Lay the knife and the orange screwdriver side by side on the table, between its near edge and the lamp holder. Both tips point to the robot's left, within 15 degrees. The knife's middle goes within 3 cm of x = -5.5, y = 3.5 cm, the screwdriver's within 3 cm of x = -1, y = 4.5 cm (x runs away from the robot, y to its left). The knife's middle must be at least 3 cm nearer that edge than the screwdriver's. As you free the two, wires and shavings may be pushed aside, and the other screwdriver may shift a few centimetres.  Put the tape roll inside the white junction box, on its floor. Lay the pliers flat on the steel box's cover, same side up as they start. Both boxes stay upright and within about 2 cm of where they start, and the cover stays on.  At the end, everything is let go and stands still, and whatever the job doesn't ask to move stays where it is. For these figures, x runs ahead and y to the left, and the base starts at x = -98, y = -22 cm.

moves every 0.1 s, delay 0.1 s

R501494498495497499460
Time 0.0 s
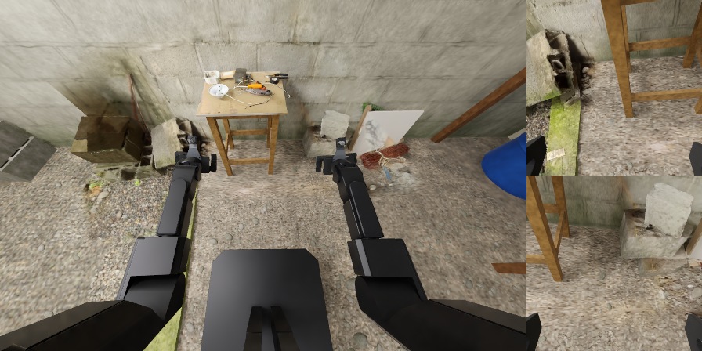C560 R573631350506553584599485502099e582607233 L438631350489553584599515503099e435607232

R505487495491494497460 L499498501
R509472498491491495460 L499498501
R512464501490490494462 L500498501
R510459504491490495478 L500498501
R507461503491489495492
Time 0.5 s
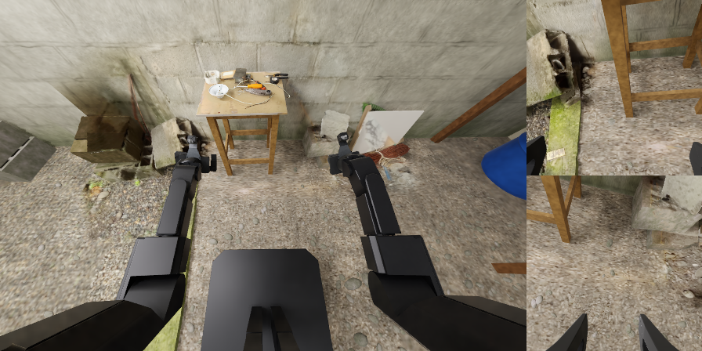C560 R575626345498574567597484521026e591604237 L438631350489553584599515503099e435607232

R508465501490489494500
R509467500489490494500
R509466501489490495500
R508466501489489495500
R510468500489490494500
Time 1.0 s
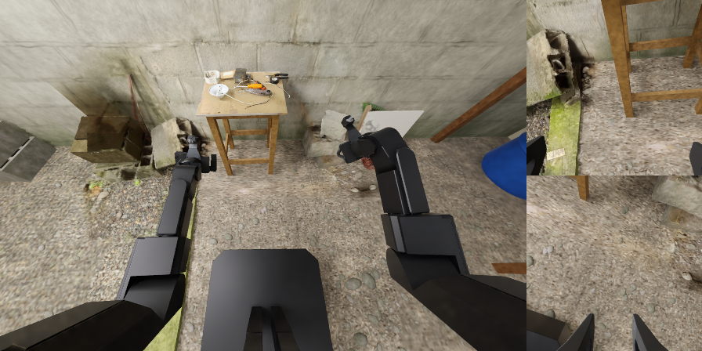C560 R577613342493590544589486544026e605592250 L438631350489553584599515503099e435607232

R510470500488490495500e562441531
R509473499487490495500e579413535
R527474496487489486500
R516474496486489491500
R509479496485490493500e525418533
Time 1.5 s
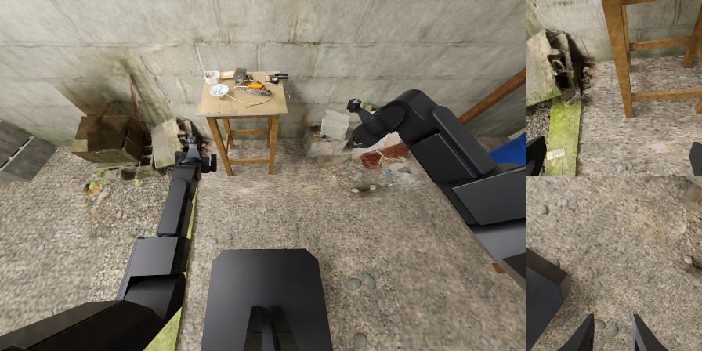C560 R579600340492597522579493561026e626565264 L438631350489553584599515503099e435607232

R515478497486490491500
R522476498486492491500
R515488499492497495500
R513496503499501496500
R509505498
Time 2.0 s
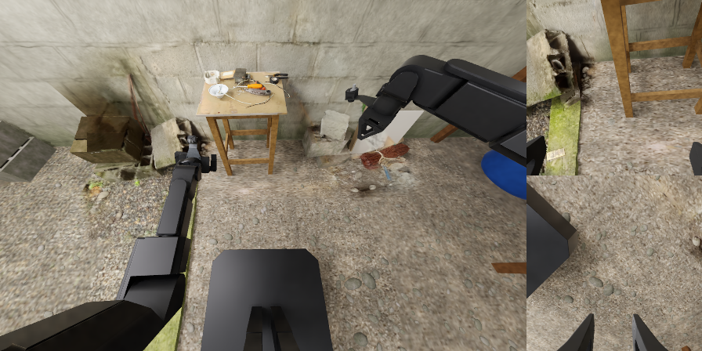C560 R580590338499600501568500574026e632535277 L438631350489553584599515503099e435607232

R507505498
R507504498
R506504498
R505504498
R503504498
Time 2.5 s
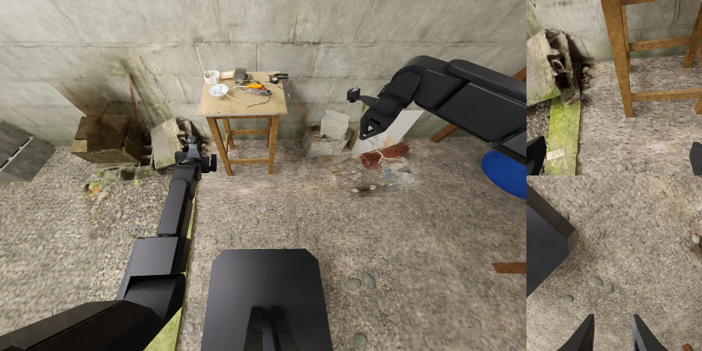C560 R581590338500600501568500573026e632534277 L438631350489553584599515503099e435607232

R502503498
R501503499
hold
hold
hold
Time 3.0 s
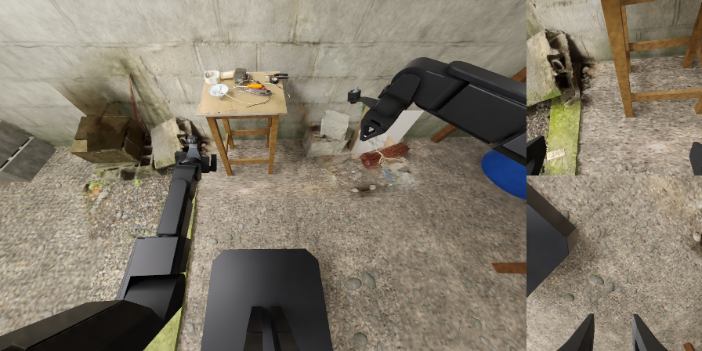C560 R582591338500600500569500573026e632534278 L438631350489553584599515503099e435607233

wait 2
B505500503
B510499507
B515499510
B519499512
B520498513
B520498513
B520497513
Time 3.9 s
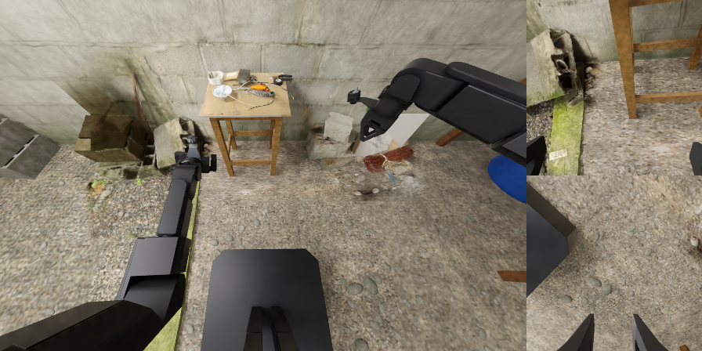C560 R581593338500600500570500572026e630537276 L437633352490553584599515502099e433609234

B520497513
B520497513
B520497513
B520497513
B520497513
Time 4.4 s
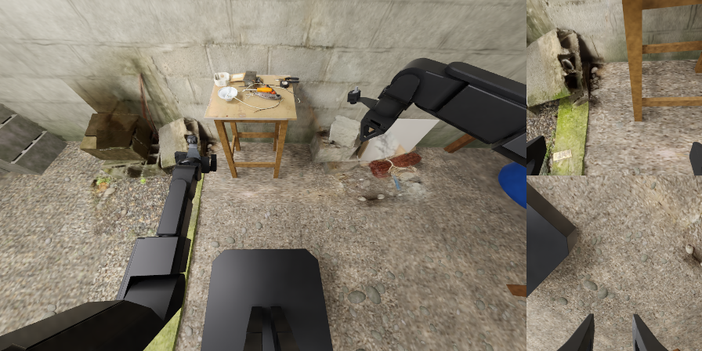C559 R576593337500600500569500572026e626537276 L432633351490553584599515502099e428609233

B520497513
B520497512
B520496512
B520496512
B519496513
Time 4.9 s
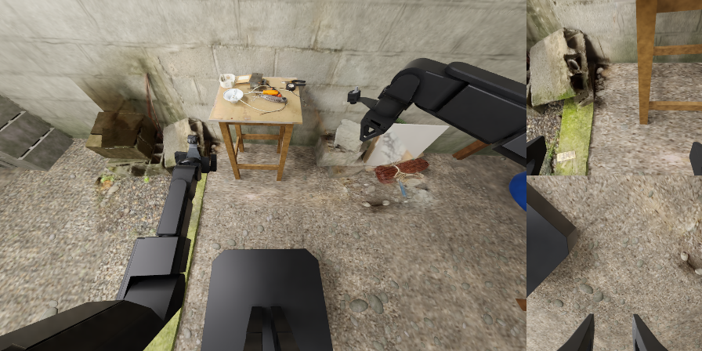C560 R581592338500600500570500572026e630535277 L437632352490553584599515502099e432608234

B519497513
B519497513
B520497513
B520497513
B520497513
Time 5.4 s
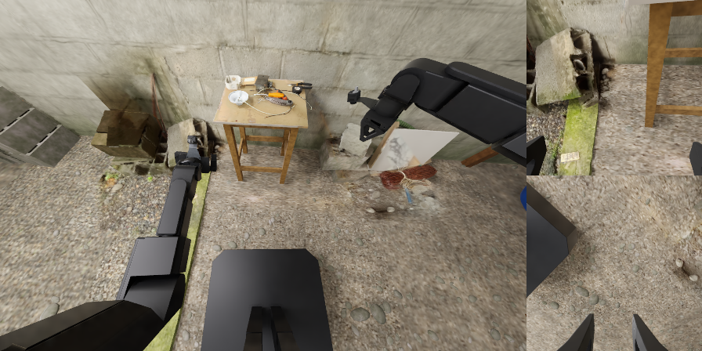C560 R579591341500600500569500573026e630534280 L435630353489553584599515503099e433607235

B520497513
B520497513
B520498513
B520498513
B520498513
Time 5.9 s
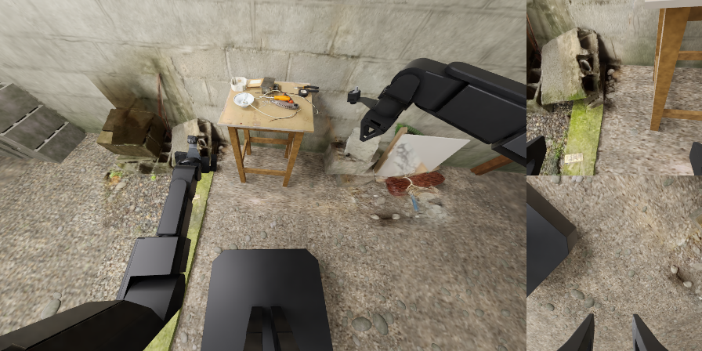C560 R580590338500600500570500572026e629533276 L436630351490553584599515502099e432606234

B520498512
B520499513
B520499513
B520499513
B520500513
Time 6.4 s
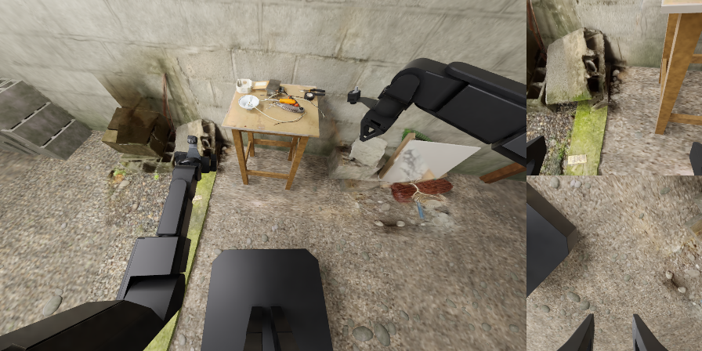C560 R582593340500600500569500573026e632536279 L438633352489553584599515503099e435609235

B520500513
B520500513
B520500513
B520500513
B520500513
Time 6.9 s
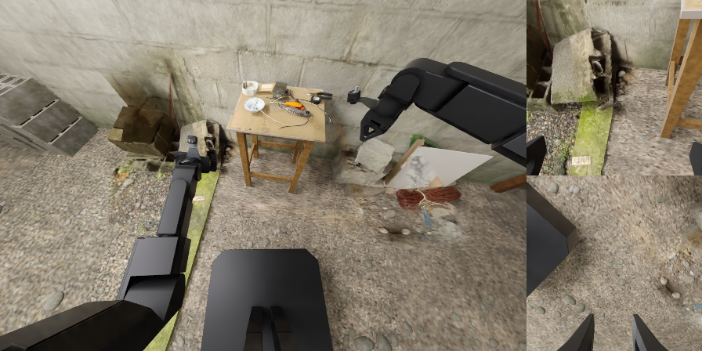C560 R576591340500600500569500573026e626534279 L431631352489553584599515503099e429607234

B520500513
B520500512
B520500512
B521500513
B521500513
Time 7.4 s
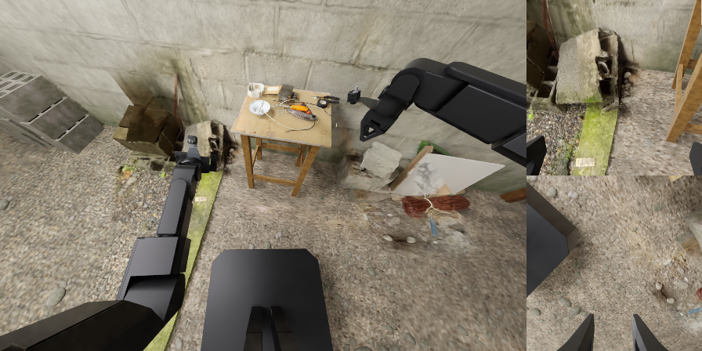C560 R581590338500600500569500573026e631533277 L436630350489553584599515503099e434606232

B521500513
B520500513
B520500513
B520500513
B520500513
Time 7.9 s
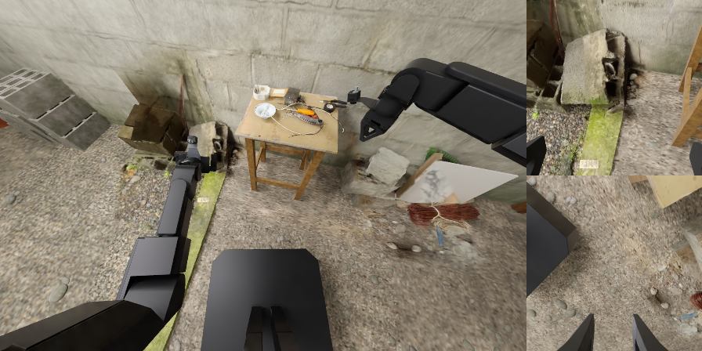C560 R579590340500600500570500572026e629533278 L435630353490553584599515502099e431606236

B520500512
B521500512
B521500513
B521500513
B521500513
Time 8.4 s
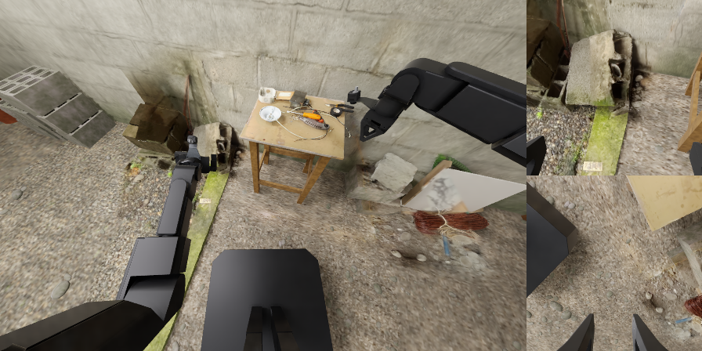C560 R580590338500600500569500573026e630533277 L436630350489553584599515503099e433606232

B520500513
B520500513
B520499513
B520499513
B520499513
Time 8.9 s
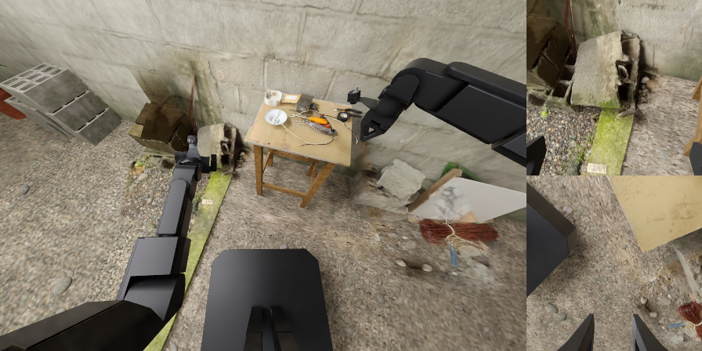C559 R581591339500600500570500572026e630535277 L436631353490553584599515502099e432607235

B521500512
B521500512
B521500513
B521500513
B520500513
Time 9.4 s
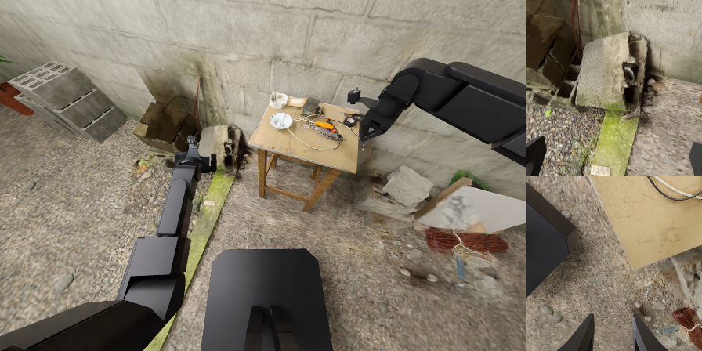C559 R577588335500600500570500572026e627532273 L433628349490553584599515502099e429604231

B520500513
B520500513
B520500513
B521500513
B521500513
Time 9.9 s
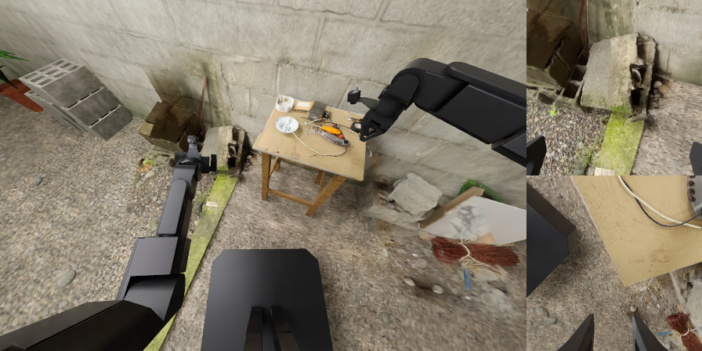C560 R583590339500600500569500572026e632534277 L438630351490553584599515503099e435606233

B521500513
B521499513
B520499512
B520499512
B520500513
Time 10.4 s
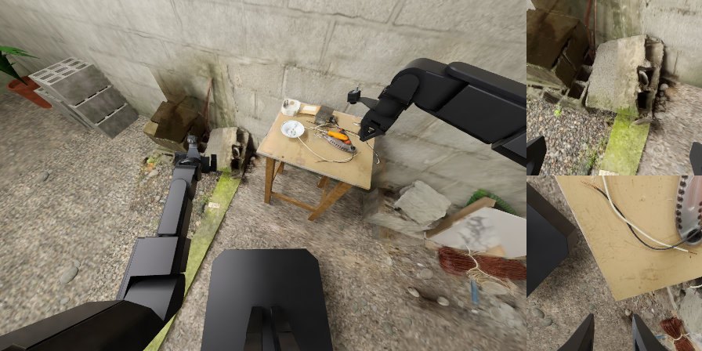C561 R580593335500600500570500571026e629536272 L436633350491553584599515501099e431609232

B520500513
B521500513
B521500513
B521500513
B521500513
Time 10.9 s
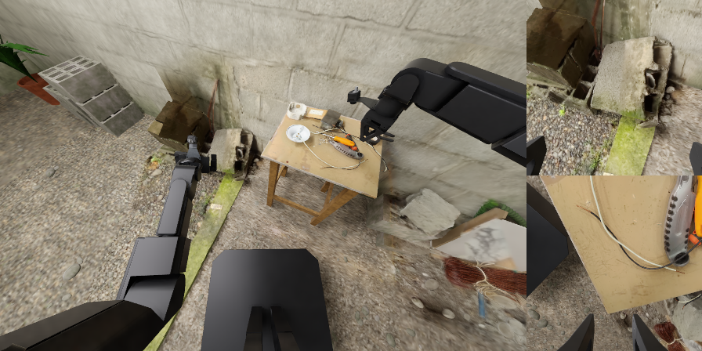C559 R581590339500600500570500572026e630533277 L436630353491553584599515501099e432606236

B521500513
B521499512
B520499513
B520499512
B520499513
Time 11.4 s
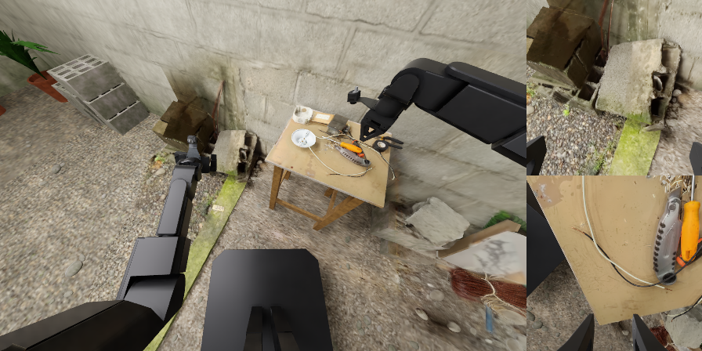C559 R582589337500600500569500572026e632532276 L438628350490553584599515503099e434605232

B521500513
B521500513
B521500513
B521500513
B521500513
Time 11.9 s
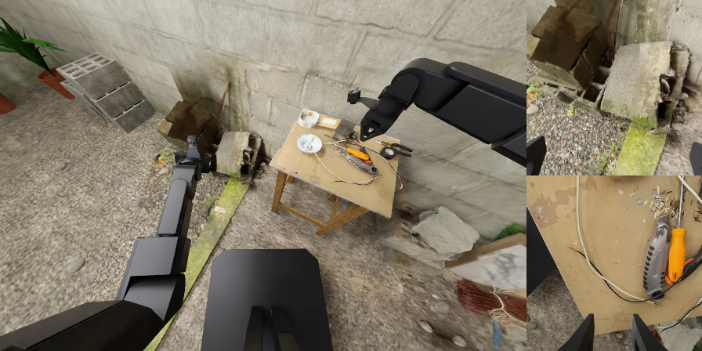C560 R580586339500600500568500573026e631529279 L436626350489553584599515504099e434602232

B521499513
B521499513
B521499513
B520500513
B520500513
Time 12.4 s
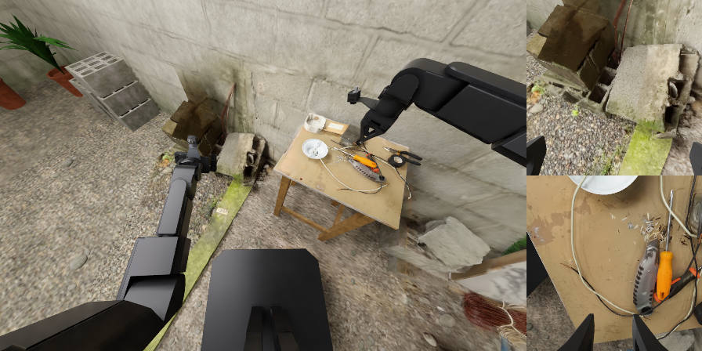C560 R583590342500600500569500573026e633533280 L439630354489553584599515503099e436606236

B520500513
B521500513
B521499512
B521499512
B521499513
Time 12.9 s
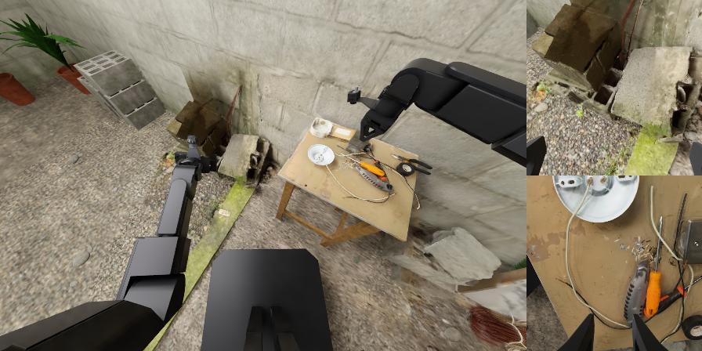C559 R582590338500600500569500572026e631533277 L438629351490553584599515502099e434606234

B521499513
B521500513
B521500513
B521500513
B521499513
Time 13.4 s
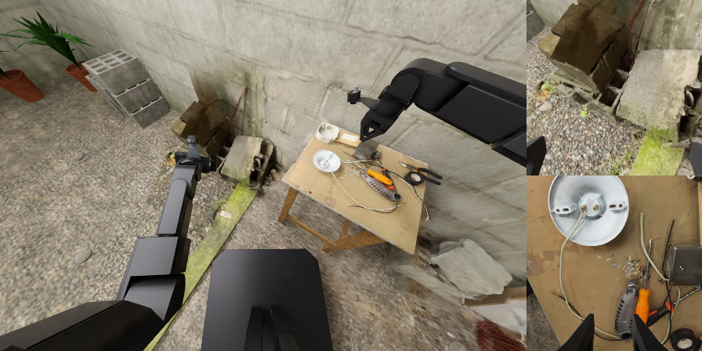C559 R577591343500600500569500572026e627534282 L433631356490553584599515502099e429607238

B521499513
B520499513
B520499512
B520500512
B521500513
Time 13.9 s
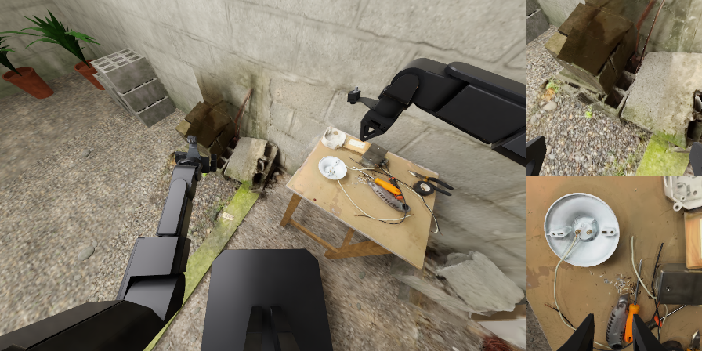C560 R578596336500600500569500572026e628539275 L434636349490553584599515503099e431612231

B521500513
B521499513
B521499513
B521499513
B521499513
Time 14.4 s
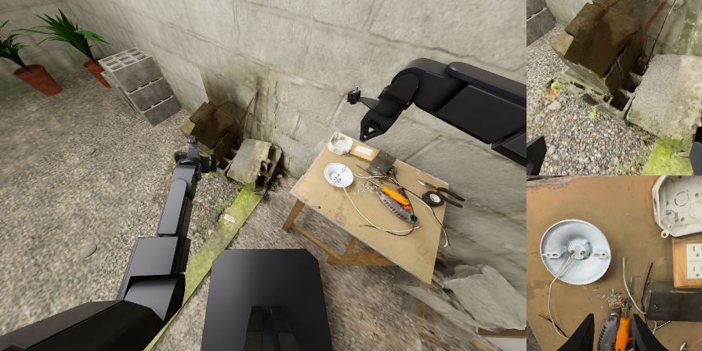C560 R578588336500600500569500572026e627532274 L433628349490553584599515502099e430604231

B521499513
B516500509
B511500506
B506500503
hold
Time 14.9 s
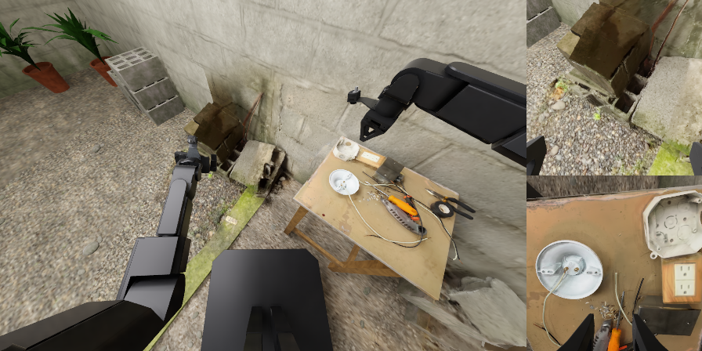C559 R579593340500600500569500572026e629536278 L435633353490553584599515502099e431609235

hold
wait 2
R509507489502500498500
R518514479503501496500
R516514476500501497500
R513517474500500497500e511486485
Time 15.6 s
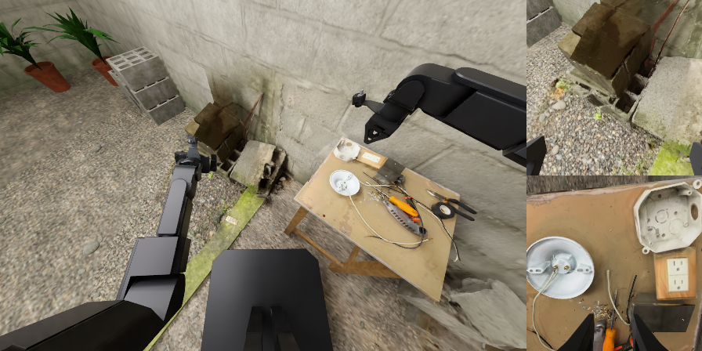C559 R584595337503600504571495571026e632535274 L435633353490553584599515502099e431609235

R514517475503500497500e512483483
R521514470502499494500
R521511474504501495500
R518517470503501496500
R516524463500500496500
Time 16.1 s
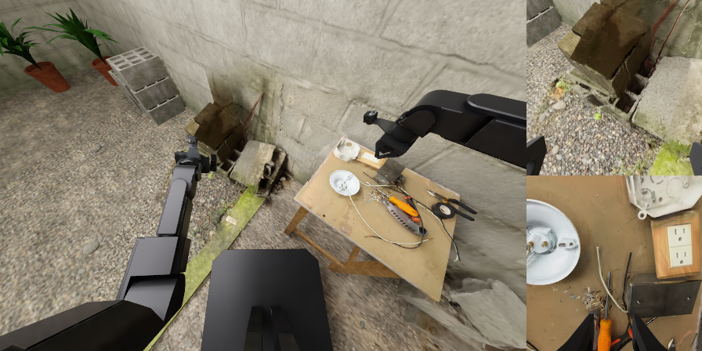C559 R593602328509599511572485568026e637531265 L435633353490553584599515502099e431609235

R518522465501500496500
R517520468502500496500
R516519469501501496500
R509514475
R504515484
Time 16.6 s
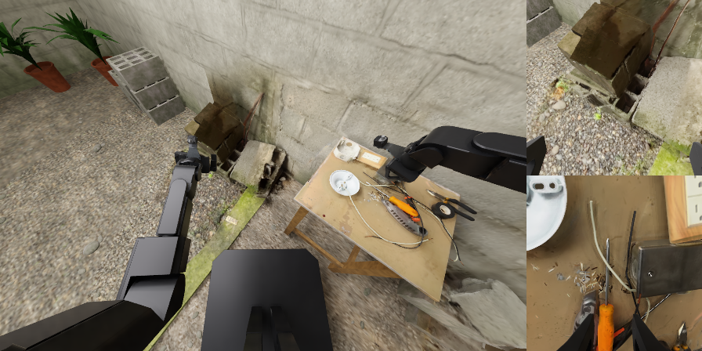C559 R604611314517597516573477565026e641529255 L435633353490553584599515502099e431609235

R504516491500499499500
R506519490
R504517490
R506514494
R506513495
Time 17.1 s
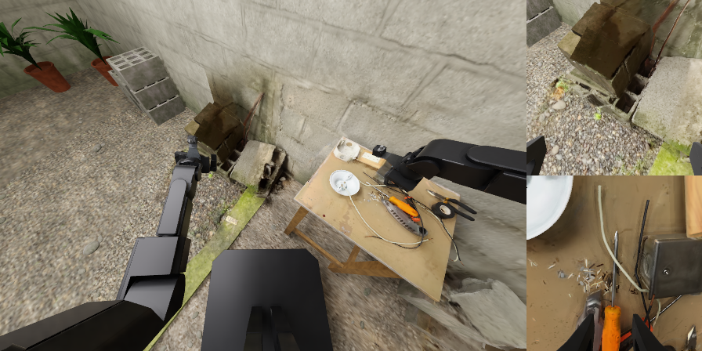C559 R605616313517597517572476566026e642530254 L435633353490553584599515502099e431609235

R506513494
R505512493
R505512493
R504511494
R503509495
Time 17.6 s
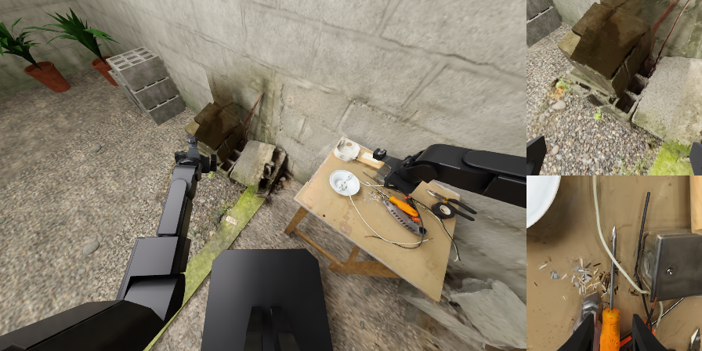C559 R607620312517597517572476565026e642530254 L435633353490553584599515502099e431609235

R502506496
R500505496
R500505496
R500505496
R500505496
R500504497
R499503498
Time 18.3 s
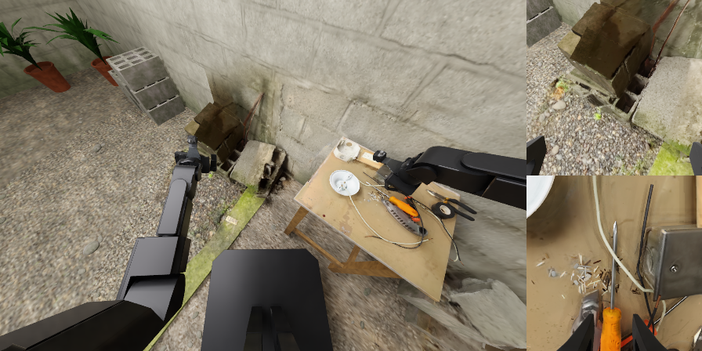C559 R607621311518597516572476565026e642531254 L435633353490553584599515502099e431609235

R499502499
hold
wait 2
R501511500500502499500
R502522500500504499500
R502529499499503500500
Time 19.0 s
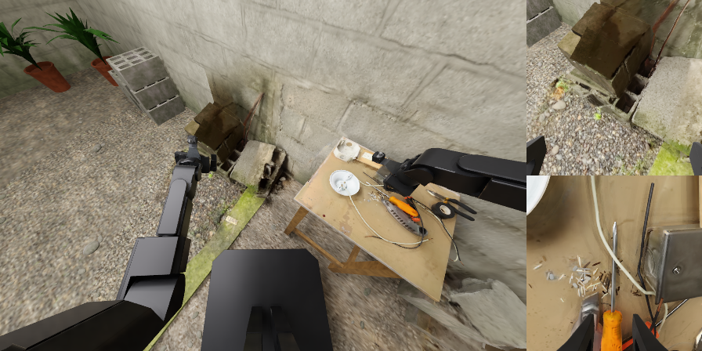C559 R607623311518597517573475564026e641532255 L435633353490553584599515502099e431609235

R504525500
R507517502
R506513502
R504512502
R503511501
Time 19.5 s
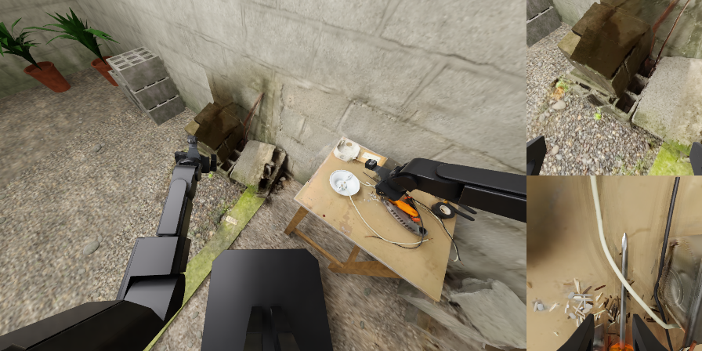C559 R609634312519597516574476563026e639538258 L435633353490553584599515502099e431609235

R503509501
R503508501
R503507501
R502506501
R503503502
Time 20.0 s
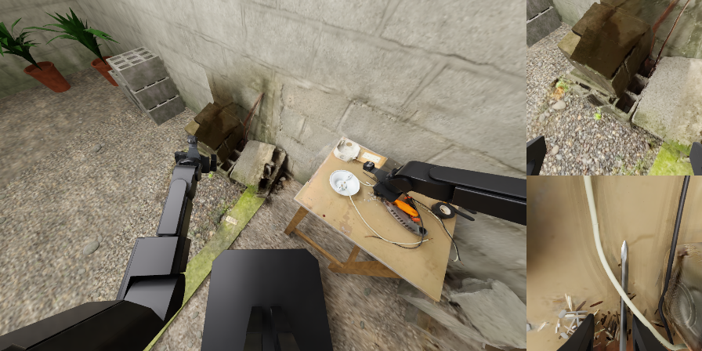C559 R609637313519597516574475562026e638539259 L435633353490553584599515502099e431609235

R504503502
R504503502
R504503502
R504502502
R504502502
R504502502
R504502502
R504502502
R504502502
R504502502500501499474
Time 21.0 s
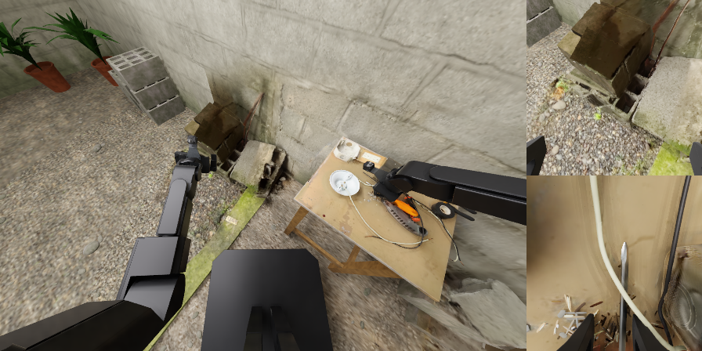C559 R609637313518597516574476563026e638539259 L435633353490553584599515502099e431609235

R504502502500501499474
R503502501500501500487
hold
hold
hold
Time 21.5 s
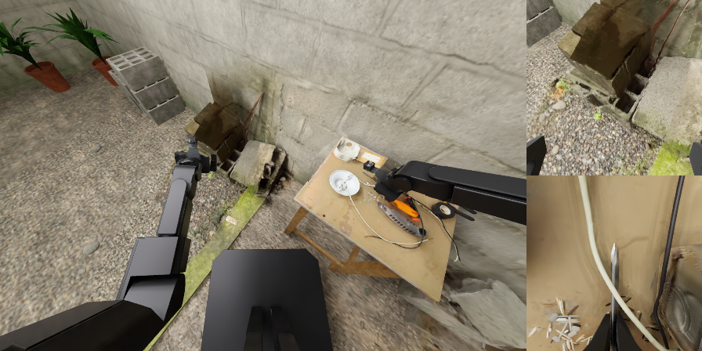C559 R610638313519597516574475562004e638540259 L435633353490553584599515502099e431609235

R501497498499503499496
R500493496498506499496
R496490495499506500496
R495487496500506500496
R493486489499505502496
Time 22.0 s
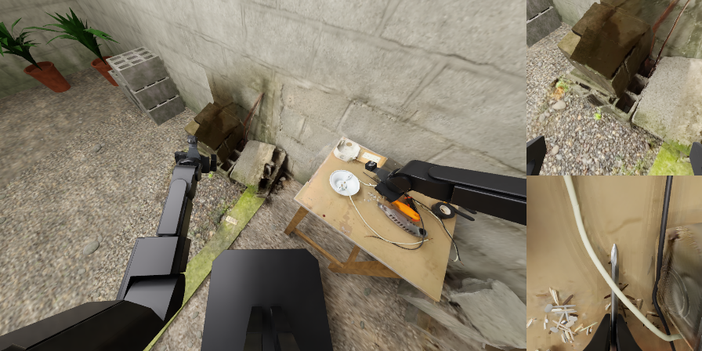C559 R611637311523597510579475556004e639539258 L435633353490553584599515502099e431609235

R495485485500505503496
R499482476500504504496
R497483472499501506496
R495486481500500504496
R485477484503494506496
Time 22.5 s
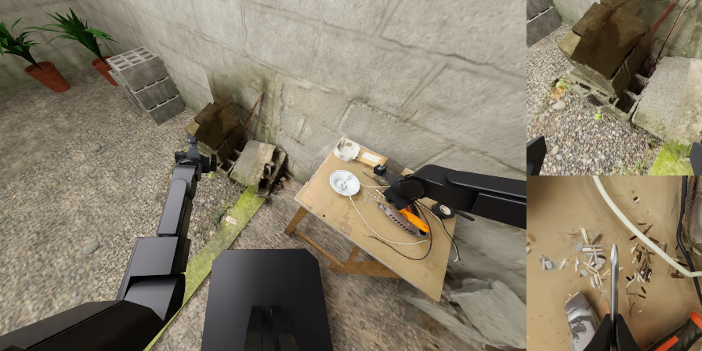C559 R612631300519598506584481551004e642533252 L435633353490553584599515502099e431609235

R473467480504487510496
R481472483503490506496
R492486494502497502496
R493495502
R495496503
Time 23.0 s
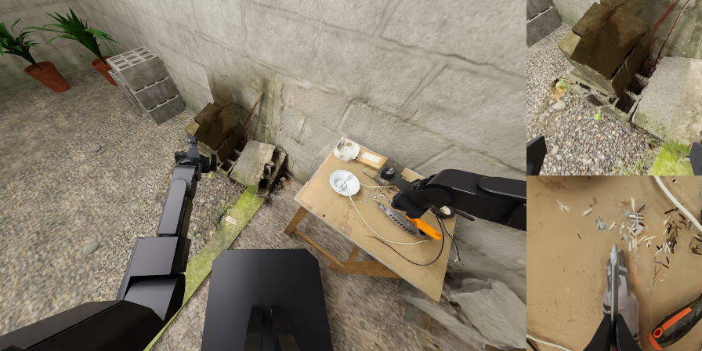C559 R607624294511599509580486559004e644527247 L435633353490553584599515502099e431609235

R495496503
R495496503
R495497501
R496498500
hold
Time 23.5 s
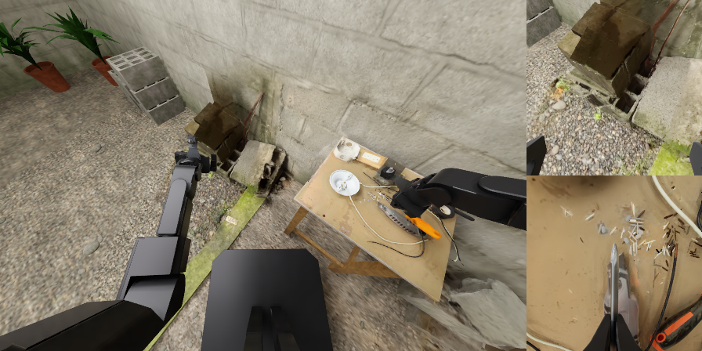C559 R606623295510599510579486559004e644527247 L435633353490553584599515502099e431609235

hold
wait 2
R487502494500497502496
R473503488499494504496
R462504486498491505496
R458505490498491505496
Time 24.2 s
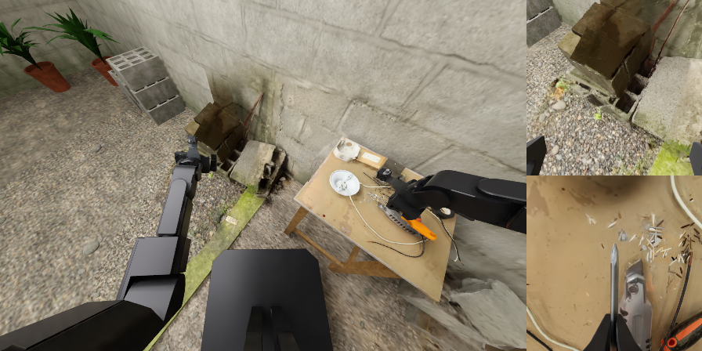C559 R600623293506599511577488562004e644528247 L435633353490553584599515502099e431609235

R463505492498493505496
R464505498498494504496
R465505503498494502496
R463504507499494503496
R465502513500495503496
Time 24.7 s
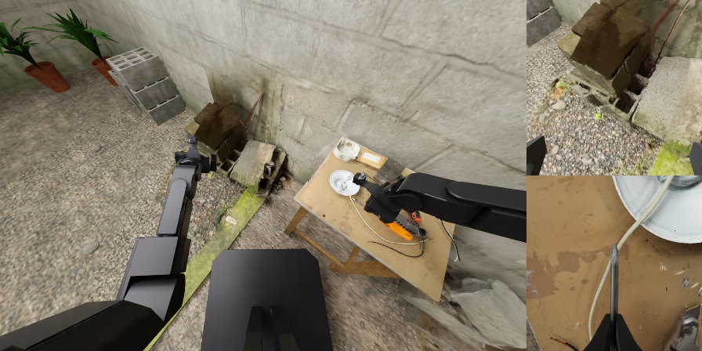C559 R580626292498600508570496571004e640538256 L435633353490553584599515502099e431609235

R468501518501497502496
R470500524502497502496e486523520
R471499528502497502496e485522520
R475501530
R476505525501499500496
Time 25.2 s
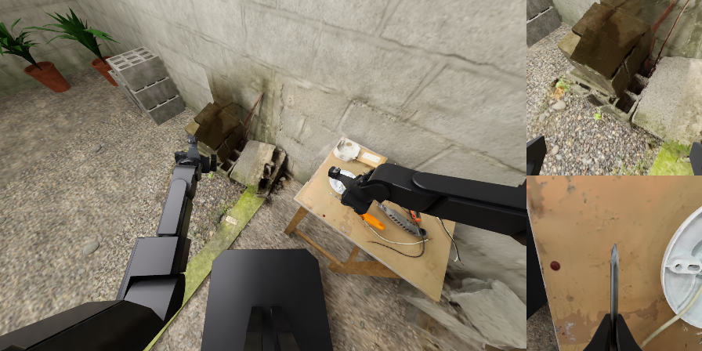C559 R564626298494600506566499575004e633549265 L435633353490553584599515502099e431609235

R475505527501498501496
R478505532502499501496
R480505531502499500497
R489503521
R496507517
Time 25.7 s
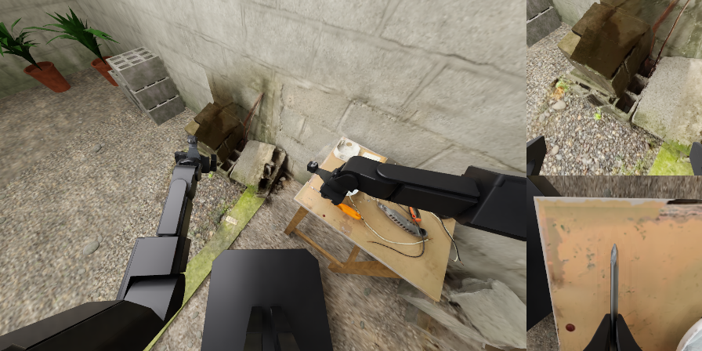C559 R552629306491599506563501577004e625556274 L435633353490553584599515502099e431609235

R500512515
R500514514
R500513510
R502511508
R502510508
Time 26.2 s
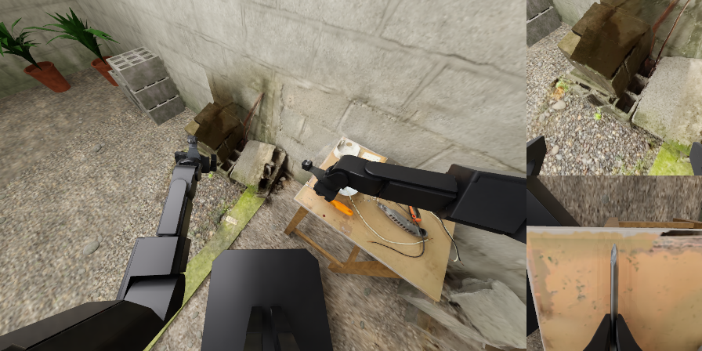C559 R550634310491599506564501577004e621559277 L435633353490553584599515502099e431609235

R501510507
R501510506
R502510505
R502509503
R502507502
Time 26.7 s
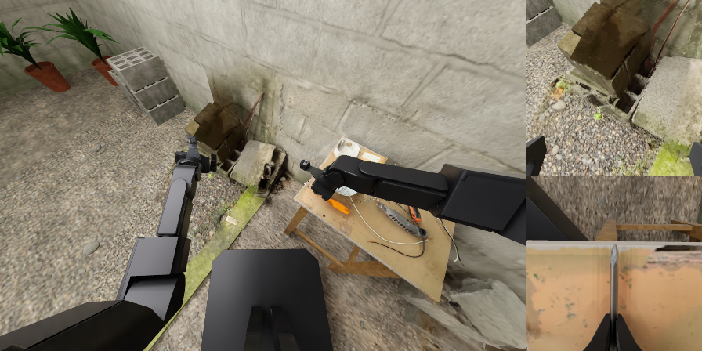C559 R549636312491599507564500577004e620560278 L435633353490553584599515502099e431609235

R502506501
R502505501
R502505500
R503505500
R503505500
R502503501
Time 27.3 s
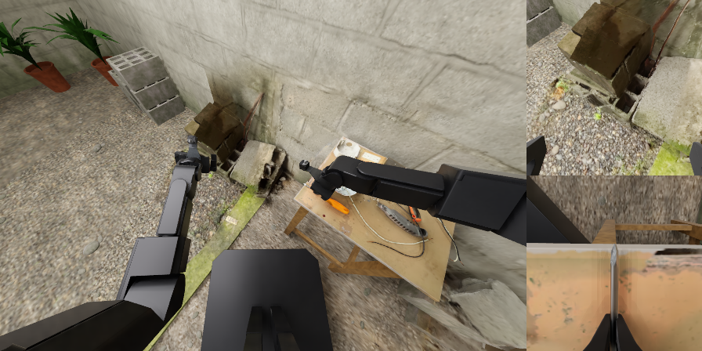C559 R550637312492599507564500577004e619561278 L435633353490553584599515502099e431609235

R501502501
hold
hold
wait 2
R500500500500500500521
R500500500500500500520
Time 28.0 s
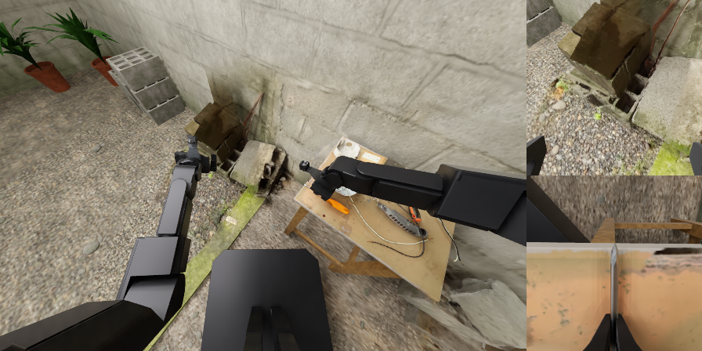C559 R550638312493600507564499577007e619561278 L435633353490553584599515502099e431609235

R500500500500500500516
hold
hold
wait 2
R500489502
R499479504
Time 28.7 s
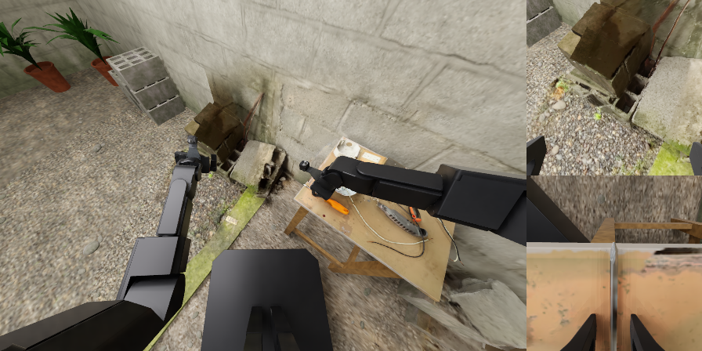C559 R550638312494600506564499577023e620560278 L435633353490553584599515502099e431609235

R499467504
R496456507503500503500
R512453502504500502539
R526454494503500501539
R536468490501502500525
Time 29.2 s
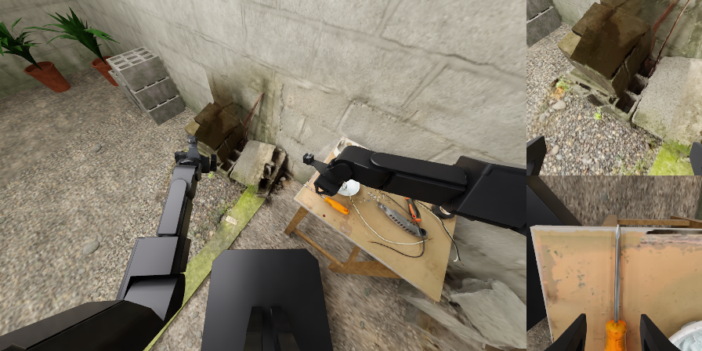C559 R552625310493600505564501577046e623555277 L435633353490553584599515502099e431609235

R535479492501502499506
R534488491
R520490495
R523492494500503499500
R526492490
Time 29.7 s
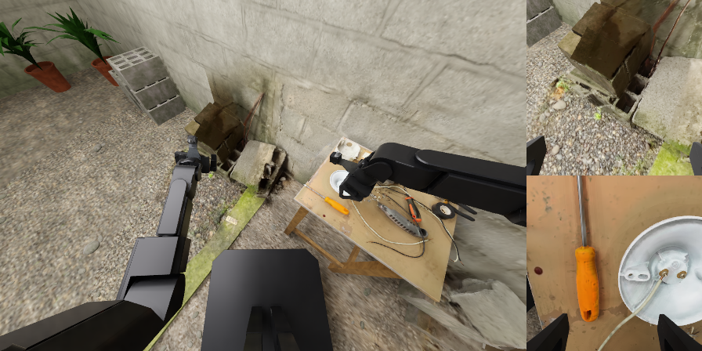C559 R568619306495600504566500575061e635543265 L435633353490553584599515502099e431609235

R535491487500502500500
R528494491500503499500
R524497490499502499500
R525497487498501500500
R538496484498503498500
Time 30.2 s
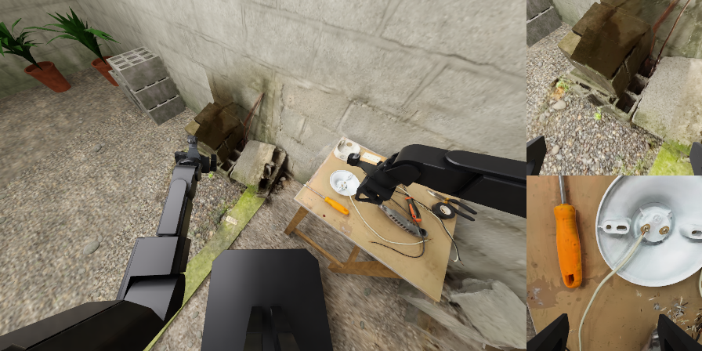C559 R580616302495600504566500575061e640536258 L435633353490553584599515502099e431609235

R528497490499503498500
R526498491499503499500
R529498489499502500500
R542497485498504497500
R532498490498505497500
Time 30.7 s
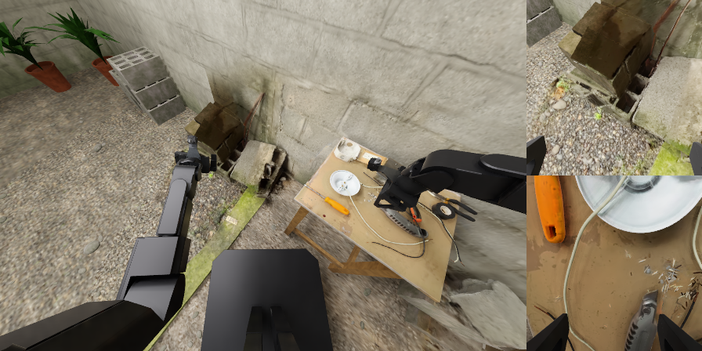C559 R595615296497600503568500574061e643527248 L435633353490553584599515502099e431609235

R527499490498504499500
R528498488
R537498486498504497500
R534498490499505497500
R520506492
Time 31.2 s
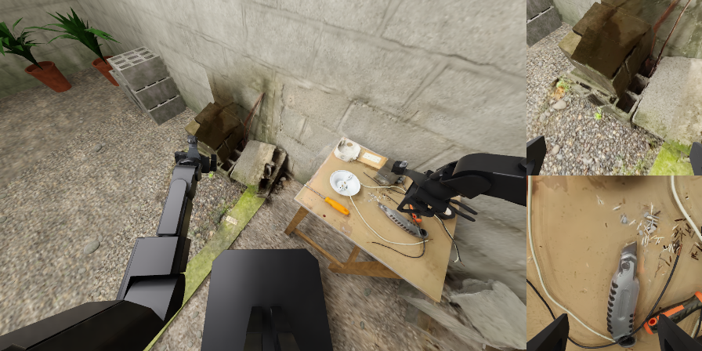C559 R608613293499600502570499571061e645520241 L435633353490553584599515502099e431609235

R515512492
R514514491498501498500
R513511493498501498500
R509508495
R509508495
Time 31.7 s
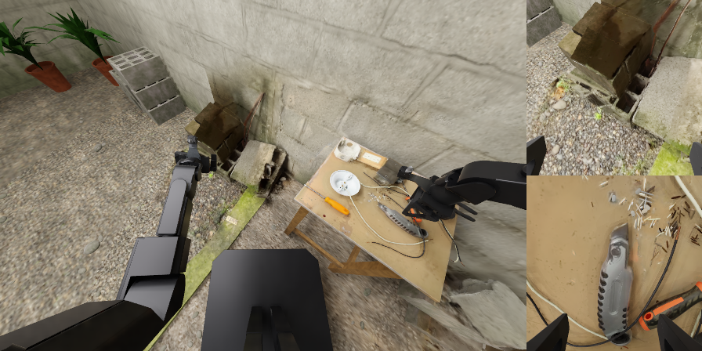C559 R612618291499600502571499571061e645520240 L435633353490553584599515502099e431609235

R508508494
R508508494
R508507495498502499500
R507505496
R504504497
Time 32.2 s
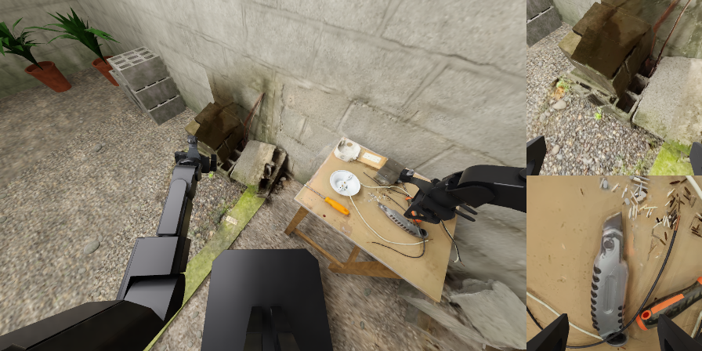C559 R615620291500600501572499570061e645520240 L435633353490553584599515502099e431609235

R501503496
R500503496
R500502497
R500502497
R500501498
hold
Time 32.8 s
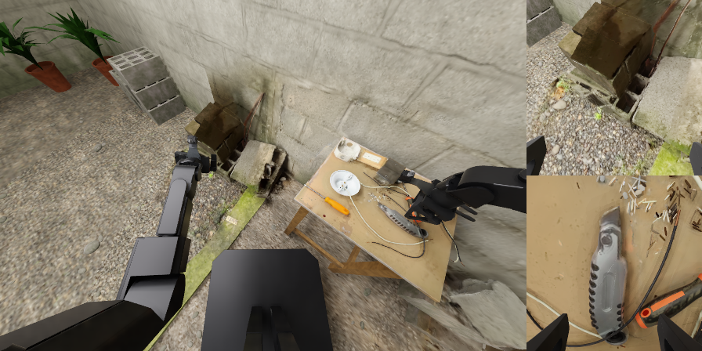C559 R616621290501600501572499570061e645520240 L435633353490553584599515502099e431609235

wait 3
R500510494500502500500
R500520489500505500500
R499527486499503500500
R498526492
R501520497500501499500
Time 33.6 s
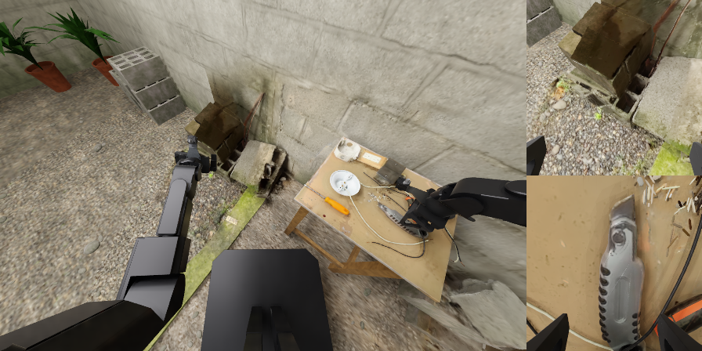C559 R615629286499600500575501567061e645523242 L435633353490553584599515502099e431609235

R503516499
R502514499
R501512501
R501510501
R502509501
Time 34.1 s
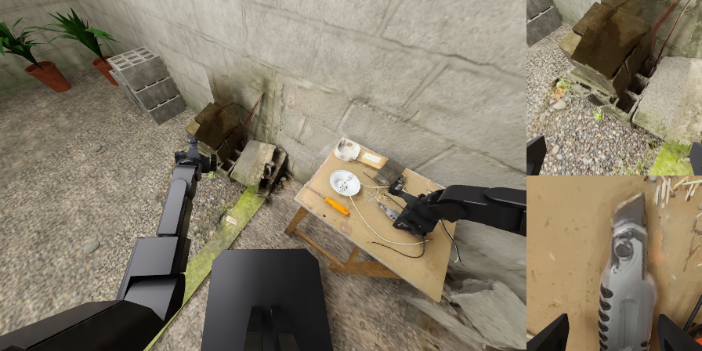C559 R615635286499600500576500565061e644527245 L435633353490553584599515502099e431609235

R501509500
R501508501
R502505502
R504503503
R503501503
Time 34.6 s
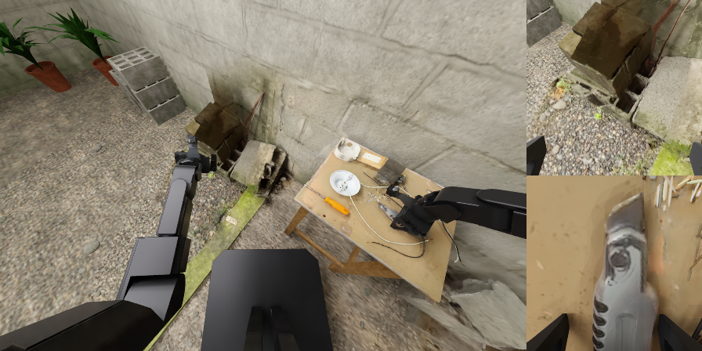C559 R616638286500600500576500565061e644529246 L435633353490553584599515502099e431609235

R501501503
R499500503
R499500502
R500500503
R500500502
R500500502
R500500502
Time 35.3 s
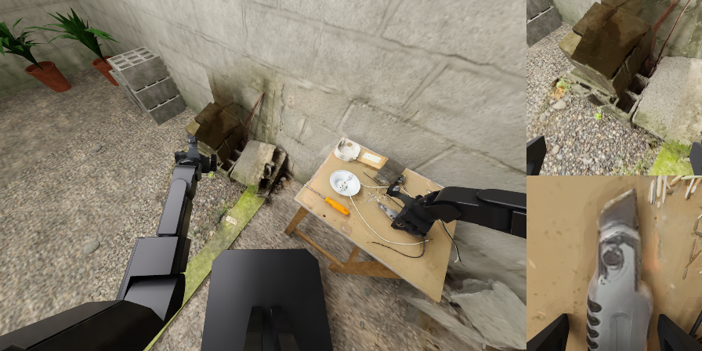C559 R617638286500600500576499565061e644529246 L435633353490553584599515502099e431609235

R500500502
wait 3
R500500501500500500460
R500500500500500500460
R500501500500500500460
R500500500500500500461
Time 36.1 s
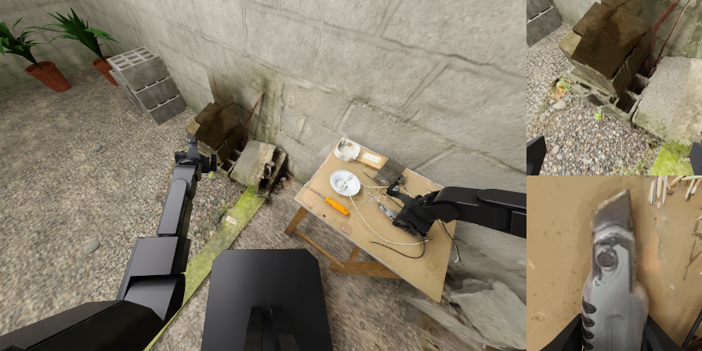C559 R617638286500600500576499565040e644529246 L435633353490553584599515502099e431609235

R500500500500500500461
R500500500500500500461
R499495501502500503490
R498489502505500505490
R497484504507500506490
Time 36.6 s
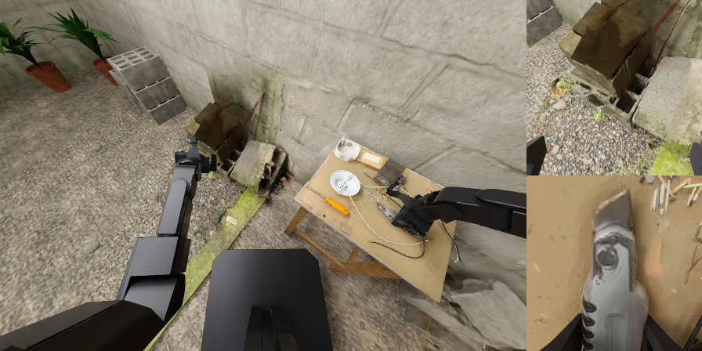C559 R615637287496600504575500566040e644528245 L435633353490553584599515502099e431609235

R497482502508500506490
R486482510508500506490
R479484516507500506490
R480489513505500505490
R483490512501500501490
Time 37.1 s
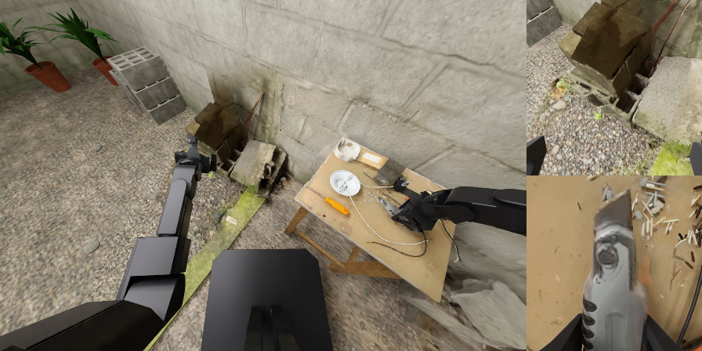C559 R612632290488598514575500566040e645525243 L435633353490553584599515502099e431609235

R481490513498500499490
R476488518500499500490
R477488517501499501490
R482483509495499496490
R483478504489499491490
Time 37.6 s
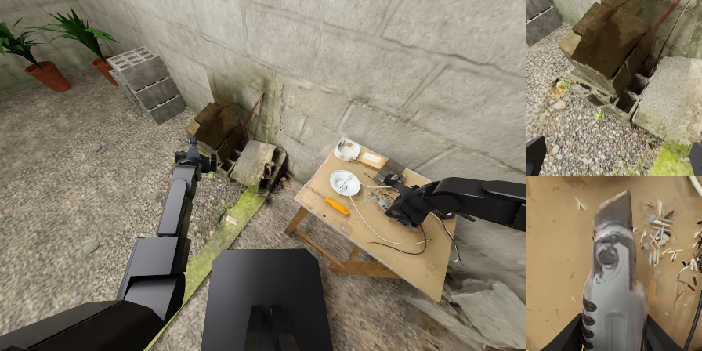C559 R608630291498600503576500565040e644527246 L435633353490553584599515502099e431609235

R480480510496498497490
R483489510502498503490
R495494504
R497495503
R498495504
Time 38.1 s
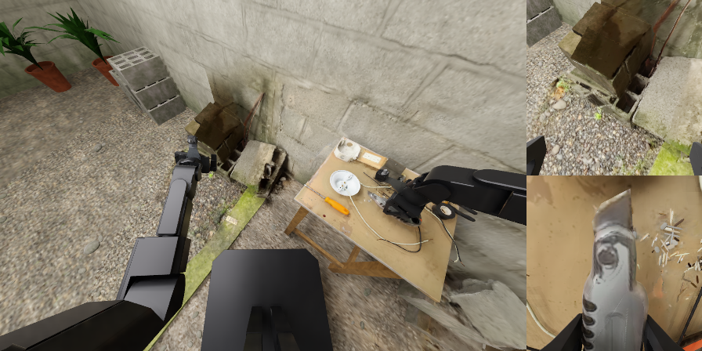C559 R603626293501600499575500566040e643529248 L435633353490553584599515502099e431609235

R498495503
R498495504
R497496503
R499498502
hold
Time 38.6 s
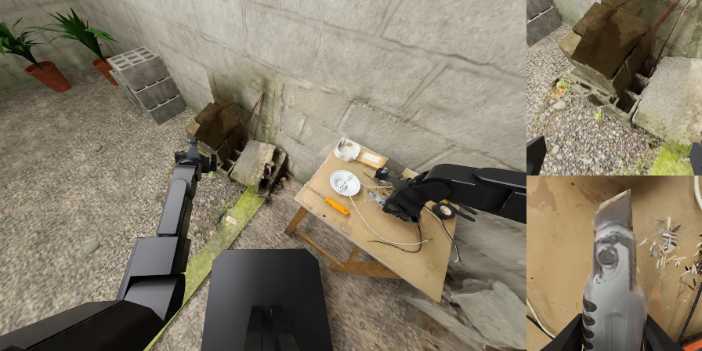C559 R602625294500600500575501566040e643529248 L435633353490553584599515502099e431609235

hold
hold
R488500491501499500490
R476500482
R474502476498496501490
R471506471496495501490
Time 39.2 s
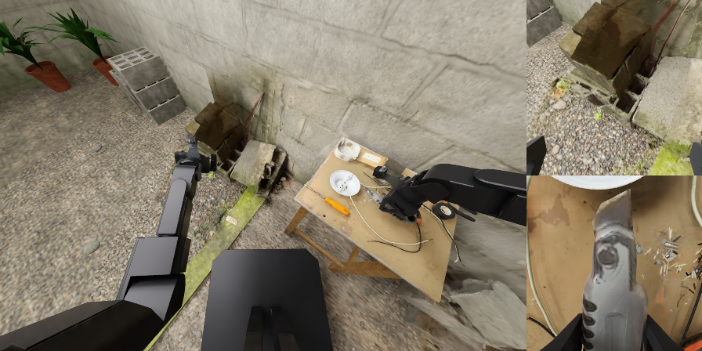C559 R596623293499600503575499566040e643530249 L435633353490553584599515502099e431609235

R470509472497496499490
R461508469496495501490
R467508474496495503490
R468507482497496502490
R468508489498497499490
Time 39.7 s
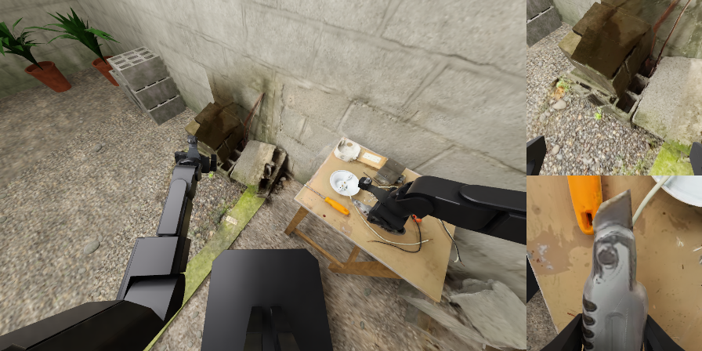C559 R586623286502600503574497568040e641535252 L435633353490553584599515502099e431609235

R454509488497495502490
R465508486497496503490
R471508494497497502490
R472509502497498500490
R462510511499497501490
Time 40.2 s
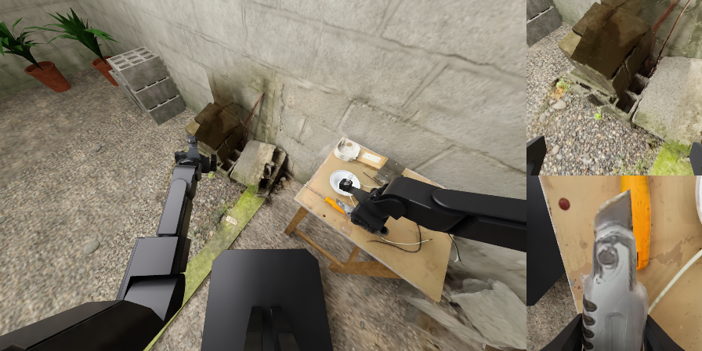C559 R569624285500600500571500571040e636545260 L435633353490553584599515502099e431609235

R473508509
R480507515500499499490
R479509518
R472510523501498500490
R477509516
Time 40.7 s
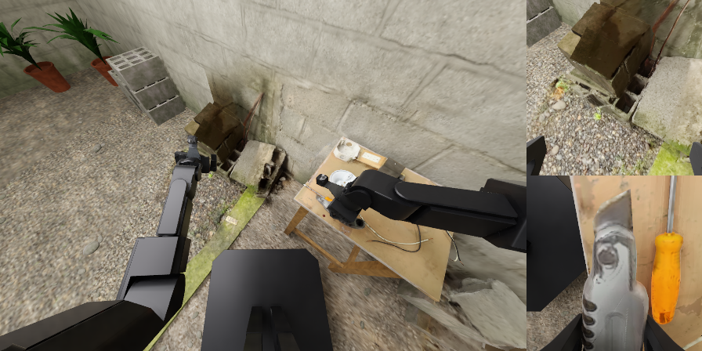C559 R556626291499600500569501573040e628554269 L435633353490553584599515502099e431609235

R490515511
R495520508e488505514
R496522506e488504514
R496517505
R497515505
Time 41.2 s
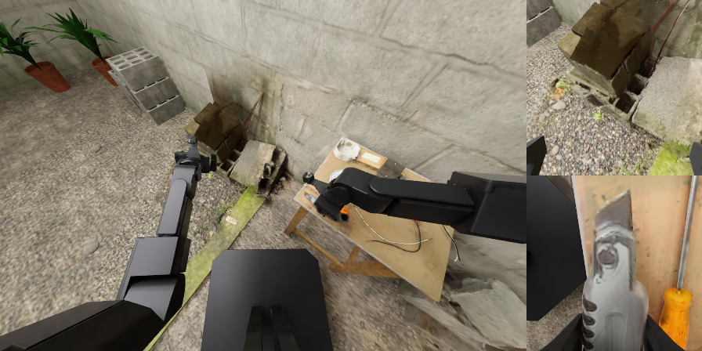C559 R550631295499600501567500574040e622558276 L435633353490553584599515502099e431609235

R498514503
R498513502
R498513501e493502509
R498513500e492501509
R498511502
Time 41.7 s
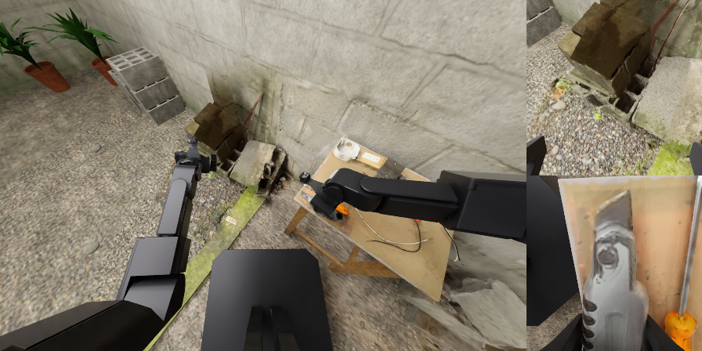C559 R549636297499600500567501574040e620560279 L435633353490553584599515502099e431609235

R499508502
R500507500
R500506499
R500505499
R500505499
R500505499
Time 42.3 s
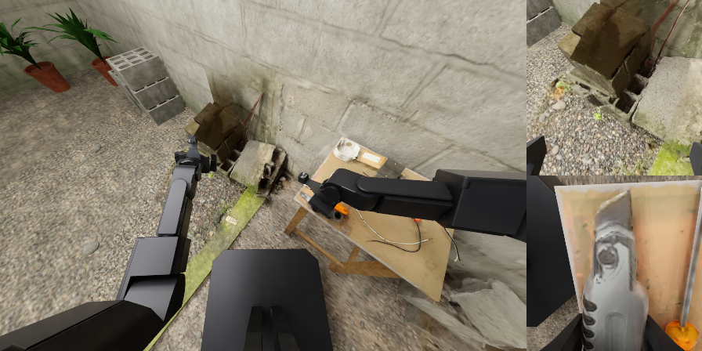C559 R548636298499600501568500574040e618560280 L435633353490553584599515502099e431609235

R500504499
R500503500
R500502500
hold
hold
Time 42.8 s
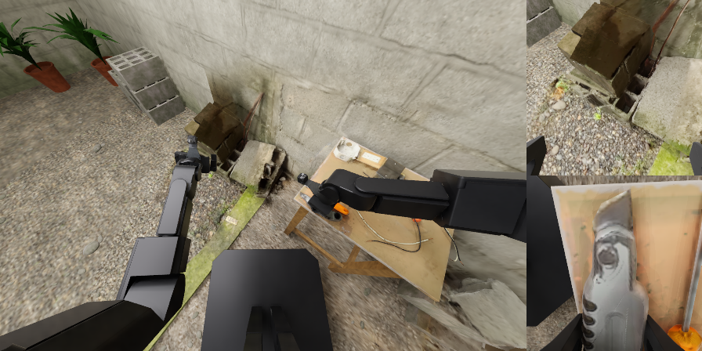C559 R548637298500600500568500574040e618560280 L435633353490553584599515502099e431609235

hold
R500501499500500500516
R500501499500500500516
R500501499500500500514
hold
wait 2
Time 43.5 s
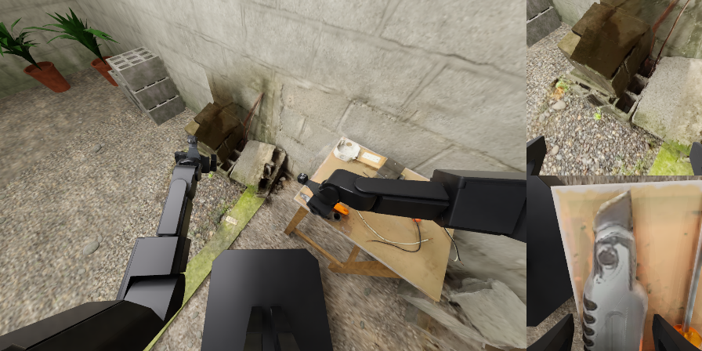C559 R548637298500600500568500574054e618560280 L435633353490553584599515502099e431609235

hold
R500490501
R499479502
R498466504
R497457505
R517457504
R534461503e531457483
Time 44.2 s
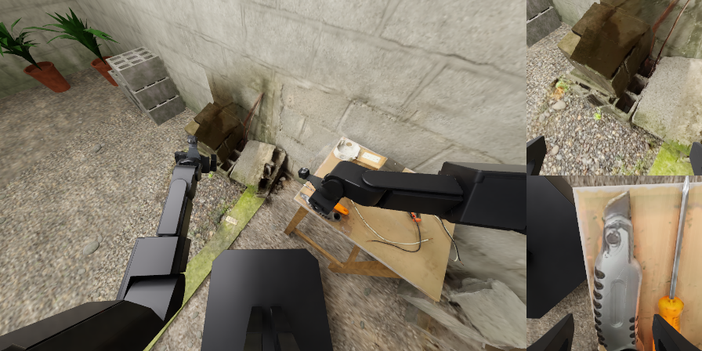C559 R549625298500600499567501574054e621554279 L435633352490553584599515502099e431609235

R544475504e532457478
R542486507
R539495500
R528497501
R532496506501504498500
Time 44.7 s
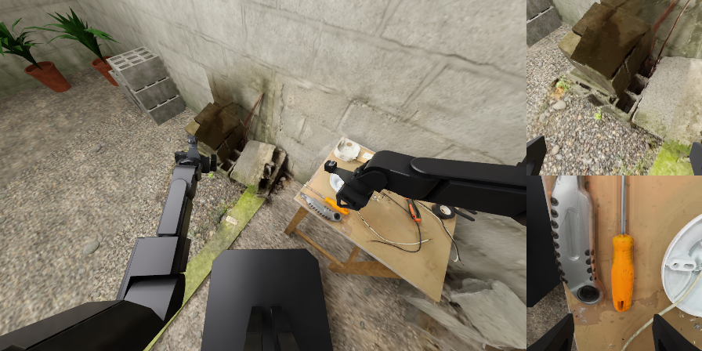C559 R568619298500600500568500574054e633540270 L435633353490553584599515502099e431609235

R533496506
R544495507501503498500
R535496508501504498500
R531495508501503499500
R534494507
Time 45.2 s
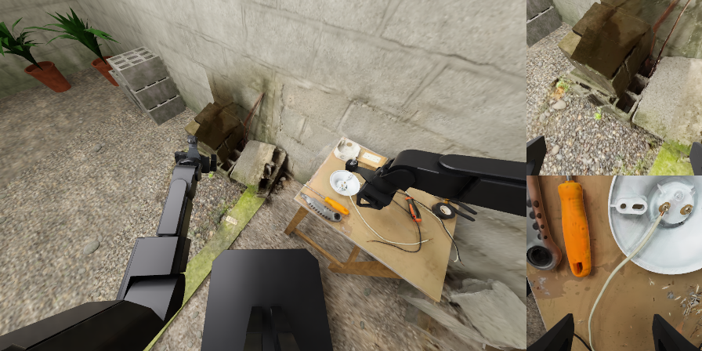C559 R579619298500600499567501574054e638533262 L435633353490553584599515502099e431609235

R544493509502504499500
R535495509502505498500
R532495508501503498500
R533494508
R544493510502503499500
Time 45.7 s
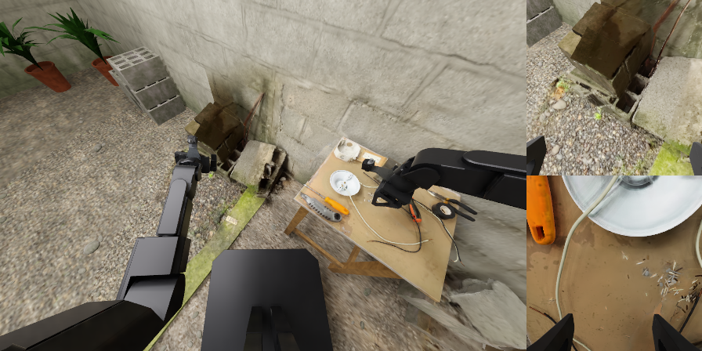C559 R593618299499600498566502575054e642527255 L435633353490553584599515502099e431609235

R536494508502505498500
R533494507502504499500
R533493507
R546492508502504498500
R537493508502505497500
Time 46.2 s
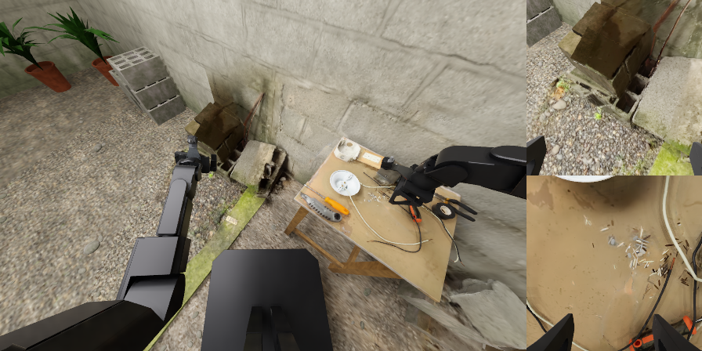C559 R610617301499600498567502574054e643523250 L435633353490553584599515502099e431609235

R532494508502503499500
R534493508
R547492509502503498500
R538492507502504497500
R535493507502504498500
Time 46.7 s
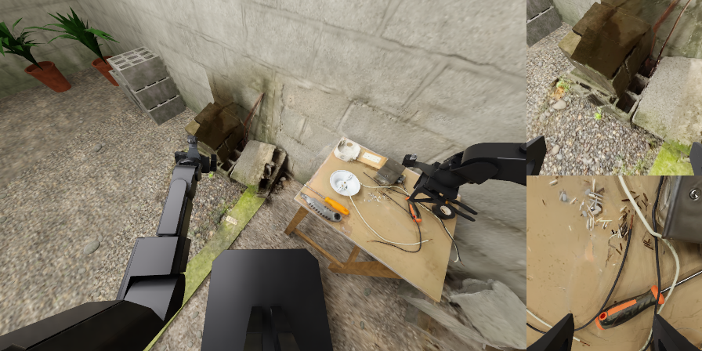C559 R622617302499600498567502574054e644521247 L435633353490553584599515502099e431609235

R535493507
R547493508502503498500
R536492507502504497500
R535492506502504498500
R536492506
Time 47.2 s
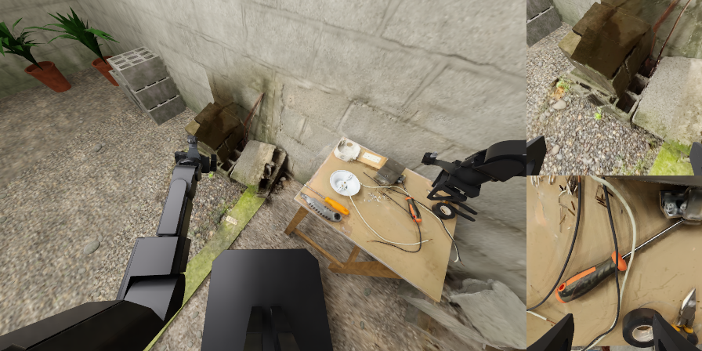C559 R636616303498600498567503574054e644520246 L435633353490553584599515502099e431609235

R547492507502504498500
R534493508503504498500e500504498
R531494508502503498500e500506500
R530500502
R536502501
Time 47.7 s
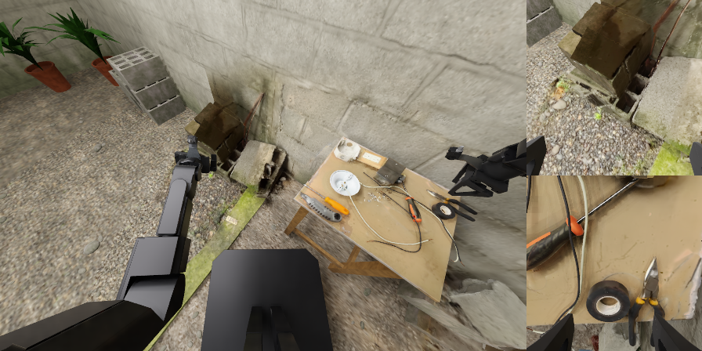C559 R653614305500600499568501574054e644521246 L435633353490553584599515502099e431609235

R531498501501504499500
R523504502501503499500
R515508504
R509510505
R508509502
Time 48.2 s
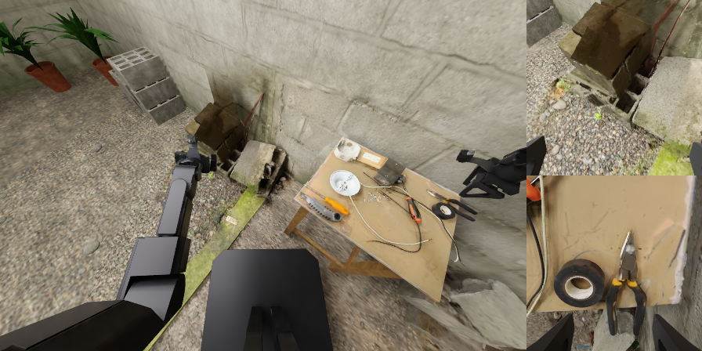C559 R663616306501600500569500572054e643524250 L435633353490553584599515502099e431609235

R509507499
R508507498
R507507498
R506508498
R506508497
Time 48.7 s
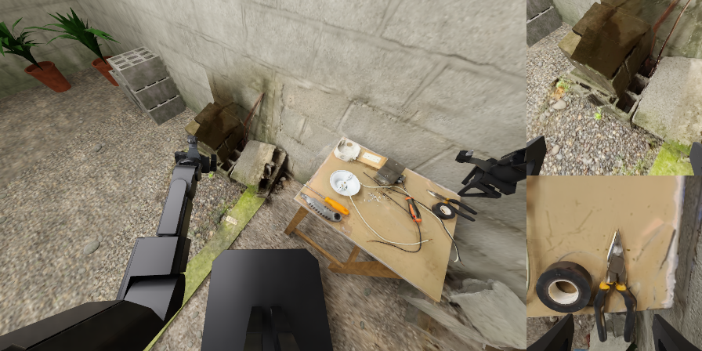C559 R666619308501600501570499572054e642526254 L435633353490553584599515502099e431609235

R505507496
R503505495
R501504494
R500504494
R500504494
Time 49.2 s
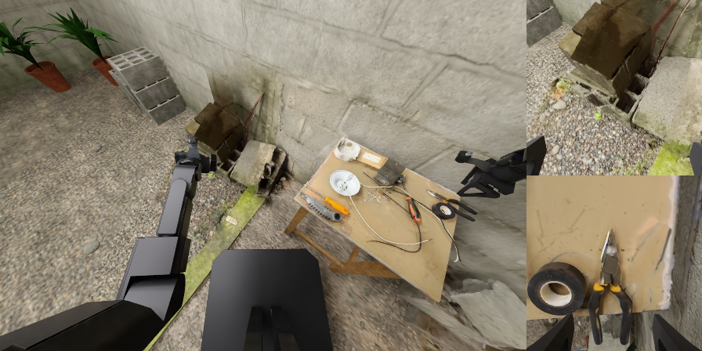C559 R667620308501600502570498572054e642527255 L435633353490553584599515502099e431609235

R500503495
R501502496
R501501498
R501501498
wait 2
R498509501500503500489
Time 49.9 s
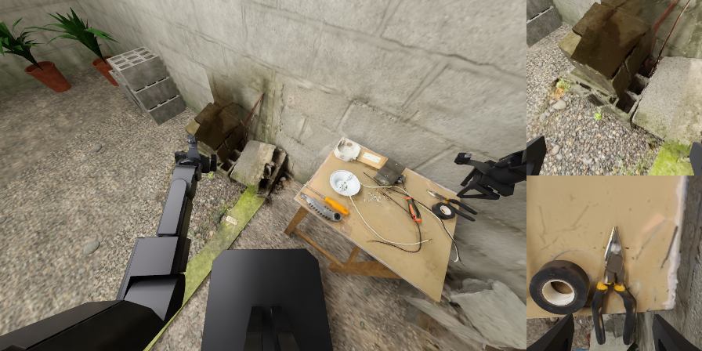C559 R667621307501600500570499572054e641528256 L435633353490553584599515502099e431609235

R496517503500505500489
R494524503499504500494
R492525505500503501500
R496523503
R501519500
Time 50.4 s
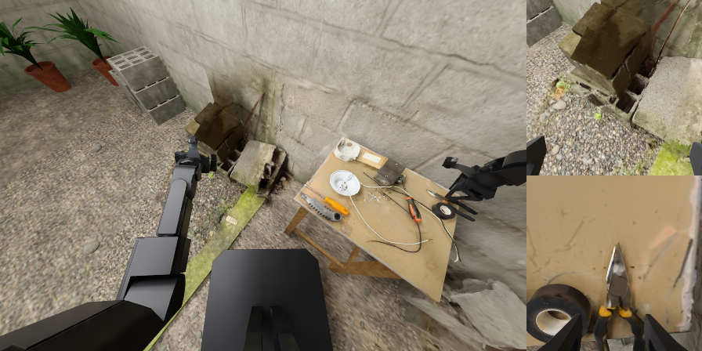C559 R664630308499600500574501567042e640532259 L435633353490553584599515502099e431609235

R504515499
R504511498
R503509497
R503508497
R503508498
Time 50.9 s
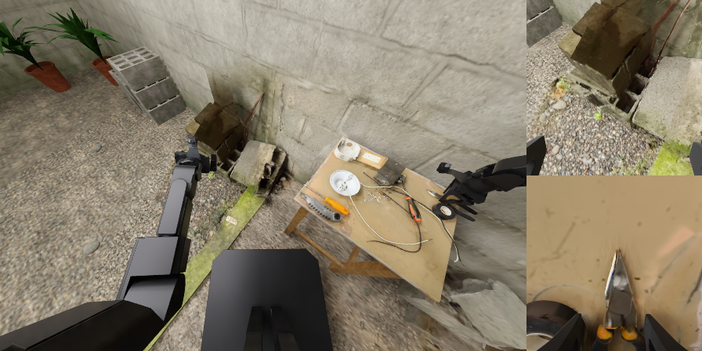C559 R666635306499600500574500567042e638536261 L435633353490553584599515502099e431609235

R502509499
R501507499
R502504500
R502502502
R501501503
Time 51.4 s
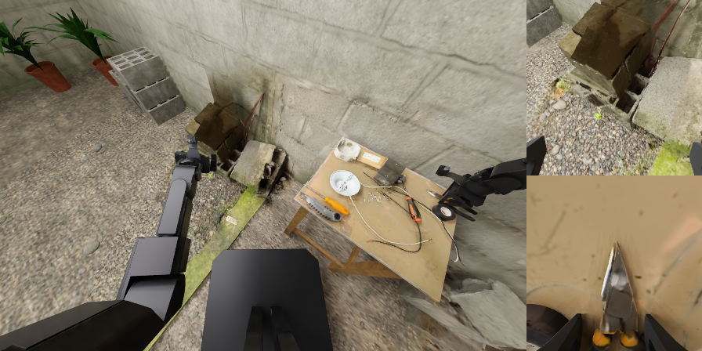C559 R668638305500600500575500567042e637537263 L435633353490553584599515502099e431609235

R499500504
R498500504
R499500504
R499500504
R499500504
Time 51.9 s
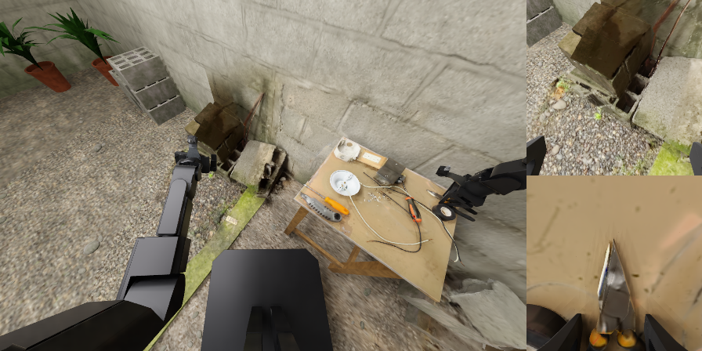C559 R668638305500600500575500566042e637538263 L435633353490553584599515502099e431609235

R499500504
R499500503
R498501503500500500460
R498501503500500500460
R498501503501500500469
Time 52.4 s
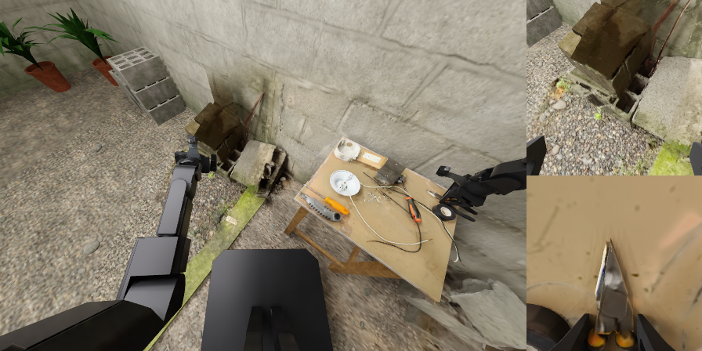C559 R668638305500600500575500566032e637537263 L435633353490553584599515502099e431609235

R498501503501500500469
R497500503500499501469
R497489503
R498480503
R490471508502502501490
R488464511504506500490
R475462515504509501490
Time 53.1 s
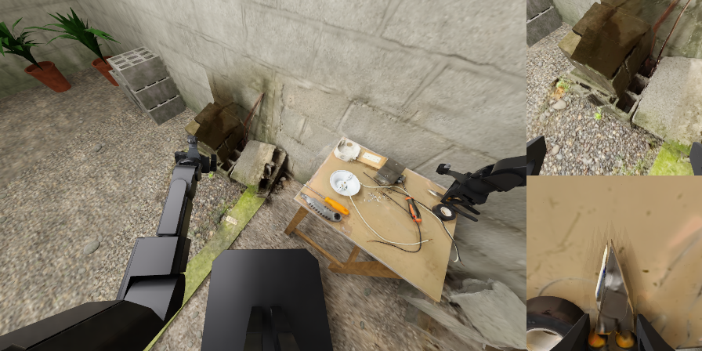C559 R665633305501600496577502564032e639535260 L435633353490553584599515502099e431609235

R461463519504511502490
R469476515504503502490
R482487509503497503490
R499492504
R502492505
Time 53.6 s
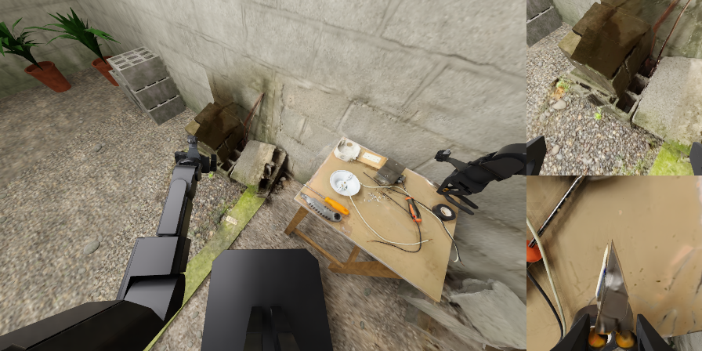C559 R655624309500600498584501555032e642528252 L435633353490553584599515502099e431609235

R503492505
R503492505
R503493504
R503495502
R502497500
hold
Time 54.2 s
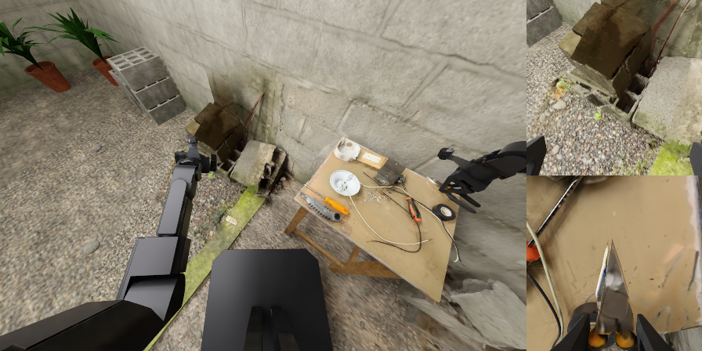C559 R656622310500600499584500554032e642528252 L435633353490553584599515502099e431609235

hold
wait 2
R496500503500506500490
R491499506500511500490
R485501507500513500490
R480503507500515501490
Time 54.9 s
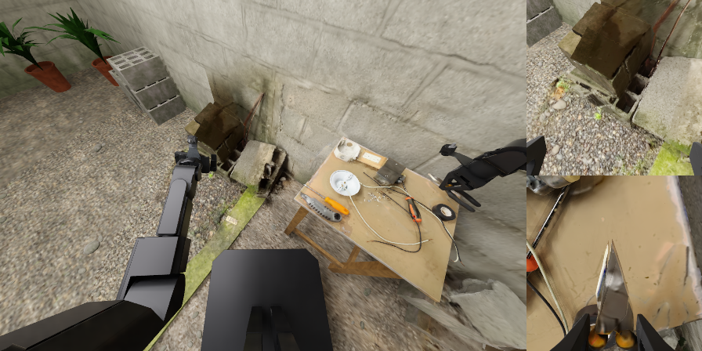C559 R654621313501600501592499540032e643527252 L435633353490553584599515502099e431609235

R479504505499515501490
R479505503498515501490
R479507503498515501490
R478508503497514501490
R476509503497514502490
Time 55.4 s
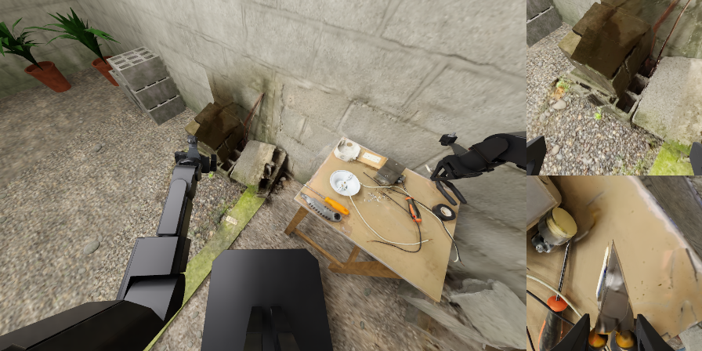C559 R649618318502600502600498507032e643528252 L435633353490553584599515502099e431609235

R474509505498515502490
R472509506498514502490
R472509506498514502490
R473509507499514502490
R474508507499514502490
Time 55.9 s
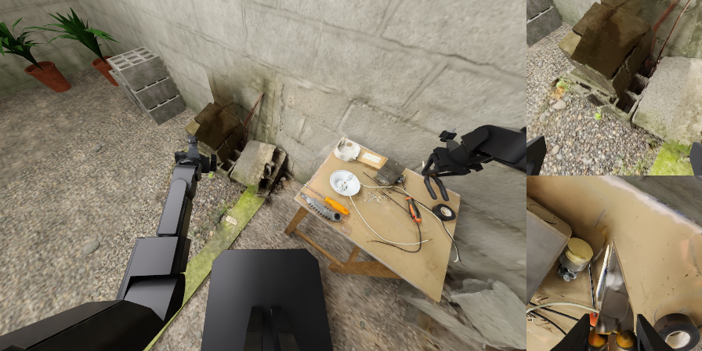C559 R642618322502600501596499473032e641530254 L435633353490553584599515502099e431609235

R474507507498514502490
R474506508499515502490
R474506510499515502490e494519510
R474505511499514501490e493519511
R475510507499515502490
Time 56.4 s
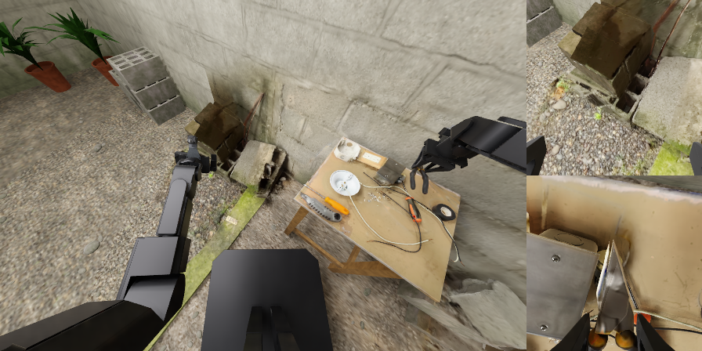C559 R635616328502600502582500443032e639534259 L435633353490553584599515502099e431609235

R477512502498515502490
R483510502499515501490
R483511501499515502490
R483517501498508501490
R483521501497502501490
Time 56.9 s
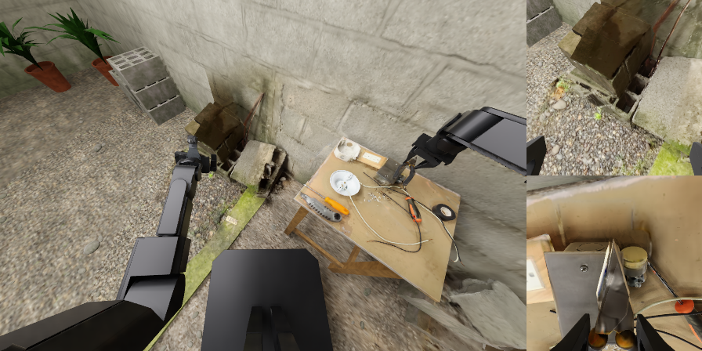C559 R628617331500600503564502424032e637540263 L435633353490553584599515502099e431609235

R485522500497500501490
R492520498
R495518496
R494517496497501500490
R492518496
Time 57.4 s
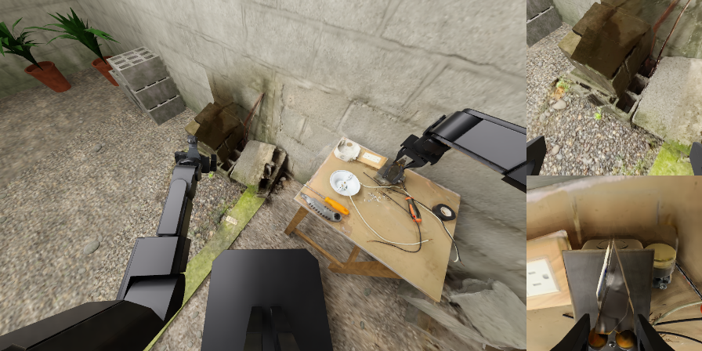C559 R625621333500600502564502423032e634543266 L435633353490553584599515502099e431609235

R491518497
R492518496498501500490
R495515495
R496513493497500501490
R497512492497500501490
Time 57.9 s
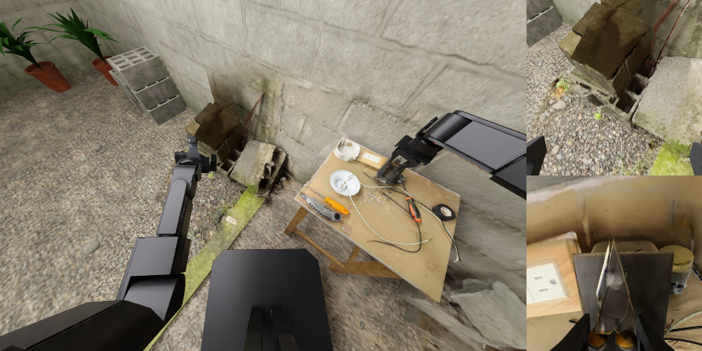C559 R623623335500600503563502423032e633545268 L435633353490553584599515502099e431609235

R497511493
R496511493
R496511493
R497509494
R498505497
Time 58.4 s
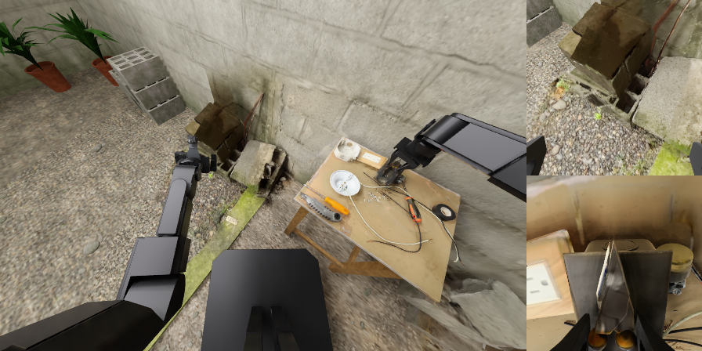C559 R623626333500600501563501423032e633546268 L435633353490553584599515502099e431609235

R499502499
R499502499
R499502499
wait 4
R500500500500500500519
R500500500500500500519
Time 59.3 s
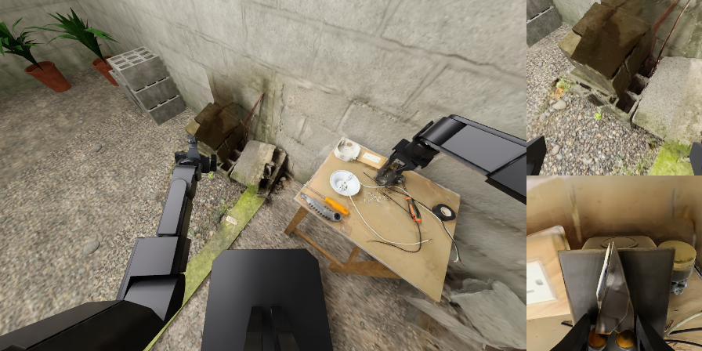C559 R623626333500600501563501423032e633546268 L435633353490553584599515502099e431609235

R500500500500500500518
hold
hold
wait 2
R501490502
R502479503
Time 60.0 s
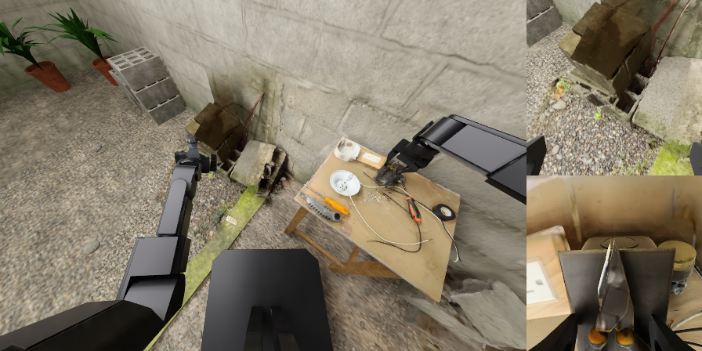C559 R622626332499600499563500422049e633545267 L435633353490553584599515502099e431609235

R505469501
R508459500503499498500
R518469489503498498530
R523482481502496498530
R526489474501497499518
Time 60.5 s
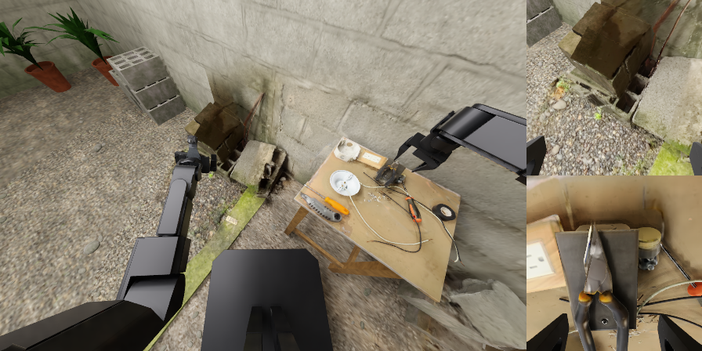C559 R628614328500600500564501423076e637538262 L435633353490553584599515502099e431609235

R525496469
R525498469499498499500
R525497471500497499500
R516497482
R518497480499499499500
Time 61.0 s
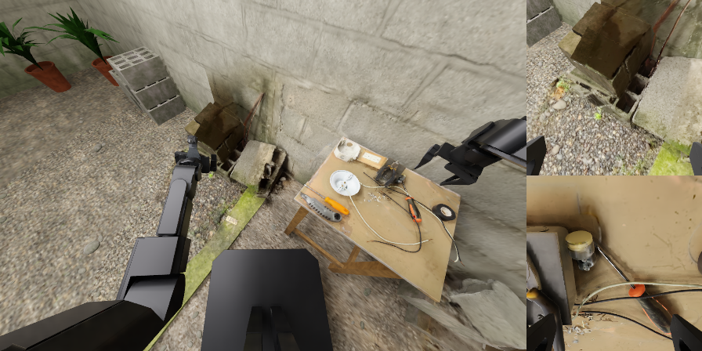C559 R640613315500600499565499424079e643531250 L435633353490553584599515502099e431609235

R519497479500497500500
R526498470
R521496478
R519496481500499499500
R519498480501497500500
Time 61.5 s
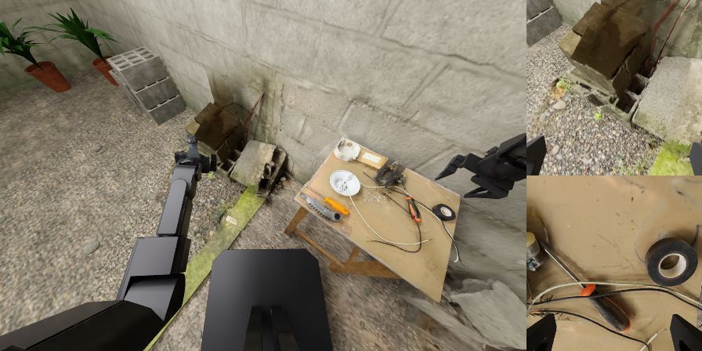C559 R648612307498600501569502427079e645524242 L435633353490553584599515502099e431609235

R526499472
R524496477499500498500
R517505484
R511513486
R510514487
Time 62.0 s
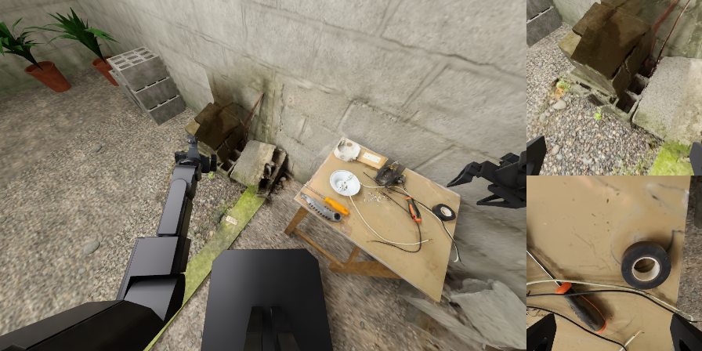C559 R655614299498600501571502429079e646520238 L435633353490553584599515502099e431609235

R510511489
R508509492499500499500
R507508492
R506508492
R506508492
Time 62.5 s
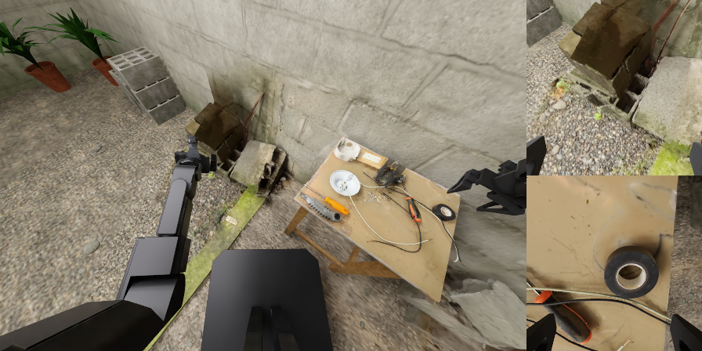C559 R657618297499600501571502429079e646520238 L435633353490553584599515502099e431609235

R506508492
R506506493
R504503494
R503502495
R502502497
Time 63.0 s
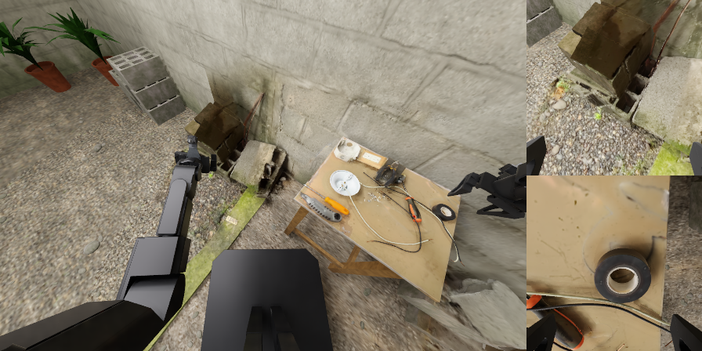C559 R659619295500600501570501429079e646521238 L435633353490553584599515502099e431609235

R502502497
R503501496
R502501497
R501502498
hold
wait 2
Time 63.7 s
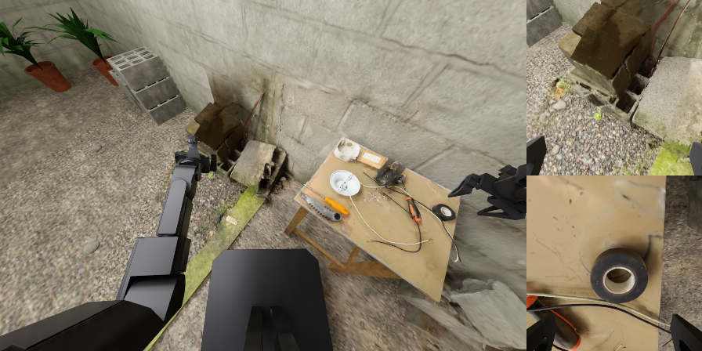C559 R659620295500600500570500429079e645521239 L435633353490553584599515502099e431609235

hold
R499511497
R498521494500499500500
R497528493
R495527497
R497521500
R499516500
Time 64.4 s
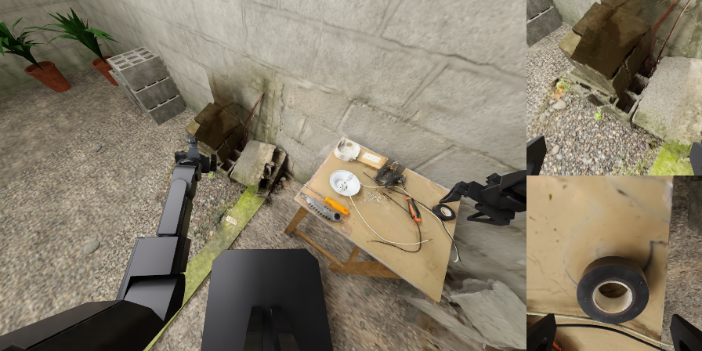C559 R659630293500600500571500430079e645525241 L435633353490553584599515502099e431609235

R500514500
R498513501
R497511501
R498510501
R498510501
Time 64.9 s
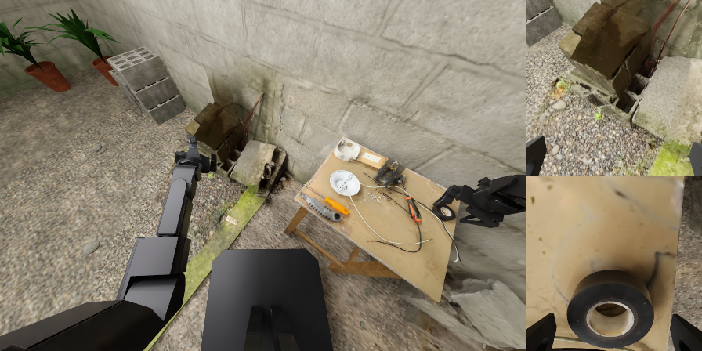C559 R660634293500600500571500430079e645529242 L435633353490553584599515502099e431609235

R498508500
R499505502
R501503503e499508498
R501502503e500507498
R498502504
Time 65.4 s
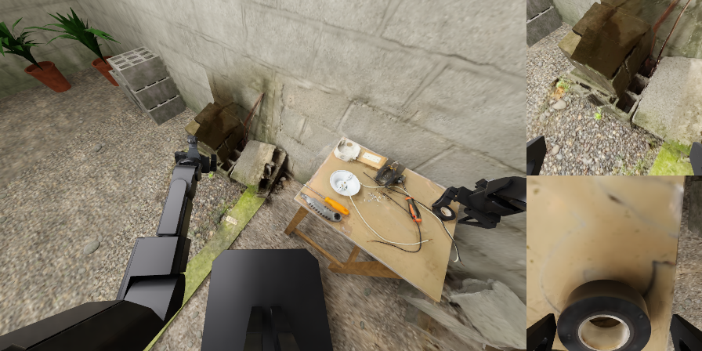C559 R661636292501600500571499430079e644531243 L435633353490553584599515502099e431609235

R498500505
R497500504
R497500505
R497500505
R497500505
R499499504
R500499503
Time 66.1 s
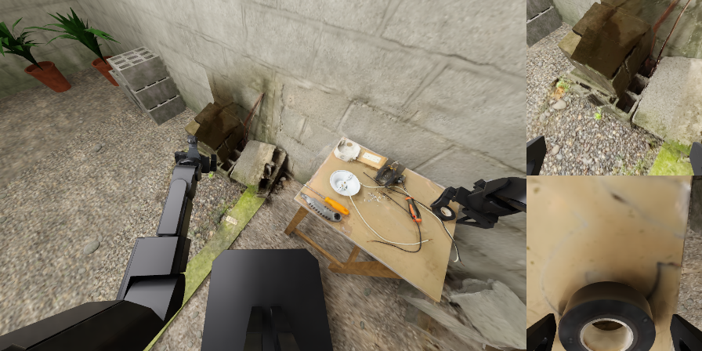C559 R660637293500600500571500430079e644532242 L435633353490553584599515502099e431609235

R500499502
hold
R500500501500500500460
R500500501500500500460
R500500501500500500460
R500500501500500500460
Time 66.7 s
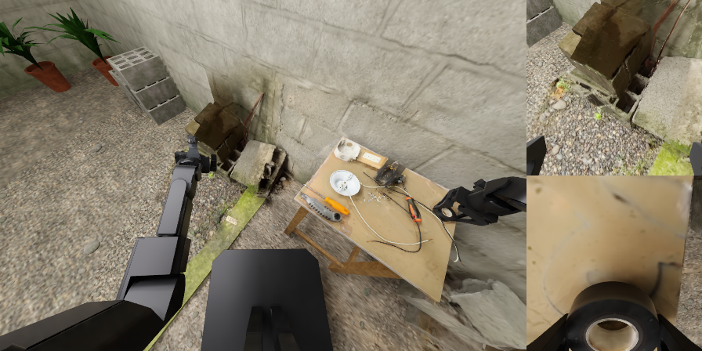C559 R660637293500600500571500430056e644532242 L435633353490553584599515502099e431609235

R500500501500500500460
R500500501500500500460
R500490501
R500480501
R496471506501498500490
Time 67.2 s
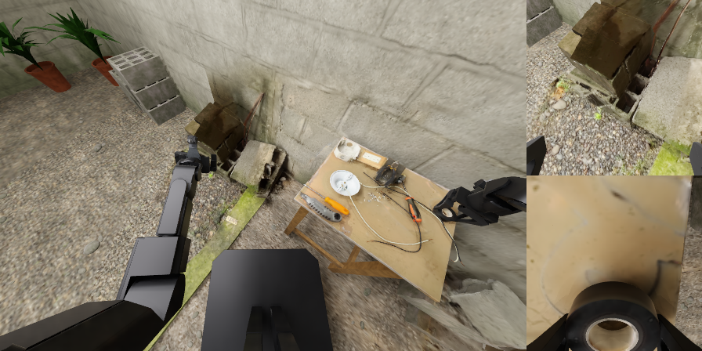C559 R659636292499600498571499429056e644531242 L435633353490553584599515502099e431609235

R493464511502496500490
R484461518502492500490
R476460521501489500490
R480473517502492501490
R491487509503496501490
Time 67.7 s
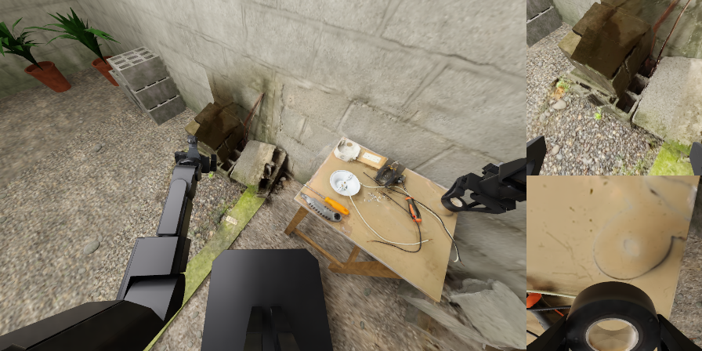C559 R653620299499600500578500437056e645524240 L435633353490553584599515502099e431609235

R500497498
R502497496
R502497496
R502497496
R500499497
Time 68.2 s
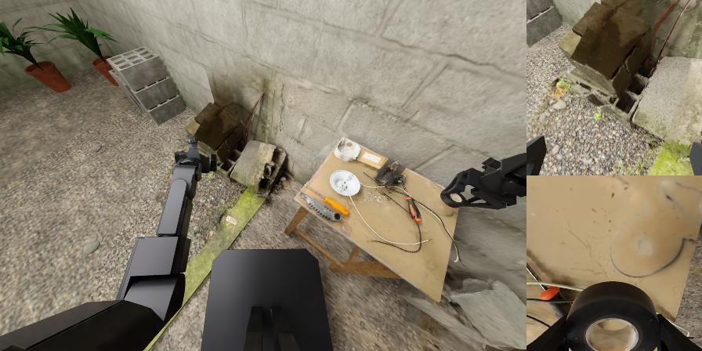C559 R654619299500600500578500437056e645523239 L435633353490553584599515502099e431609235

R498500498
R498501499
hold
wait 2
R490500510500496499490
R480500521500492499490
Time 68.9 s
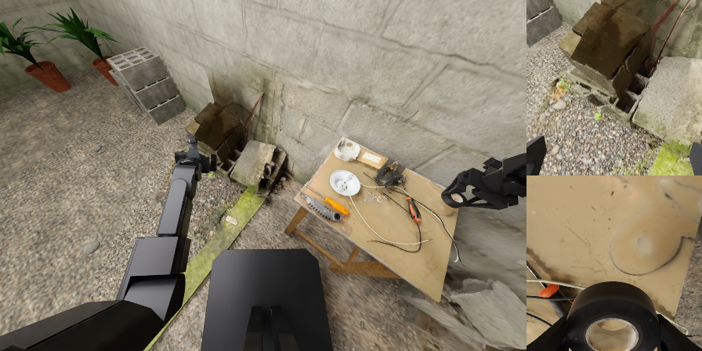C559 R654619298501600499579498439056e645524240 L435633353490553584599515502099e431609235

R478499524501493501490
R471501529502491503490
R474499528502490501490
R470498533502490501490
R466499534502488501490
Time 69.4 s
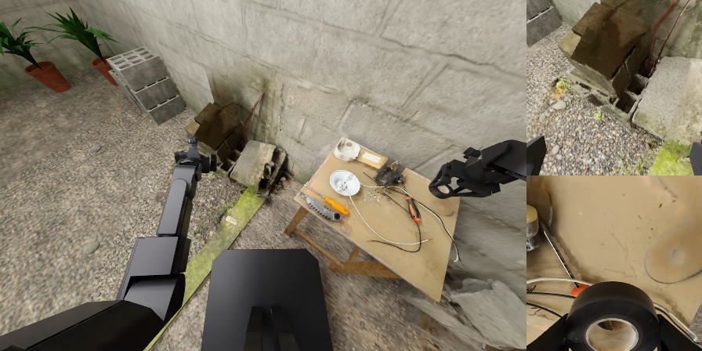C559 R643618309501600498587498451056e644529245 L435633353490553584599515502099e431609235

R466499535502488502490
R468498533501489501490
R470498534502489501490
R470499533502489501490
R472498532502490500490
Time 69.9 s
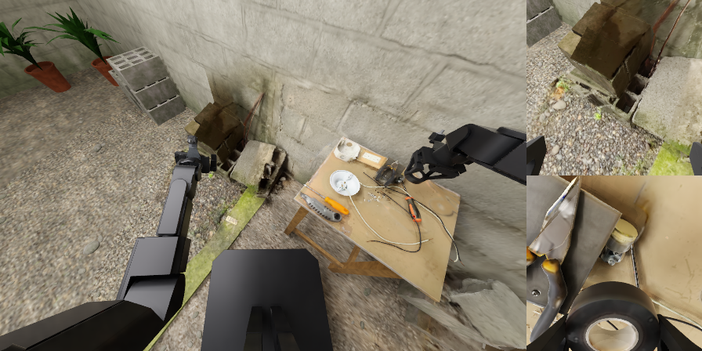C559 R628618322500600499595499470056e641536254 L435633353490553584599515502099e431609235

R474498533501491500490
R475498534501490500490
R475498534502490501490
R475498532501491500490
R476497532501491499490
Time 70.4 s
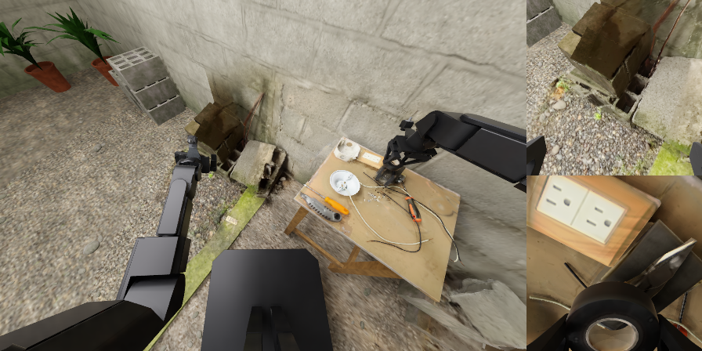C559 R615618335500600499599499489056e635541266 L435633353490553584599515502099e431609235

R474497534502491500490
R475497534501491500490
R476497533501491500490
R476496534501491500490
R476497532501489499490e479494532
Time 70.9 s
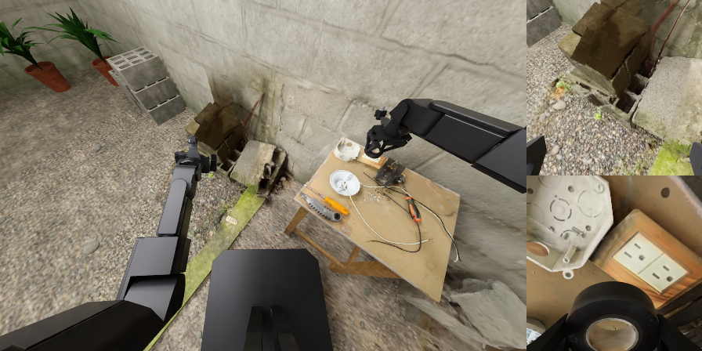C559 R603617347500600499600501506056e628544277 L435633353490553584599515502099e431609235

R478498531501489499490e479491531
R483496525501491499490
R490503520501497500490
R494510514
R495511511
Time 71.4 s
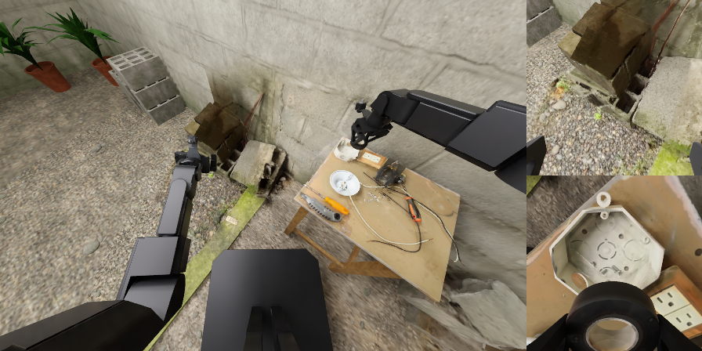C559 R593618357499600499598501521056e620543287 L435633353490553584599515502099e431609235

R494510509
R495509507500499499490e490498511
R497509506e491497510
R498504507
R496500511
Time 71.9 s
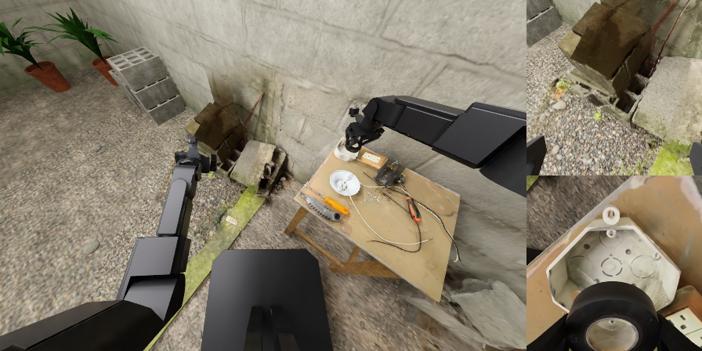C559 R591624358500600498598500521056e615544291 L435633353490553584599515502099e431609235

R494501511
R495500509
R497499507
R500498506
R499498506
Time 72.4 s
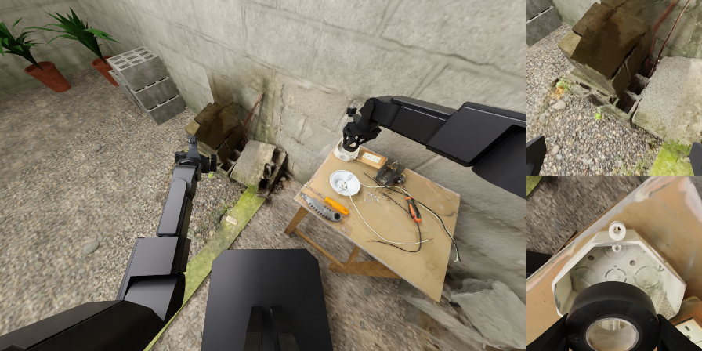C559 R590625360500600499598500521056e614544292 L435633353490553584599515502099e431609235

R499498506
R498497506
R498497505
R500497503
hold
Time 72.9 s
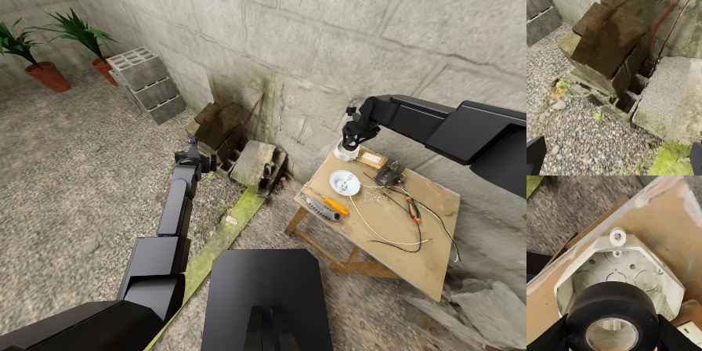C559 R590624361500600499598500521056e613544293 L435633353490553584599515502099e431609235

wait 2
R501507500
R502513499500499500490
R501519497
R500522495
R500522494
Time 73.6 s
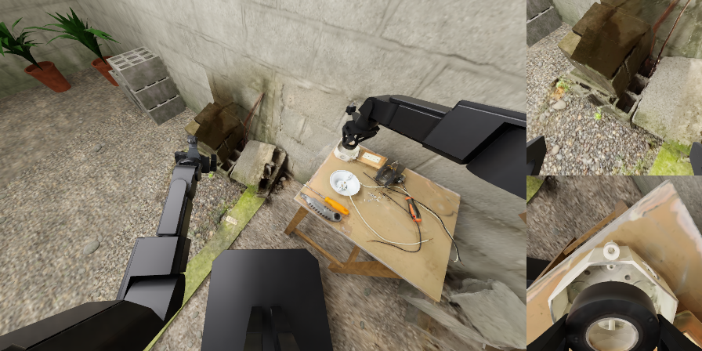C559 R590626364500600502598499522056e612545294 L435633353490553584599515502099e431609235

R500520491
R501519490
R501518491
R500520491
R499521491
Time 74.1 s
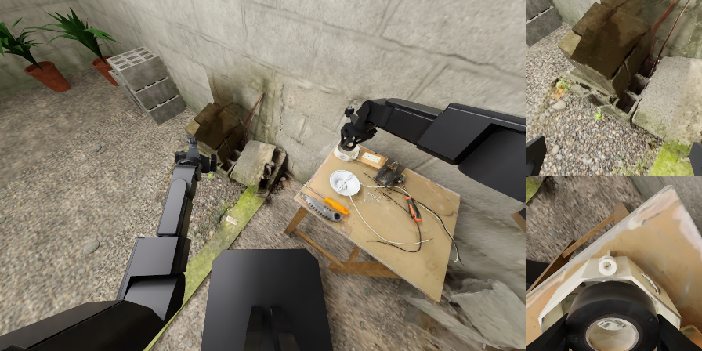C559 R590630364500600502598499522056e610547295 L435633353490553584599515502099e431609235

R499521491
R500518490
R500515490
R500513490
R500512491
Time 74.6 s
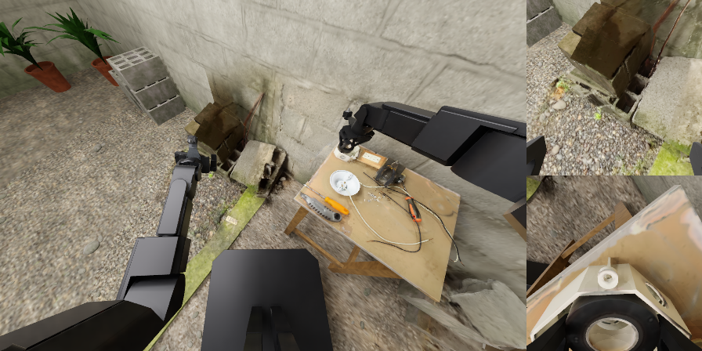C559 R590632364500600502598499522056e608548296 L435633353490553584599515502099e431609235

R499512491
R499512491
R499509492
R499505496
hold
hold
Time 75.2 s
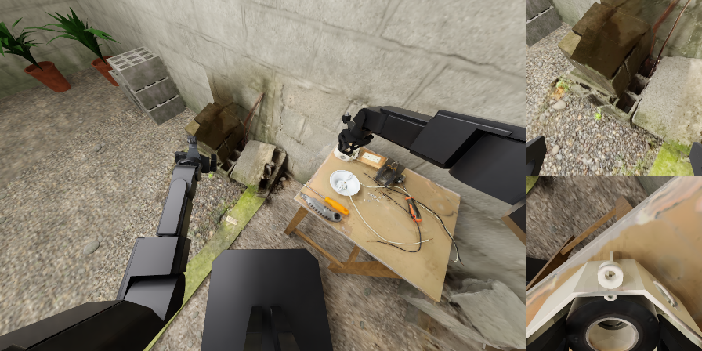C559 R590635362500600500598500522056e608549295 L435633353490553584599515502099e431609235

hold
R500500500500499500514
R499500500500499500508
R500500500500500500507
hold
hold
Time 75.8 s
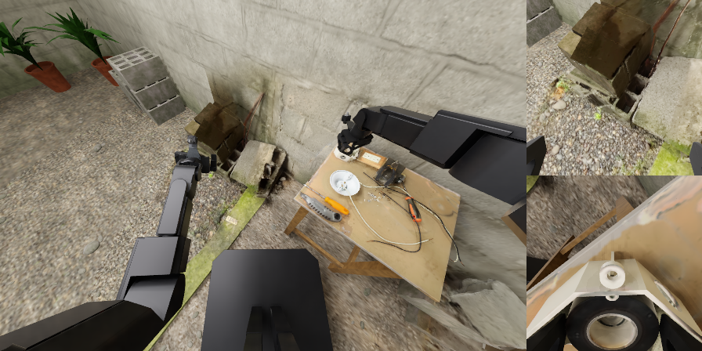C559 R590635362500600500597500523064e608549295 L435633353490553584599515502099e431609235

hold
R500494501
R501488502
R501482504
R499478506
R503469508
R503463509503501500500
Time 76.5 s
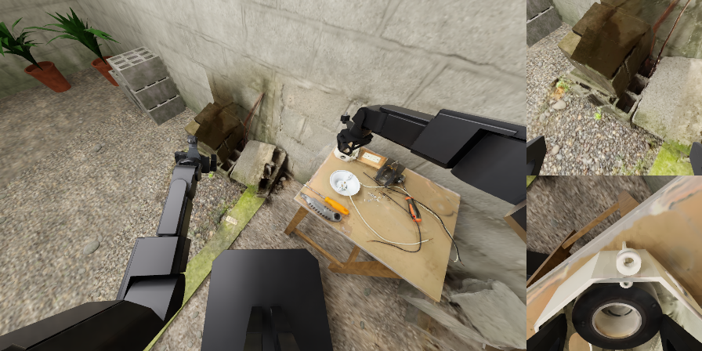C559 R590632360501600497597500524064e611547294 L435633353490553584599515502099e431609235

R501455503503500501500
R497450497503499502500
R493452484504499502500
R489457473504499502500
R488473479502497502500
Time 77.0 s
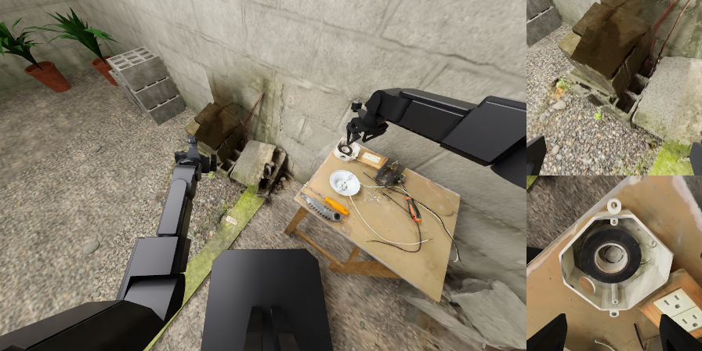C559 R590616355502600498598498521064e618541290 L435633353490553584599515502099e431609235

R491486494502497502500
R497493504
R499493504e500493501
R499493504e500493502
R501492505
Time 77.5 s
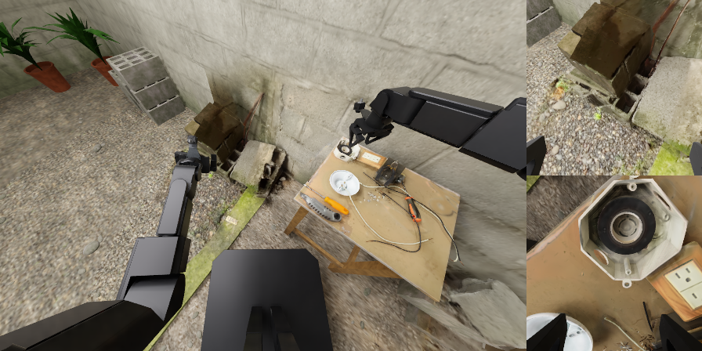C559 R589613350501600498597500523064e623538286 L435633353490553584599515502099e431609235

R500493504
R500497502
R499498501
R498498501
hold
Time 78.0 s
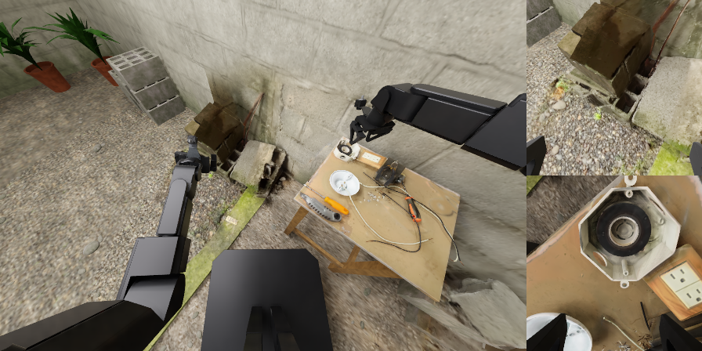C559 R588611352500600500597500523064e623537286 L435633353490553584599515502099e431609235

hold
hold
hold
hold
hold
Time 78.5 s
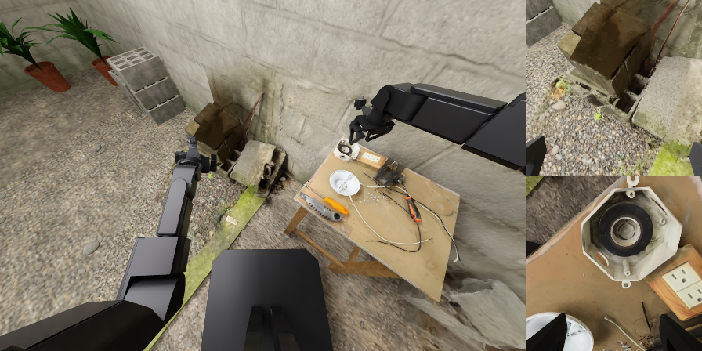C559 R588611352500600500597500523064e623537286 L435633353490553584599515502099e431609235

hold
hold
hold
hold
hold
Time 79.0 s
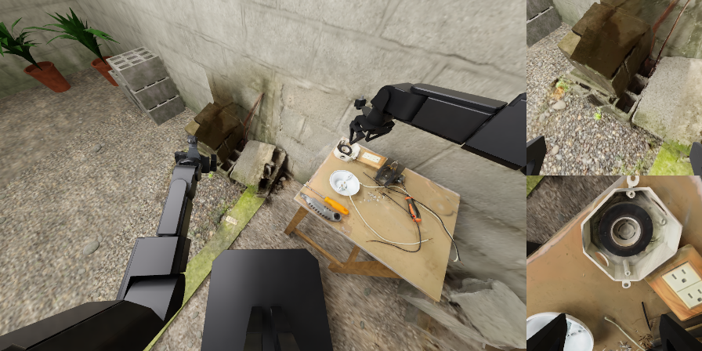C559 R588611352500600500597500523064e623537286 L435633353490553584599515502099e431609235

hold
hold
hold
hold
hold
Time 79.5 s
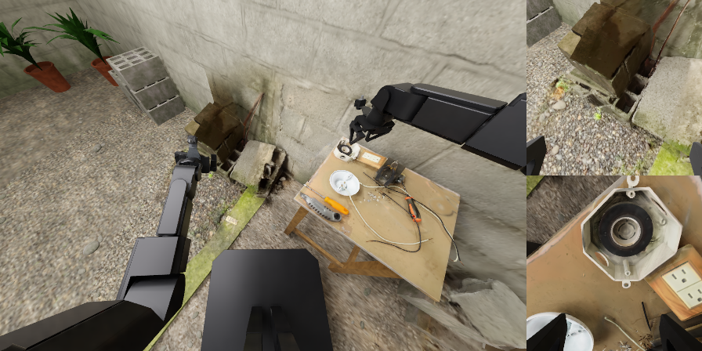C559 R588611352500600500597500523064e623537286 L435633353490553584599515502099e431609235

done
